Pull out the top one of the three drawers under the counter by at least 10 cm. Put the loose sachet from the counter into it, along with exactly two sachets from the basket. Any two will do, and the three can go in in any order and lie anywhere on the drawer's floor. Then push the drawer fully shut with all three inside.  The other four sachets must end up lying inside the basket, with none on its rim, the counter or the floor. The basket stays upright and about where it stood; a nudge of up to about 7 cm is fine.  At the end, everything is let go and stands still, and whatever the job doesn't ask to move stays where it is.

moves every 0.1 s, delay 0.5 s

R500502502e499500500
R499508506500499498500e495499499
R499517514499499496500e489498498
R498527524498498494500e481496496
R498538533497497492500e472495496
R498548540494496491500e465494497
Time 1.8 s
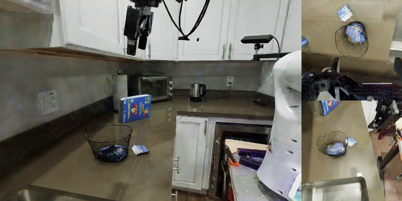C513 R490493358482593531476526407088e622425327

R500557545492495491500e459494500
R504564550490495490500e454494504
R511570554489495491500e452495510
R517574556487495492500e450496518
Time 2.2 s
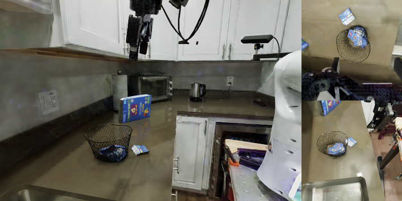C513 R491499364487595530478527406088e618424327

R524577557485495493500e452497526
R532579556483495495500e454499534
R538579553482496498500e458501542
R543578549481497501500e465503549
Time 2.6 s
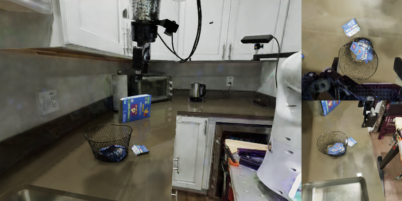C513 R494517379498598522485521403088e606423329

R547575543481497504500e473505556
R549571536482498507500e483507560
R550567530483499510500e492509562
R550562523485501512500e502511562
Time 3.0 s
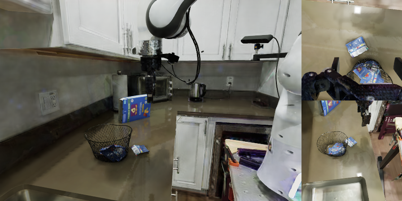C513 R505541398505600506491506401088e594422338

R549557518487502514500e512513561
R547550514489503517500e524514560
R546546511491503519500e535515558
R544542508493504519500e542517555
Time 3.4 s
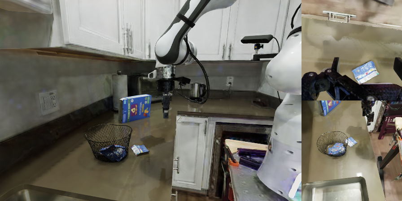C513 R522564411501599486494486401088e587424354

R534535504495504518500e544518548
R524528500498505517500e544518539
R517521498500505516500e542516529
R514516498501504514500e540514521
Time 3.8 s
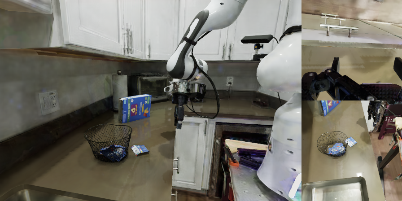C513 R538579416488596474495473404088e591427370

R513511498502504512500e536512515
R510508498502503510500e531510510
R506505498503503508500e525508506
R502503498502502505500e517505503
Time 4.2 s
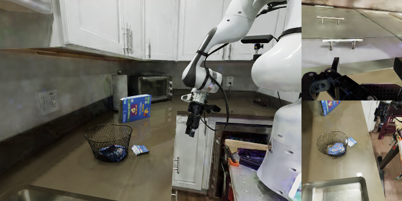C513 R550589417471591471495468405088e604432383

R499501498502501503500e510502501
R497499498
R497498498
R498498498
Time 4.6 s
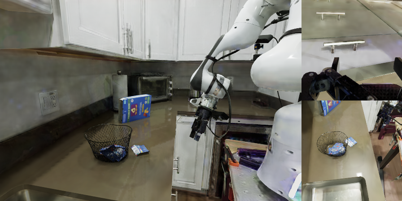C513 R555593417460587472496468405088e613436388

R499498499
R500499498
R501499498
hold
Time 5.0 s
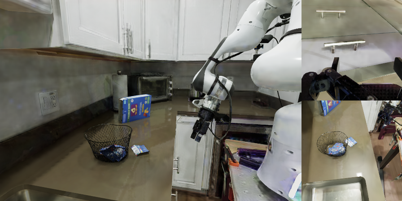C513 R554593417458587473496468405088e616437389

hold
hold
hold
hold
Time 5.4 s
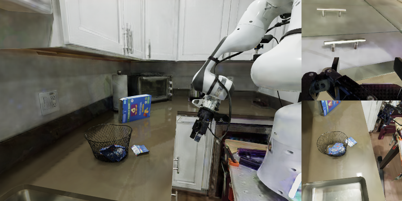C513 R554593417458587474496470405088e616437388

R493509502500500500460
R486519502500501500460
R475532503500501500460
R465544502499501500460
R458551504498501501460
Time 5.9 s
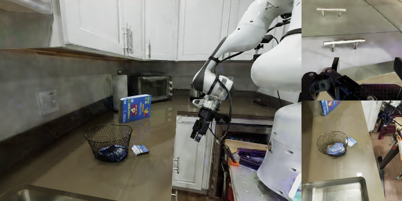C513 R554593416457587474496470405088e617437389

R455555506497502501460
R456556507497502501465
R458557508497502501482
R466551508497502500492
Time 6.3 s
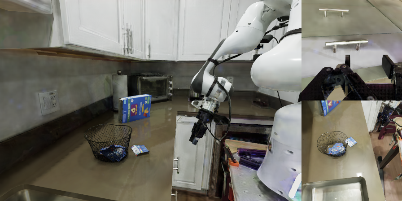C513 R551597417459588477496473404048e615442394

R474544507498502500500
R485535506
R492528505
R498524504
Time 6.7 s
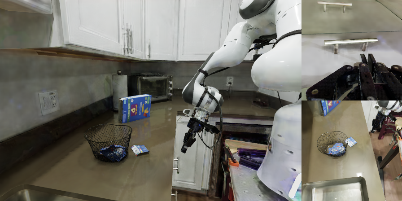C513 R539610417457587476496472404001e611454407

R501523503
R501519502
R500516501
R499513500
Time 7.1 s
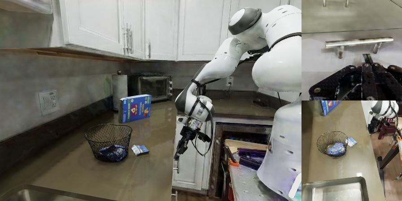C513 R533620418456587476494471405001e608465415

R499512500
R499510500
R499507500
R500505500
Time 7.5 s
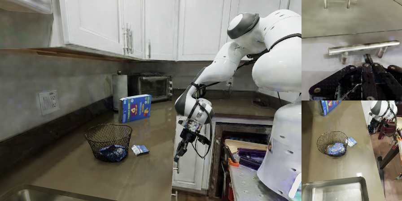C513 R533622419456586476493470405001e608469416

R502502500
R502500500
R503499500
R503498500
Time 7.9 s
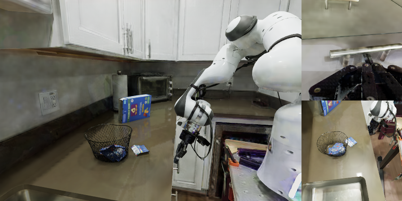C513 R533625419457587476495471405001e607470417

R503498500
R503498500
R503498500
R503498500
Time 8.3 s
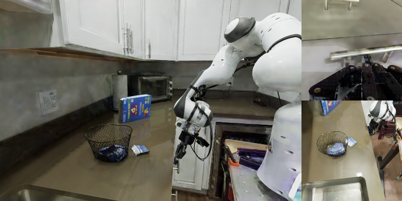C513 R532626419457587475495470405001e606471418

R503498500
R503498500
R506497499499500499500
R509495498
R515494497499500497500
R520493496498499496500
R529493493497499494500
R536493492497498493500
R543494490497498491500
R547495489496498489500
R550496488496498488500
R551497487496497488500
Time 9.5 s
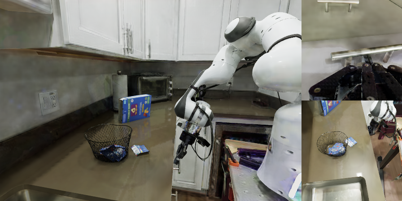C513 R535626419458587475493469405001e606470417

R548497487496497488500
R545498487496497489500
R538498487496498490500
R531498488496498492500
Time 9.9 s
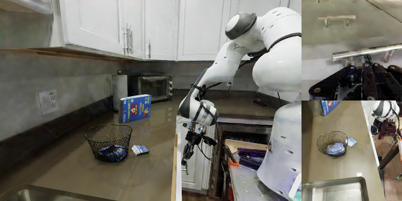C513 R546626417464589472490467406001e606466415

R522497489497498494500
R514497490497498496500
R506495492497498497500
R502494493498498498500
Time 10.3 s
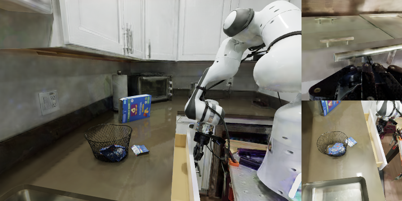C513 R560628415474591469488465407001e603462413

R499494493498498499500
R499493494498498499500
R499493494498498499500
R499493494498498499500
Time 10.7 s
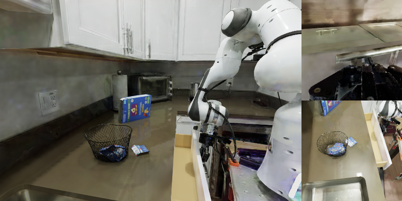C513 R567629414478592468486464408001e601461413

R499494494
R499495496
R498496497
R498498499
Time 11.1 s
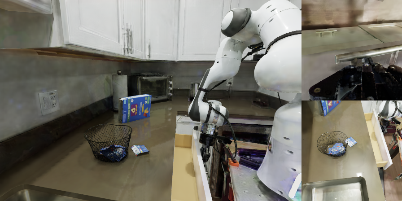C513 R567629413479592467486464408001e600461412

hold
R498501502
R498501502
R498501502
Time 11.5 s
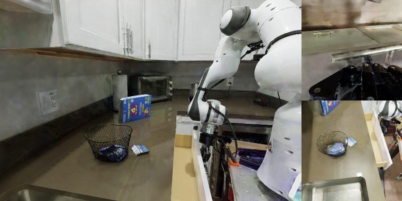C513 R567628412480592466487463408001e599459412

R498501502
R498501502
R498501502
R498501502
R498501502
R501491504
R504481507
R510464506
R515448504
R512429498501499500500
R506416492503497499500
R484415486506493498540
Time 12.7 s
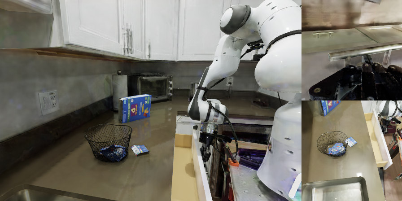C513 R567626412480592466487463408001e599456409

R467419482508491497540
R448437479511488497540
R436453478512486496540
R426469479513485497540
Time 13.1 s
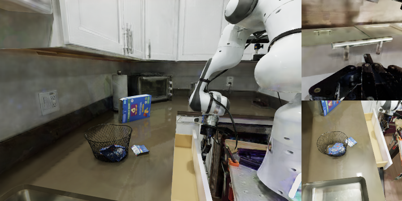C513 R568612415479591465488462408001e598445399

R421479480512485498540
R419485485513485498536
R418488490513484498523
R415488493513484499510
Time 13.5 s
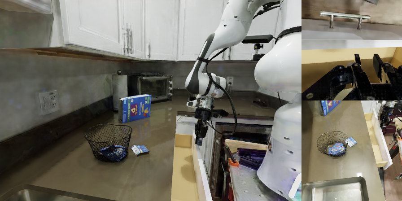C513 R555591412486595471499470404040e593431379

R412488494512484500500
R410490494511485501500
R411494494510485501500
R423498495507487500500
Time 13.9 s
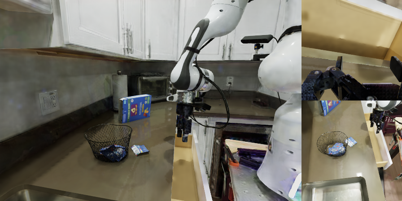C513 R532585404495598481514481403087e585428369

R435502497505489499500
R457506501502494499500
R474509505500497500500
R487510506
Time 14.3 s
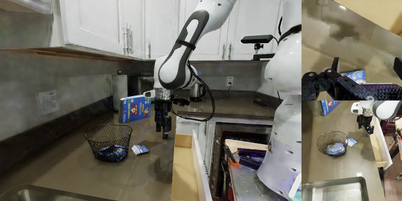C513 R507578401499600496530496405088e578429366

R492509507
R493508505
R492507504
R492506503
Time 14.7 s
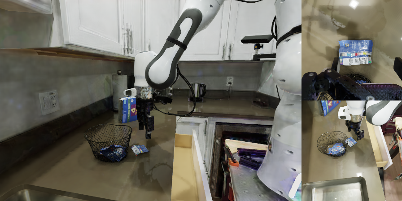C513 R492576399500600501538501407088e573431368

R494506501
R496504500
R498502500
hold
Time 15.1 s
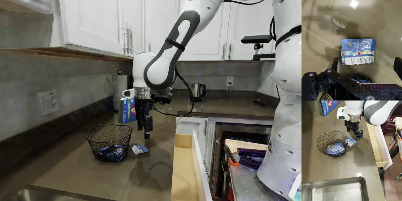C513 R492577400500600501538501407088e572432369

R500497500
R501497500
R501497500
R502497500
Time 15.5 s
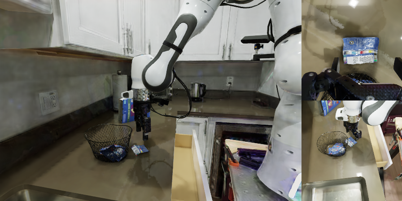C513 R490579400500600499538499408088e570433371

R502497500
R502497500
R502497500
R502497500
R499507500500499501500
R497517499499499502500
R494529498498499503500
R492541497497499504500
R493546496497500503500
R495547496497500502500
R495539496497501501500
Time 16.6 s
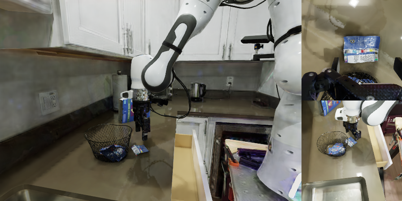C513 R490579401499600500539501408088e569434372

R493531497498502501500
R492520499499503500500
R492513499499503500500
R493509499499503500500
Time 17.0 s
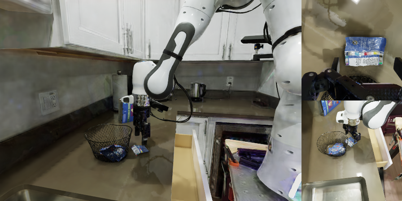C513 R489588401496600499541501409088e566437376

R494508499499503500500
R496509499499503500500
R496509499499503500500
R496509499
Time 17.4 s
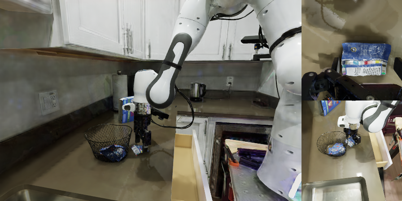C513 R489594400495600498542501409088e563441379

R497507499
R497505500499501500460
R499502500500500500460
R500499501500500500460
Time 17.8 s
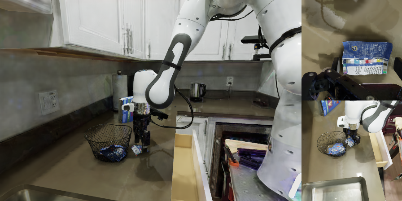C513 R489594400495600499541501409088e562442379

R501498501500500500460
R501498500500500500460
R501498500500500500460
R501498500
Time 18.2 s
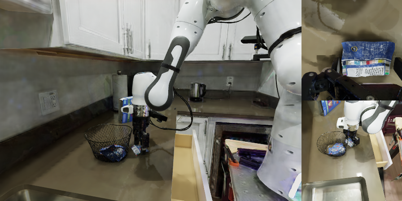C513 R488596400495600497539500408073e561443381

R501498500
R501498500
R501498500
R501498500
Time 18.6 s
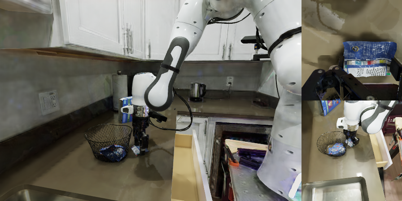C513 R487596400495600497540500408072e561443381

R501498500
R501498500
R501498500
R501498500
R501498500
R501498500
R501498500
R501498500
R501498500
R501498500
R501498500
R501498500
R502487501
R504476502
R518466514500503500490
R535458526500506499490
R556461538500510498490
R573467544499512498490
R582477544499514498490
R583484541498514498490
R580488539498515498490
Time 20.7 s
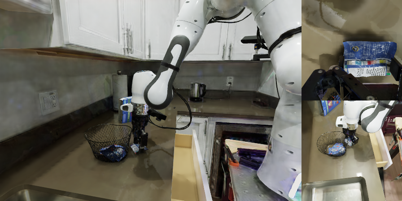C513 R487592404493600498537501407072e565441381

R577490538499515499490
R575490539499515499490
R574490540500515500490
R573490541500515500490
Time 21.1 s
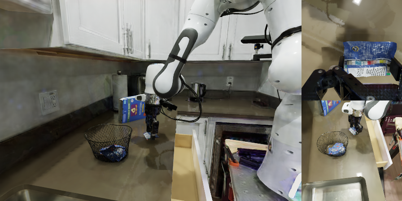C513 R506586421495600500522501403072e575436381

R572490541500515500490
R570492541500515500490
R567494542499515501490
R544511535499512501490
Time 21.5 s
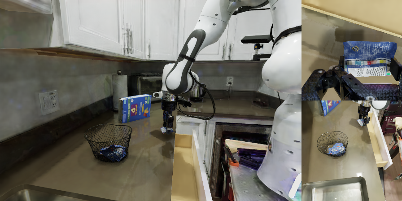C513 R527586436496600500505500400072e583434383

R522530527499509502490
R500553513498504502490
R487570506498501502490
R487581501
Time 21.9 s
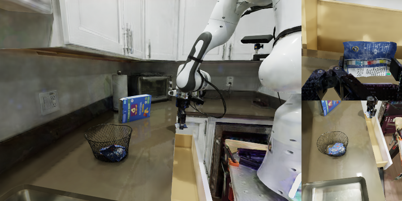C513 R549586451498600502488501401072e589435386

R490584501
R495582502
R499578504
R500564505
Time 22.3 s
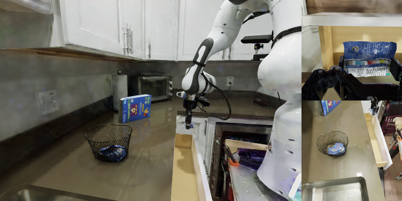C513 R555596457497600502481501402072e590442394

R499551505
R499536505
R499526505
R499513504
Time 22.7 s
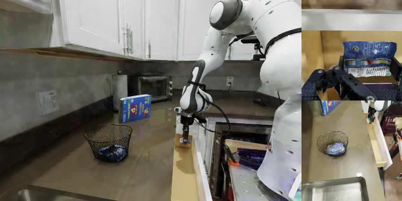C513 R553621456496600500481500402072e583458408

R500504504
R500498502
R501495501
R501495500
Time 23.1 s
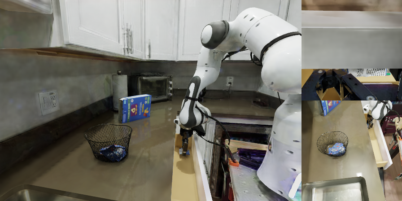C513 R553636457496600500481499402072e580471414

R501495500
R501495500
R501495499
R501495499
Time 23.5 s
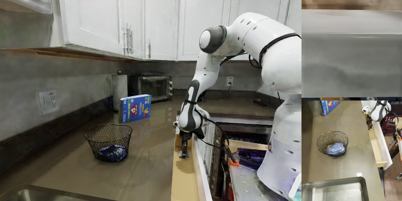C513 R553639457496600501481500402072e579474416

R501495499
R501496499
R501496498
R502497497
R502498496
R502499496
R501500496
R501500498
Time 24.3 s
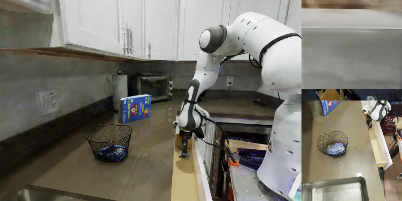C513 R553638458496600501481501402072e579474415

hold
hold
hold
R500499500500500500514
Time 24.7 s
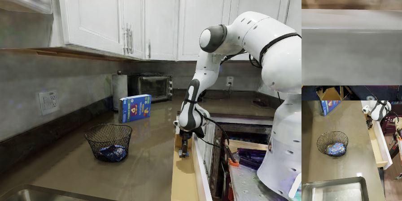C513 R553638458496600501481500402072e579474415

R500499500500500500510
R500486500500500500510
R500474500499500500507
R499450499
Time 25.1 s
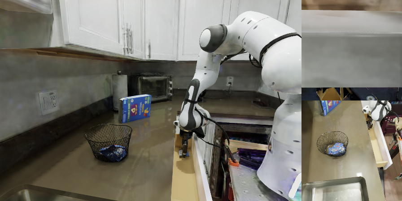C513 R553638457496600501481500402072e579473415

R498430497
R495414493499498500500
R493406488499496501500
R492404485499495501500
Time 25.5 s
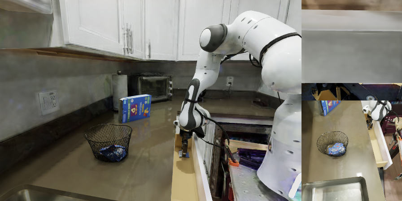C513 R553636458496600501481501402082e580470414

R493405484499495501500
R493408485499495501500
R493409487500494501500
R488412487500492501500
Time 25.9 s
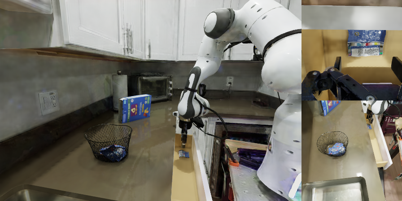C513 R551615459497600502482501402082e582456405

R484414486500491501500
R470426478501486501500
R457437472502481502500
R444459464502476502500
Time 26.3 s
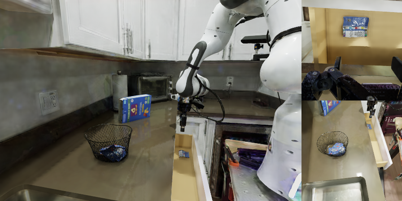C513 R547588454497600500487500401082e587437387

R436477459501472502500
R430493457501471502500
R427501458501470502500
R425505459501470502500
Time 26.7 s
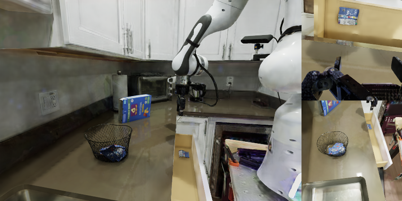C513 R539564448496600500499500400082e589427370

R423507462501469502500
R419508466501469503500
R414509469501469503500
R411510471500469504500
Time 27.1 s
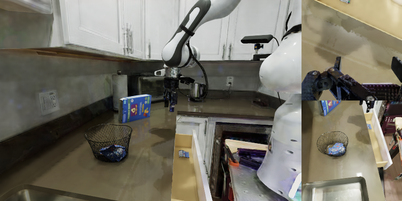C513 R520559432496600500528501404082e587425361

R409510470500468504500
R409510469499469504500
R409510469499469503500
R420509475499474503500
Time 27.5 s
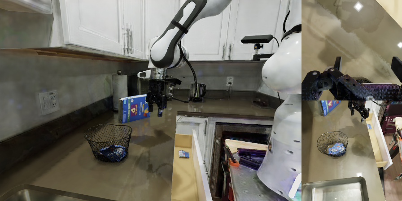C513 R501560416497600500556502417082e582426362

R429508481499478503500
R450506495499486502500
R466503506499492502500
R477501514499496502500
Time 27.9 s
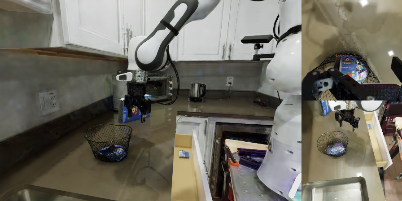C513 R479562402495600500579504439082e574431368

R482499516
R485499516
R485499515
R486500513
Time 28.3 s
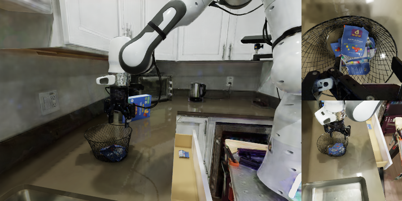C513 R465564393495600497589504454082e568435373

R489501509
R492501504
R496500500
R499498498
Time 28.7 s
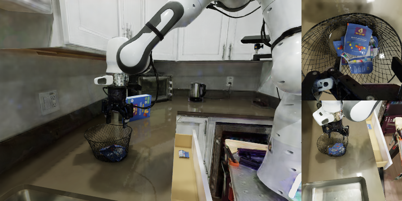C513 R464564395494600498590504456082e566437375

R501497498
R503497499
R503498500
R504498501
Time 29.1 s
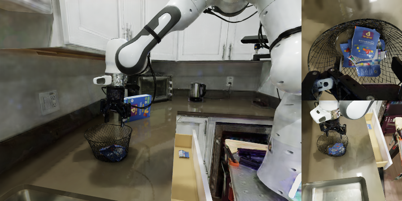C513 R461565398493600496590505456082e566439378

R504498501
R504498501
R504498501
R504498501
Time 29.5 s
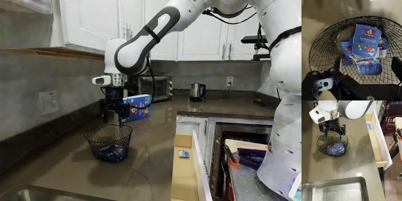C513 R460564397493600496590505456082e565440379

R504498501
R503499500
R503500499
R503501499
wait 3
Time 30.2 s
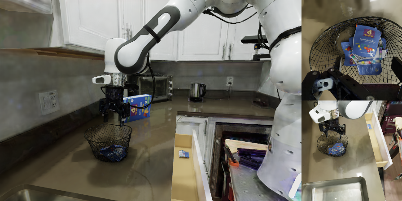C513 R460564397493600497590505456082e566439378

R498500500
R498500500
R498500500
R498500500
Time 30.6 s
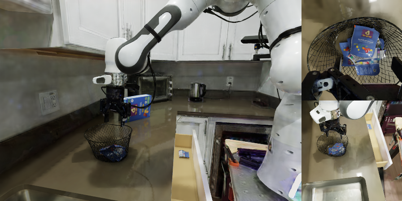C513 R461564397493600497590505456082e566439378

R497513500
R496526500
R495545500498500498500
R493562498497500496500
R492565495495500489500
R490562494493500483500
R488550495494501482500
R487540498495501483500
R489535499497501488500
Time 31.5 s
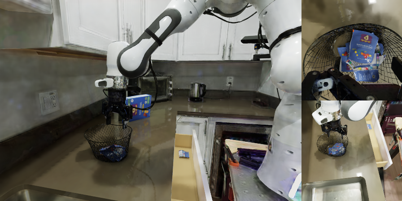C513 R464570398495600497590503457082e563442380

R500500500500500500500
R500500500
R499498499
R502499498
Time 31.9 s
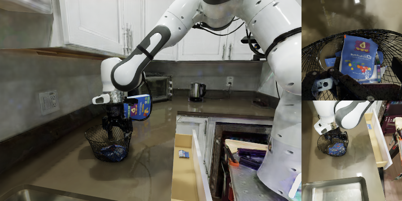C513 R464582397507599492590490457083e557449384

R503501497
R502502496
R501502497
R500501498
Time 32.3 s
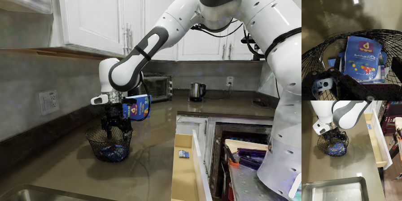C513 R464582398508599493590490457083e556450384

hold
hold
hold
hold
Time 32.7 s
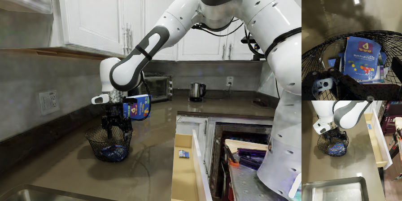C513 R464582397508599493590490457082e556450384

hold
R497500498499500496460
R494500496499500494460
R491499493498501491460
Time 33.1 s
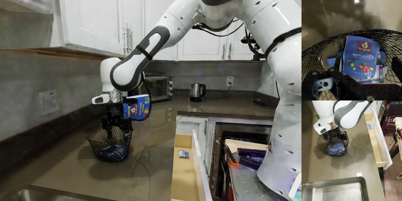C513 R464582397507599492590490457082e557450384

R486499492498501490460
R485502493498502492460
R486505494498503494460
R489507497498503496473
R493508499498503497490
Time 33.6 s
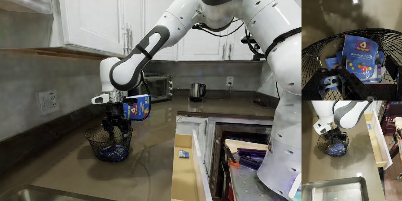C513 R465581396511599492590487458050e556450384

R494507500498502497500
R495505499499502497500
R494504499499502498500
R494503499
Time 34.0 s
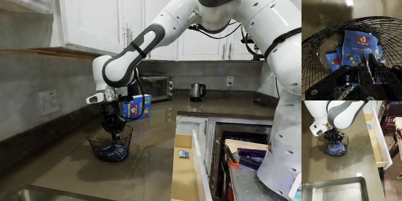C513 R463580395515598492589483458003e554452384

R496501499
hold
hold
R501498499
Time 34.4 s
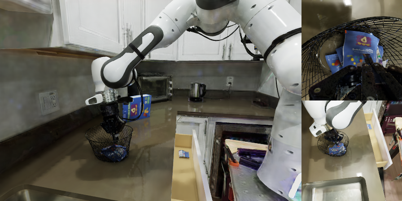C513 R463581395517598490588481457001e552454385

R502498499
R502498499
R502498500
R502498500
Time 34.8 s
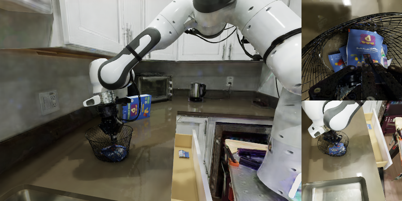C513 R461582395517598490588480457001e551455385

R502498500
R502498500
R502498500
R502498500500500500540
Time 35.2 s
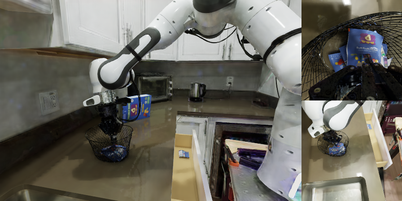C513 R461582395517598490588480456001e551455385

R502498500500500500540
R502498500500499500540
R502499501500499500540
R502499500500499500540
R503500500500499500540
R503500500500499500530
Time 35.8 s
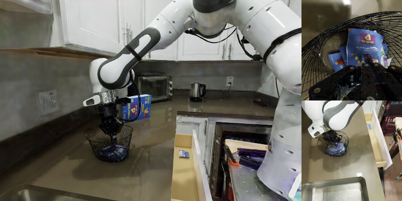C513 R461582395517598489588480456014e551455385

R502501500500499500516
hold
hold
hold
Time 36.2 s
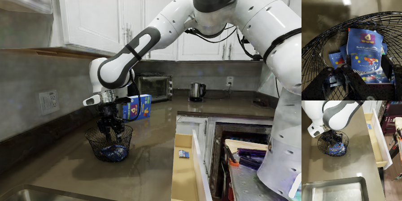C513 R461582395517598490588480456066e551455384

hold
hold
hold
hold
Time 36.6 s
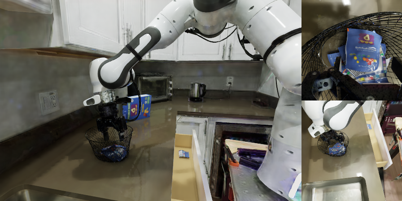C513 R461582395518598490588480457083e551455384

hold
R502508502
R503516503
R504523504
R503527505
R500529503
R498529502
R495523501
R494517501
R493513502
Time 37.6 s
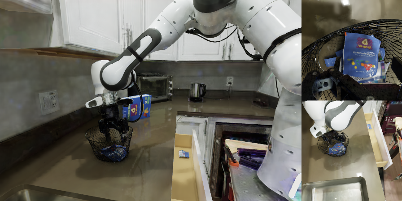C513 R464585396518598490588479456083e551455385

R493510503
R493510503
R493510503
R493509502
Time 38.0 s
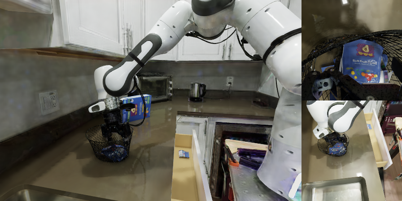C513 R466590395518598488587479456083e551456386

R494507501
R494504501501501500460
R495501501501502500460
R496499500501502500460
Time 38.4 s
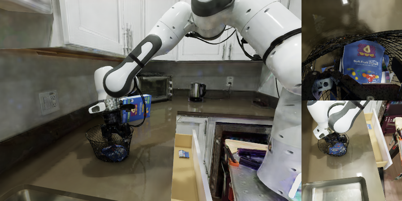C513 R465590396518598489588479457083e550457386

R499500499500502499460
R501500498500501499460
R501500499500501499460
hold
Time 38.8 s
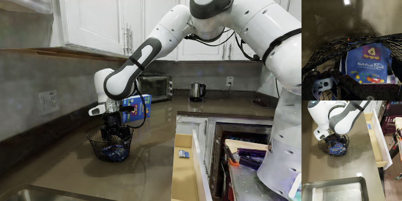C513 R464592396517598490588481457067e550459387

hold
hold
hold
hold
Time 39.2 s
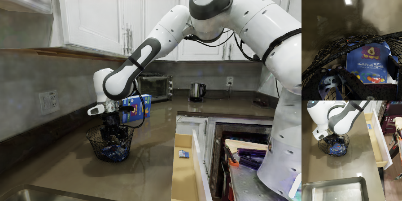C513 R463592396516598490588481456066e550459387

hold
hold
hold
R501495498501500504490
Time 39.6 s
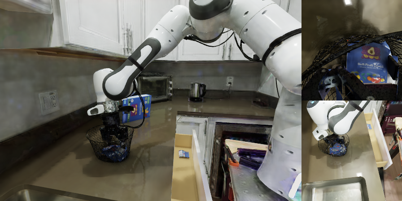C513 R463592396517598490588481456066e549459387

R502490495502500508490
R502480490503500516490
R506470486504500523490
R514458485505501524490
R522449487506502522490
R528434490506506515490
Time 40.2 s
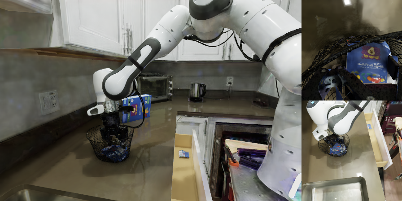C513 R463592396516598490588481456066e550458387

R530422492505510509490
R545424498503519504490
R559430504502525502490
R581459514502530498490
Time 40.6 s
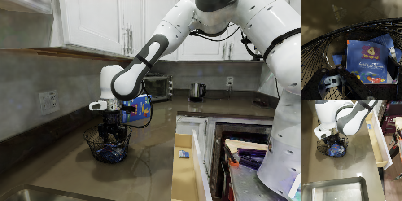C513 R459586392493599492589502455066e557450384

R596484521502533496490
R602505525502534495490
R600515527502535496490
R595518528502535498490
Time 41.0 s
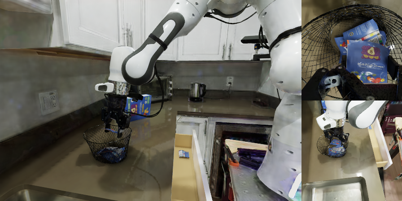C513 R464566389484599494582510443066e569437375

R593518528503535498490
R592517530504534498490
R592515531504535497490
R592514531504535497490
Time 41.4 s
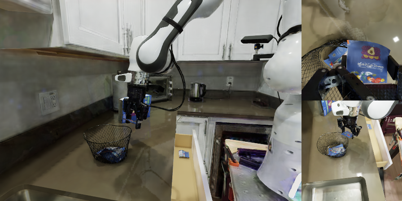C513 R488564394489599496560503420066e579427362

R592514531504535497490
R590517531504534497490
R588521531504534497490
R564534526504527497490
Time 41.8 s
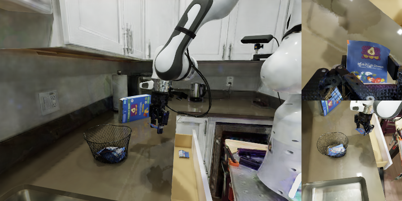C513 R512572400492600495532498405066e583424356

R540548521504520498490
R513563512503513500490e486533590
R495578505500508503490e463547596
R490592499499505503490e439562593
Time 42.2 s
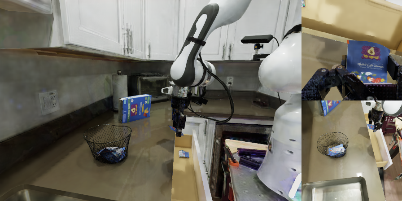C513 R536578407495600496499496400066e586424357

R490600499498503502490e421575582
R495601501e417584568
R498597504
R499577506
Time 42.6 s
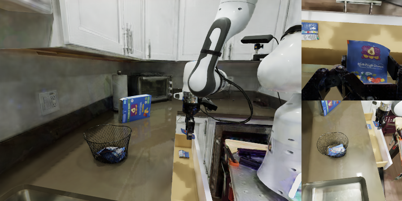C513 R546588413499600502484502401066e584429370

R499559508
R498539510502501503490
R498525511503502503490
R498510510503502503490
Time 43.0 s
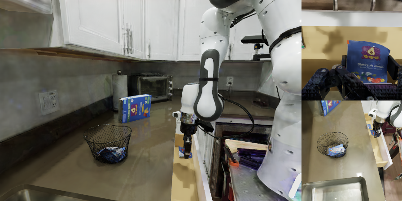C513 R544616411499600499482499402066e568447390

R498500509503502503490
R498494507503502502490
R499491506503502502490
R499491505503502502490
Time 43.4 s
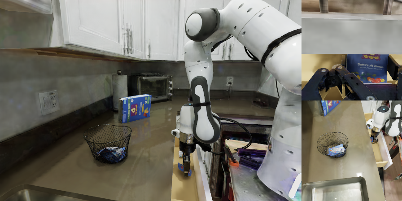C513 R545634411499600498483497402066e556465399

R500491505503502502490
R501491504503502502490
R502492501
R503493498
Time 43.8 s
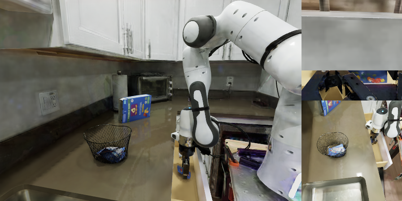C513 R544636411499600498483498402066e555469400

R503494497
R502495498
R501495500
R500496501
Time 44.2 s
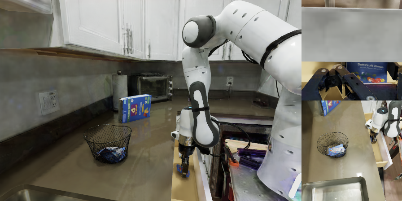C513 R543635413497600501482500402066e555469399

R500498501
hold
hold
R501502500
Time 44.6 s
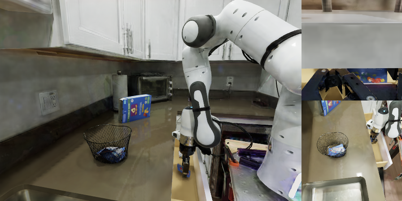C513 R544635413497600501480500402066e554468399

R501502500
R501502500
R501502500e504500503
R501502500e504500503
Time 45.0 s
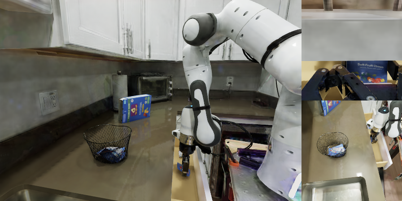C513 R544634413496600501480500402066e554467398

R499502497
R498501496
hold
hold
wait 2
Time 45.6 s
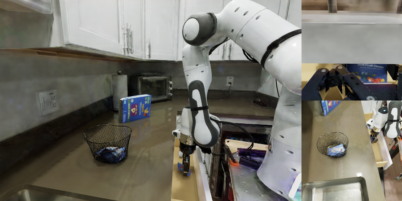C513 R544634413497600502481501402066e554467398

hold
hold
hold
hold
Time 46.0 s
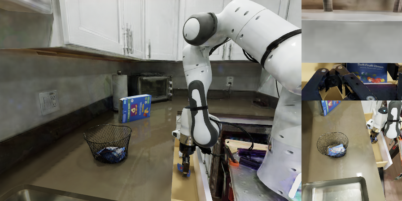C513 R544634413497600501481500402066e555467399

hold
hold
R500499501500499500517
R500498501500499500517
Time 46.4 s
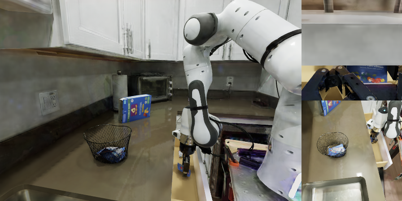C513 R544634413496600501481500402065e556467400

R500487501500500500517
R500475501500500500514
R500451500
R500430499
R501413498
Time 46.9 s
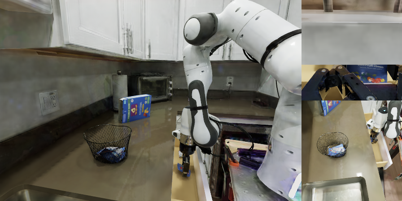C513 R544634413496600501481500402069e556466399

R503402498
R505398498
R508399499
R511401502
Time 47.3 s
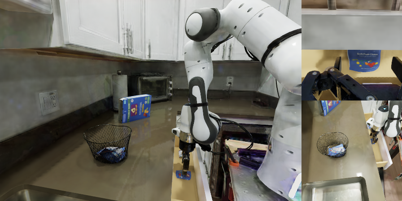C513 R543627413497600501481500402082e561458396

R513404504e535449376
R506405502503496499500e516464359
R496399499503493500500e509478349
R476400494504484503500e510488361
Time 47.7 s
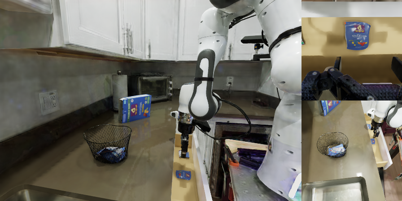C513 R541601412496600498480498402082e576438382

R460404493506475505500e514497383
R447426492506469507500
R440450490505466507500
R436473489502464508500
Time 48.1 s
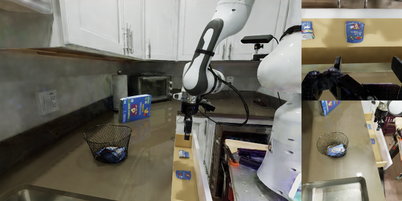C513 R544580412496600496482495402082e588425357

R434487491499464509500
R431494492497463509500
R429498492496463509500
R426499492496464509500
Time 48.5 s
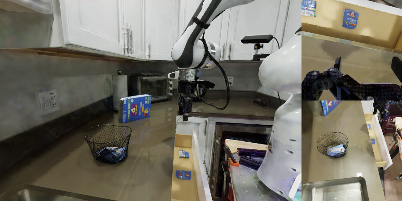C513 R534557407494600499511500401082e590423330

R425500492496464509500
R424500493497464509500
R425500493498463509500
R424500494499463508500
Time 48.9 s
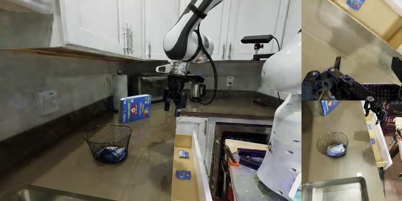C513 R519554402489599496549502413082e591423331

R424501494499462508500
R418506492499464507500
R412511490498465507500
R408520490498472506500
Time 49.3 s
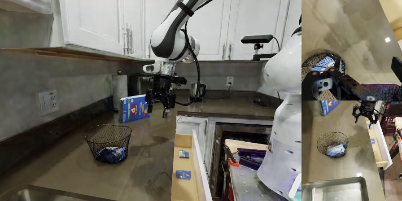C513 R502553396484598488578505438082e587423342

R407528490497479505500
R419530495497488504500
R431530501498496503500
R452523509
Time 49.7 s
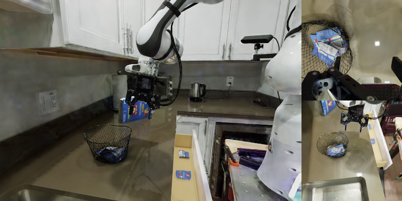C513 R484554390485597483596510472082e580426355

R467514514501503501500
R478507517503504501500
R483502518504504501500
R485501517504504501500e495508511
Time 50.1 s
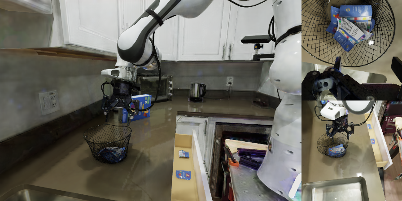C513 R464560383486596476599513492082e570433370

R486502516503504501500e495508511
R487503513502504501500
R490505509
R494505506
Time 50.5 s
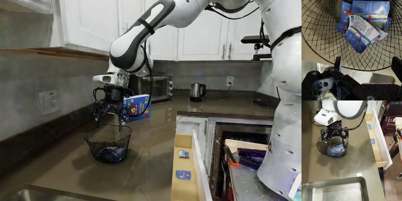C513 R459563382485595474599513493082e566437375

R497504503
hold
hold
R502497500
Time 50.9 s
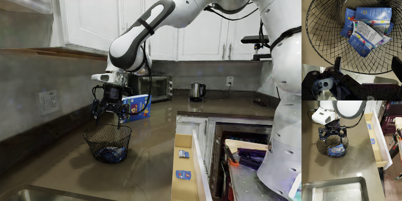C513 R456563386484596477599514490082e565438376

R502497500
R503497499
R503497499
R503497499
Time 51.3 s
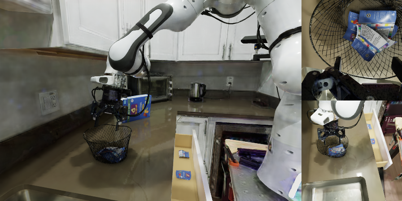C513 R455564386484596477598514489082e564440378

R503497499
R503498499
R503498499
R503499499
R504499499
R504500499
R504500499
R503501499
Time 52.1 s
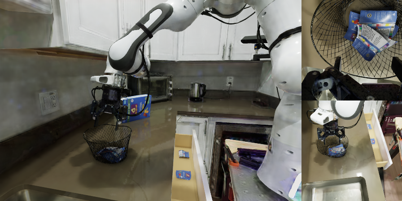C513 R455564386483596477598515489082e564440378

R502500500
hold
hold
hold
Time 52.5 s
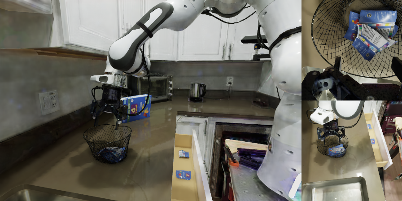C513 R455564386483596477598514490082e564440378

hold
hold
R501508497499504500500
R503515495498508500500
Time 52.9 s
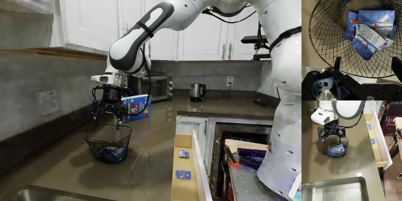C513 R456564386484596477598514490082e564439377

R502524494497512501500
R500529494497515502500
R496530496496516501500
R491529496494516501500
R486526497493515500500
R483524497493514500500
R480520499493511498500
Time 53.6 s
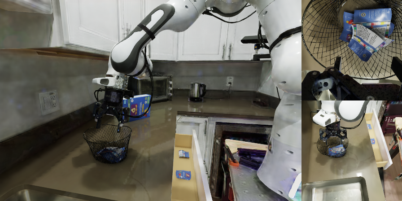C513 R458567385483596478597513480082e564440378

R476516500493510496500
R475512501494508493500
R476510501493506491500
R479510500494504489500
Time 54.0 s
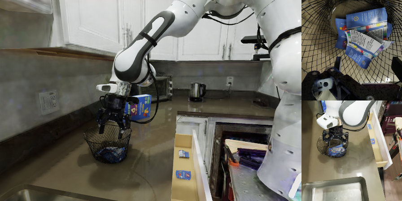C513 R459573385481596478594510466082e563441379

R481511501494502489500
R483513501495501489500
R485515501496500488500
R487517501497500488500
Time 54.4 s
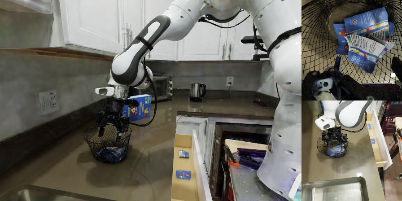C513 R457575386485596475591503458082e559444380

R487517501497500488500
R488518501497500488500
R488518501497499487500
R490521499497499488500
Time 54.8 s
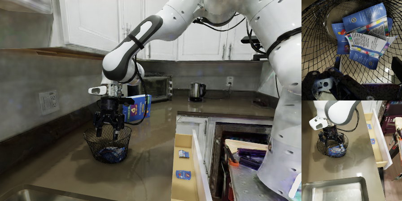C513 R455575385496596471589491456082e555448380

R492525497498499488500
R498532492499499492500
R503537487499499495500
R504532488499499497500
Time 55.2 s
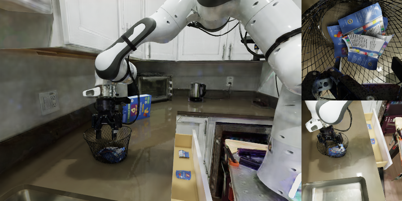C513 R455576385508594468587478456082e551453381

R503526491
R500519496
R498515498
R497514499
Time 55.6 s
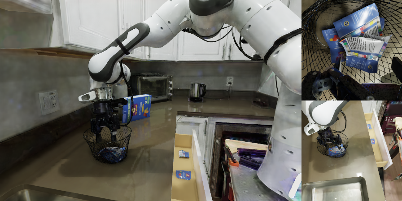C513 R456580383516593466585469457082e547457382

R497514499
R496514499502500501460
R496513499502500501460
R497512499501499501460
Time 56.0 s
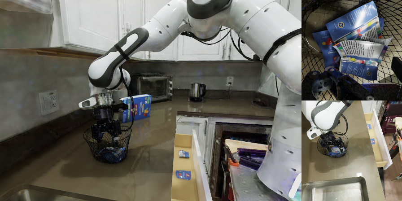C513 R458583381518592465584467458082e546459382

R497509498501499500460
R498508498500499500460
R500511498500499499460
R501512497499500499460
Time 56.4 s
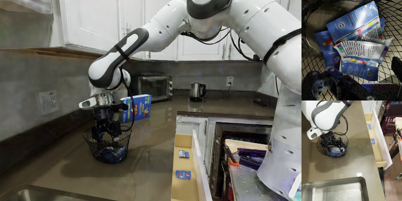C513 R458584381517592466584468457066e546459382

R501512497499500499462
R501512497499500499463
R501512497499500499463
R501512497499500499463
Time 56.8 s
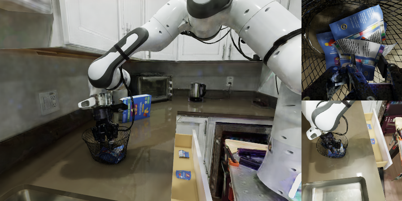C513 R457583382517593467585469457039e545459381

R501512497
R501513497
R501513497
R501513497
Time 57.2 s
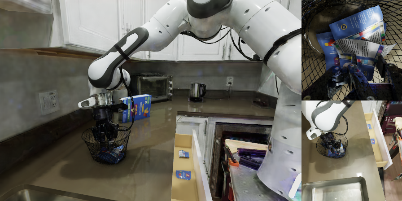C513 R457583382517593467585469457036e546458381

R501505499499500499514
R501498501
R501495502
R501493502499500499496
R498493503
R496493504
R494493505499500499540
R493493506499499499540
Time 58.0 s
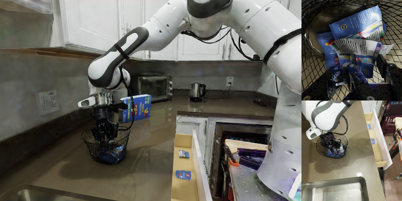C513 R457583382516593467585470457050e546458381

R494494504499499498540
R496496503499499498535
R496498502499499498521
R497499501499499498508
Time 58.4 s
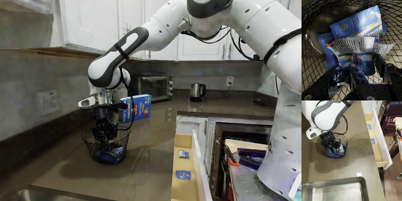C513 R456583383516593467585470457035e546458381

R497499501
R497499501
R496500502
R497500501
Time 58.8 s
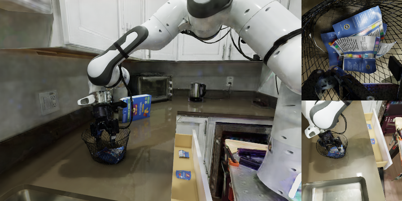C513 R455581383516593467585470457082e546458381

R498501501
hold
hold
hold
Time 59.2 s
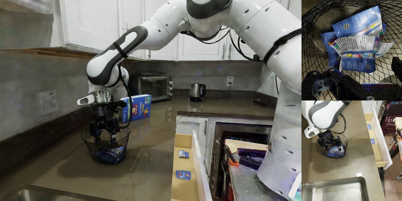C513 R455581383518593467585469457083e545459381

R501498500
R501498500
R501498500
R501498500
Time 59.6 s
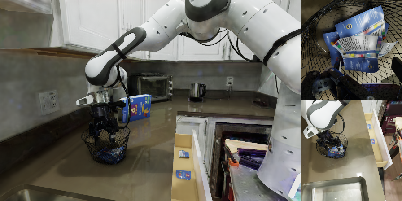C513 R454582384518592466585468457083e544461382

R501498500
R501498500
R500500498498502501500
R499502497496505501500
R497504495493508502500
R496506494491510503500
R494509492490511503500
R493511490489512504500
R492512488491510504500
R492512487492508504500
R493510487494507504500
R493509487495506503500
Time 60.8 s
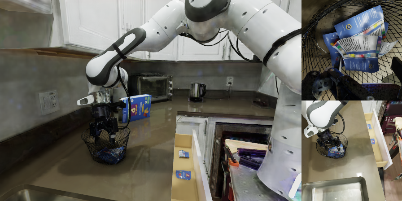C513 R455582384516591463583467455083e544461383

R494506489495505503500
R495503490495505503500
R494502492496505503500
R494501492496505503500
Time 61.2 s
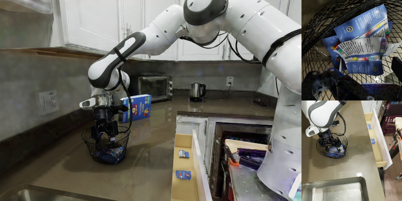C513 R454585383514590458581465452083e544463384

R494501492496505503500
R495501492496505503500
R497502494496504503500
R499502496497502502500
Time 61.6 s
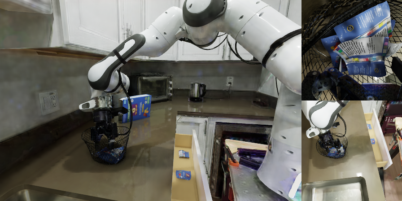C513 R454586382514590458581465452083e544464385

R500501499
R500500499
hold
hold
hold
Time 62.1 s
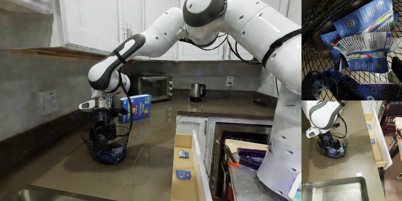C513 R452587380510589455579466450083e544464385

hold
hold
hold
R501500501501500500460
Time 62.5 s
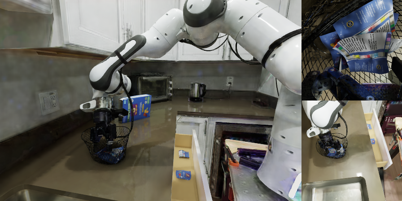C513 R452587380509588454579465450083e545464386

R501500501501500500460
R501500501501500500460
R501500501500500499460
R502500501500500499460
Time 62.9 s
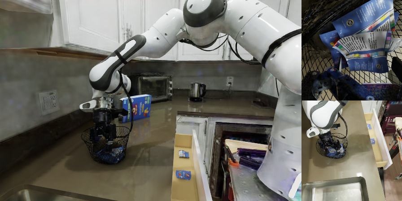C513 R452587380509588454580466450083e545464386

R502500501500500499460
R502500501500500499460
hold
R503503500500500499460
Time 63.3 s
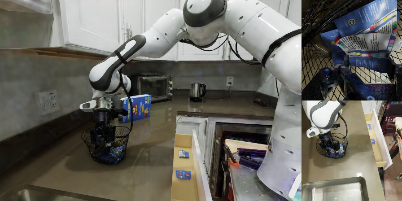C513 R452587380509588454580466450059e545464386

R503504500500500499460
R504506500500500499460
R505508500500499498462
R506511499500499498469
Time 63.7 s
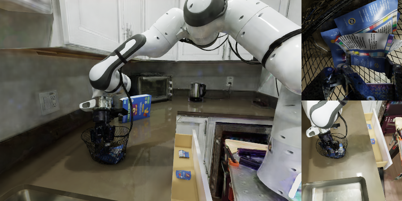C513 R451586380508588454580466450048e545464386

R507512499500499498470
R507513499500499498472
R507513499500499498472
R507513499500500498472
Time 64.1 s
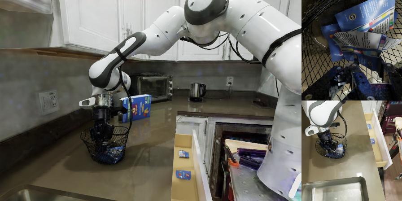C513 R451584380507589454580467449030e545463385

R507513499
R507513499
R507513499
R507513499
R507513500
R507513500
R507513500
R507513500
R507513500
R507513500
R507513500
R507513500
R507513500
R507513500
R507513500
R507513500
R507513500
R504508499
R502503498
R502499500
R502495503
R502493505
R503491506500500497477
R503491507499500496479
R504491507499500496483
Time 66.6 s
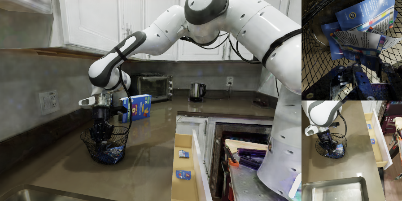C513 R450583380507589454580468450026e546462385

R504492508499500496485
R505493507499500497488
R505496506499500497491
R504497505499500497492
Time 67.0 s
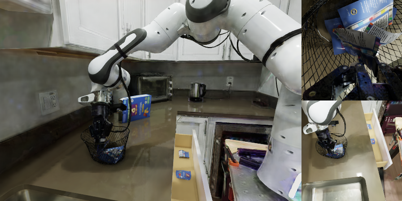C513 R449580381506589455581469450015e546461385

R504497504500500497493
R503497504500500497493
R503497504
R503497504
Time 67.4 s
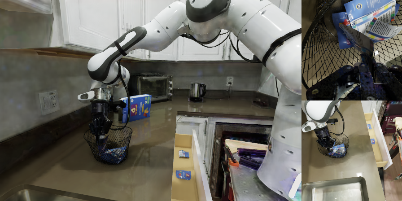C513 R449578382507589454580468450008e546461385

R502497504
R500498503
R498499502
R498500501
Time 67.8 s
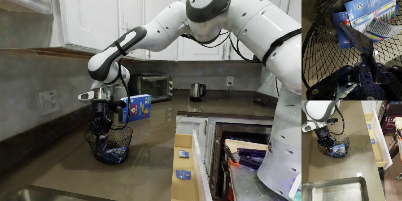C513 R450578383508589454580467450008e546461385

R498501501
R499502500
R499502500
R499502500
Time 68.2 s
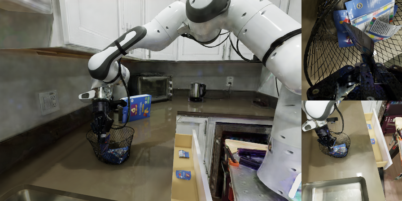C513 R451577383510588454580465451006e546461385

R499502500
R498502499
R498502499
R498501499
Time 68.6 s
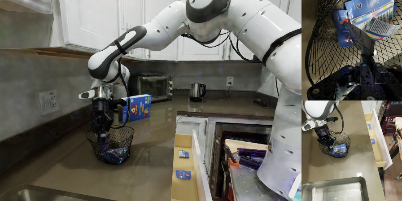C513 R451576384510588454579465450006e546461385

R498501499
hold
hold
hold
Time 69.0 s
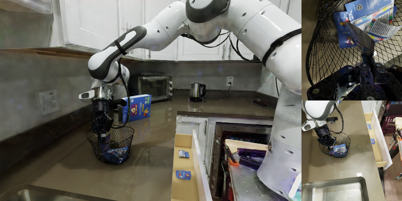C513 R451577384510588454579465450006e546461385

hold
R511506493499500504495
R522512487499500507495
R528513485498500511495
R535513485498499513495
R538511488497499514495
R539511489497499513495
R540509491498500513495
R540507492499500513495
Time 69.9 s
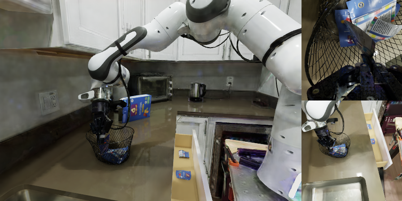C513 R450578382506589455581469450006e548460386

R541502495502501513495
R541497498505502513495
R540483503507506510495
R538469508509510508495
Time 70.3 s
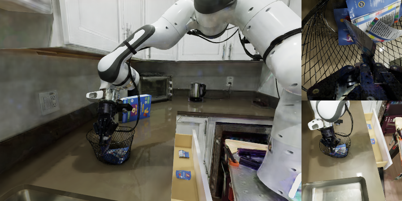C513 R453578381493588453585481451006e555454387

R533447514510516504495
R530432519511521501495
R536426525512526498495
R543427529512531496495
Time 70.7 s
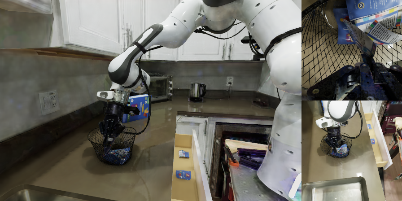C513 R458578380479587455586494449006e562448387

R561448537510534494495
R577468544508535492495
R588490551505534491495
R590503556504533492495
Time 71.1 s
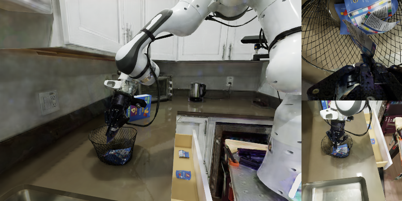C513 R459562383469588464577501436006e571437377

R591511556503532493495
R590515553502532494495
R590516551503533494495
R590516550504533494495
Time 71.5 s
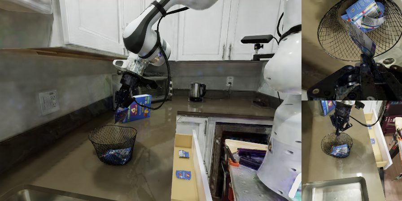C513 R471548393465592480553502416006e580426359

R590515548504533494495
R590513547504532494495
R591513547504532494495
R591513547505532494495
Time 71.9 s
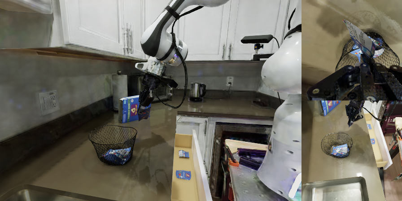C513 R494553408468594489528498404006e585424352

R590517546505531493495
R588522544504530493495
R569538535503524494495
R551553526503518495495
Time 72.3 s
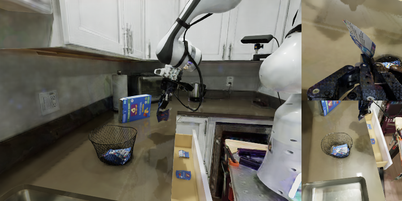C513 R516559422472596498498497400006e587423352

R527568515502512497495
R512577507500507499495e500533591
R505581502500504501495e492542589
R502581502500503501495
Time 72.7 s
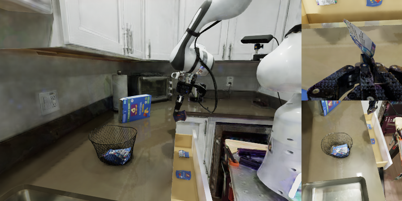C513 R538564436479597508470501405006e589424358

R503578504
R505576506
R507569507
R510564507
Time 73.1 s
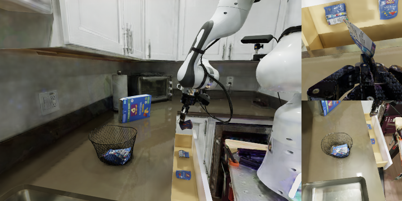C513 R542584439482598511463503407005e589431377

R512549508
R513536508503500499495
R513524508503500498495
R514516508503499498495
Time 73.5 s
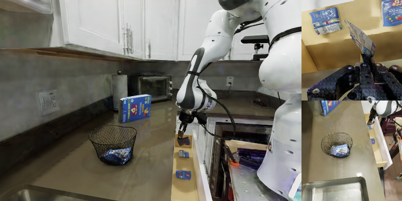C513 R540607438481598509461501408005e584447398

R514507508504499498495
R514501507504499498495
R515497505504499498495
R515495504504498498495
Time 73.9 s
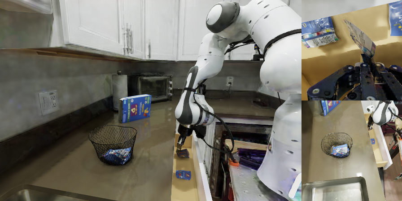C513 R540622438480598508459500409005e581460409

R516495504504498497495
R516495504504498497495
R515496502503499498495
R511495499
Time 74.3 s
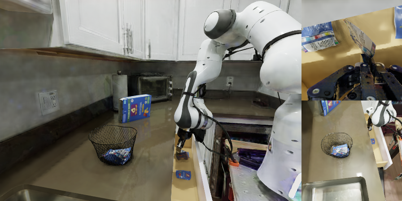C513 R540625438480598508459499409005e580464411

R507495496
R504495496
R502495498
R501495500
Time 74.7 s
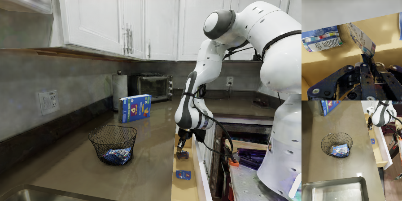C513 R542625440481598511460503408005e580464411

R501495501
R501496500
hold
hold
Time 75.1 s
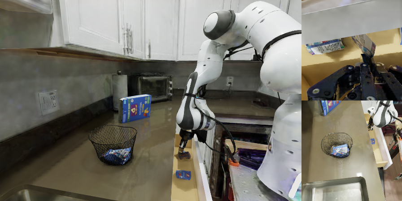C513 R543625439482598512461503408005e580464411

hold
hold
hold
hold
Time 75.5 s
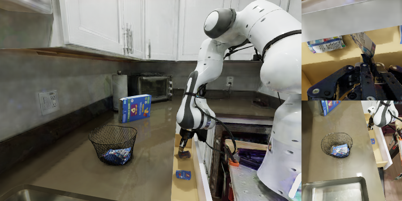C513 R543624440482598512461504408005e580463410

hold
hold
R499501501
R498501501
R498501501
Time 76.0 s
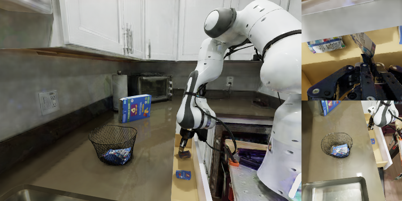C513 R544624439482598512461504408005e580462410

R497501501
R497500501500500500540
R498500501500500500540
R498500502500500500540
R499499502500500500529
R502487500500500500515
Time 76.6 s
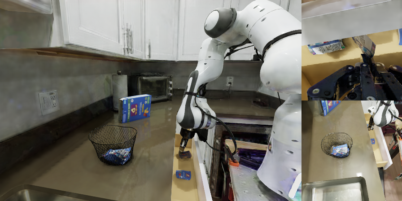C513 R544624439482598511461503408005e581462410

R504475498
R506451495
R509430491
R516416484497498498460
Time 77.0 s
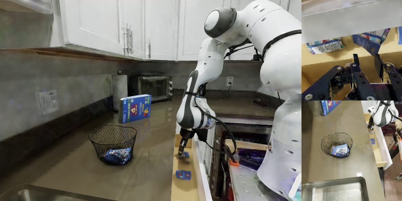C513 R544624439482598511460503408044e581462410

R523410479494497496460
R547433468489493493460
R569458460485490491471
R585484456482486490487
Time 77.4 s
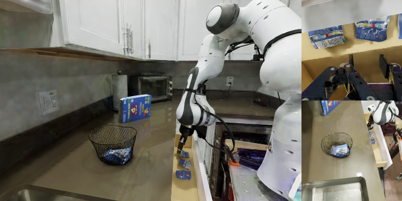C513 R542616441481597511460503408046e584454404

R588500456480485490495
R573520464483486492500
R559534471486488493500
R536551482492491495500
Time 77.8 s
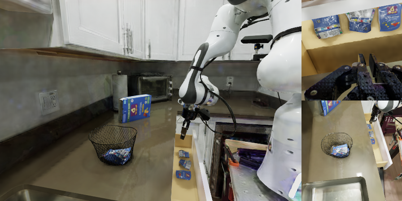C513 R550595434484599499466494406006e592437390

R517565489495493498500
R503576497498495499500
R496582503
R495577505
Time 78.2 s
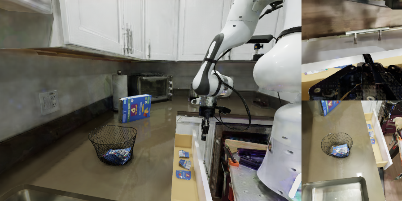C513 R575596422495597478476477406001e599433385

R497570506
R499550506
R500531507
R501517507503499499500
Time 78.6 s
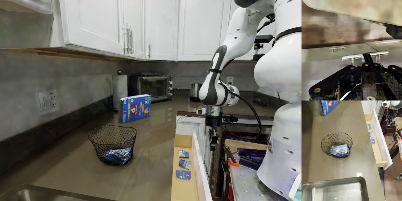C513 R580611418497596473480473406001e600442396

R502508507503499498500
R503505505503499498500
R503506504503499498500
R502505502
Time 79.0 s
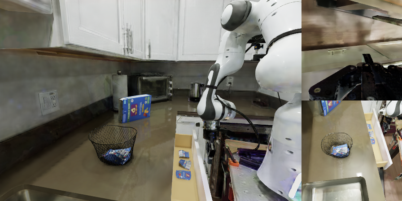C513 R579626418496596471480471406001e598455408

R501505500
R500505498
R500504498
R500503499
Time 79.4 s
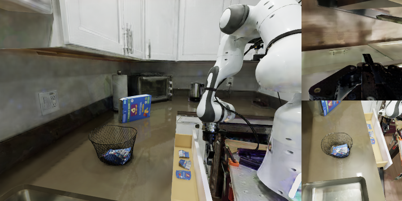C513 R579627419497596473480473406001e598457410

hold
hold
hold
hold
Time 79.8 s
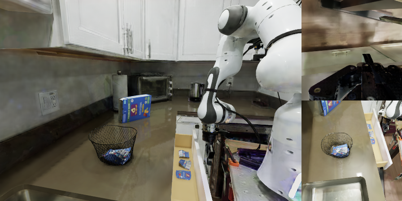C513 R579628419498597474481474405001e597457410

hold
hold
hold
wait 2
R497500500
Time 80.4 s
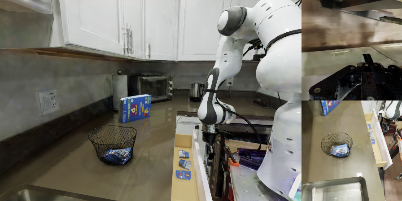C513 R579629419498597474481474405001e596458411

R493501500500500502500
R490501501
R487502501
R486502501500500503500
R485502501501501503500
R477503503501501504500
R466503505502501506500
R448503509503501509500
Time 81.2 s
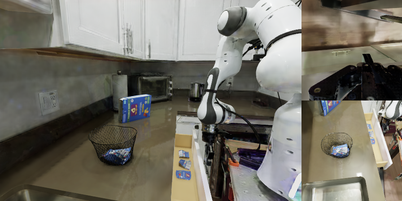C513 R578628420498597474481474405001e596458411

R432504512505501512500
R422503514505501513500
R418502514505502514500
R429501513504502512500
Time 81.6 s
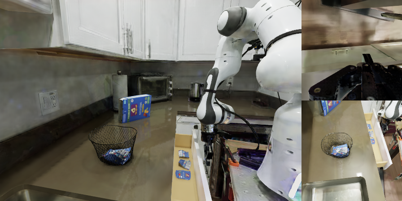C513 R576629420497597475482475405001e596459411

R441500510503503511500
R461499506502503508500
R477499504501503505500
R488499502500503503500
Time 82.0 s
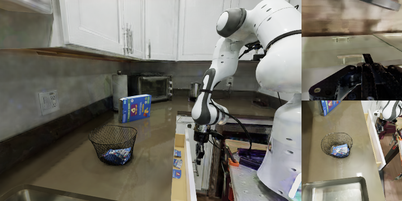C513 R560629423489597479485478404001e595461412

R492499502500503502500
R492498502500503502500
R491498502500503502500
R490498502500503502500
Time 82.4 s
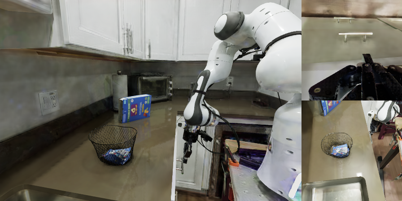C513 R546629426481597482487480403001e594464414

R489498502500503502500
R488499502500503502500
R487499502500503502500
R487499503500503502500
R487499503500503502500
R487499502500503502500
R487498502500503502500
R487498502500503502500
R488498502
R491498502
R495499501
hold
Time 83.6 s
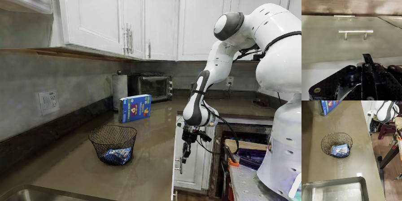C513 R546629426481597482486480403001e594465414

hold
hold
hold
hold
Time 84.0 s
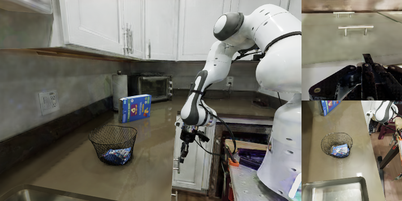C513 R542629427479596483484479404001e593465415

hold
hold
hold
hold
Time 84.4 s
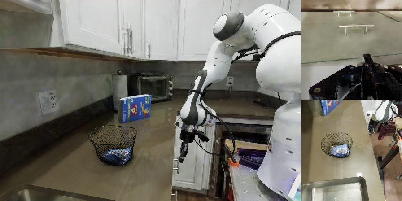C513 R542629427479596483485479403001e593465415

hold
R511493498
R520487496
R524466495501500498540
R528446493502500496540
R526422493503500494540
R524406491504500492540
R524399487504500490540
R526399485504501489540
R528414484503502489536
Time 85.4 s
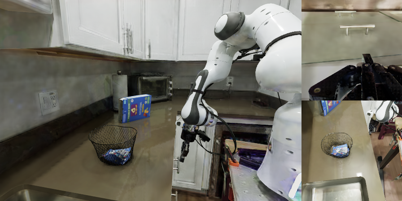C513 R544626428478596485484481403014e595460411

R530431485502502489522
R529459487501502491510
R525479490500501493500
R521493491499501495500
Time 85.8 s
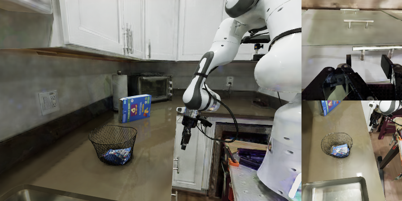C513 R544601429480598491485488402066e597443396

R516499492498500496500
R514500494497500497500
R513499496498500497500
R511498497498500498500
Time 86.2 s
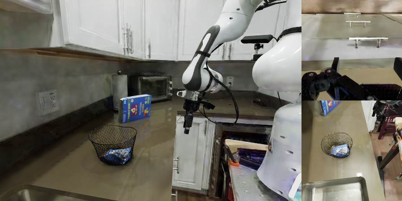C513 R547584427486599495482493402088e596429377

R508497499
R505497499
R502497499
R500497499
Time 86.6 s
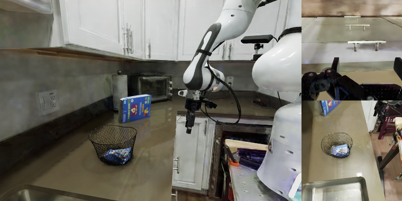C513 R549584426488599494482491402088e596428374

R500498499
hold
hold
hold
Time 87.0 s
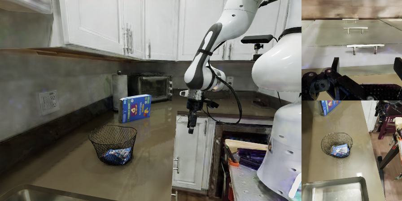C513 R551584426488599492482490402088e596428374

hold
hold
hold
hold
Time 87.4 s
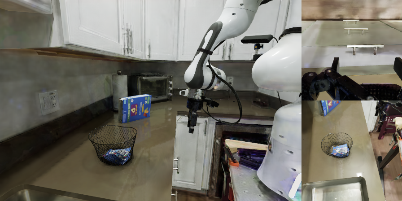C513 R552584425489599493483491402088e596427372

hold
hold
hold
hold
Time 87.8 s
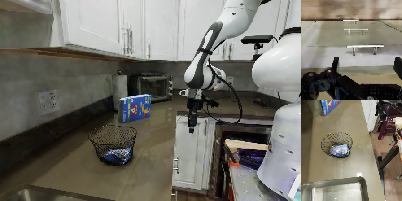C513 R552584425489599493483491402088e595427372

hold
hold
hold
hold
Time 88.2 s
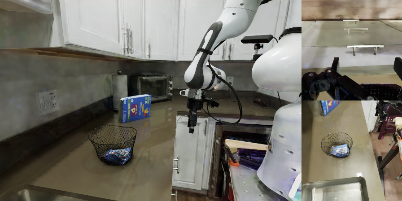C513 R552584425489599493482491402088e595427372

done
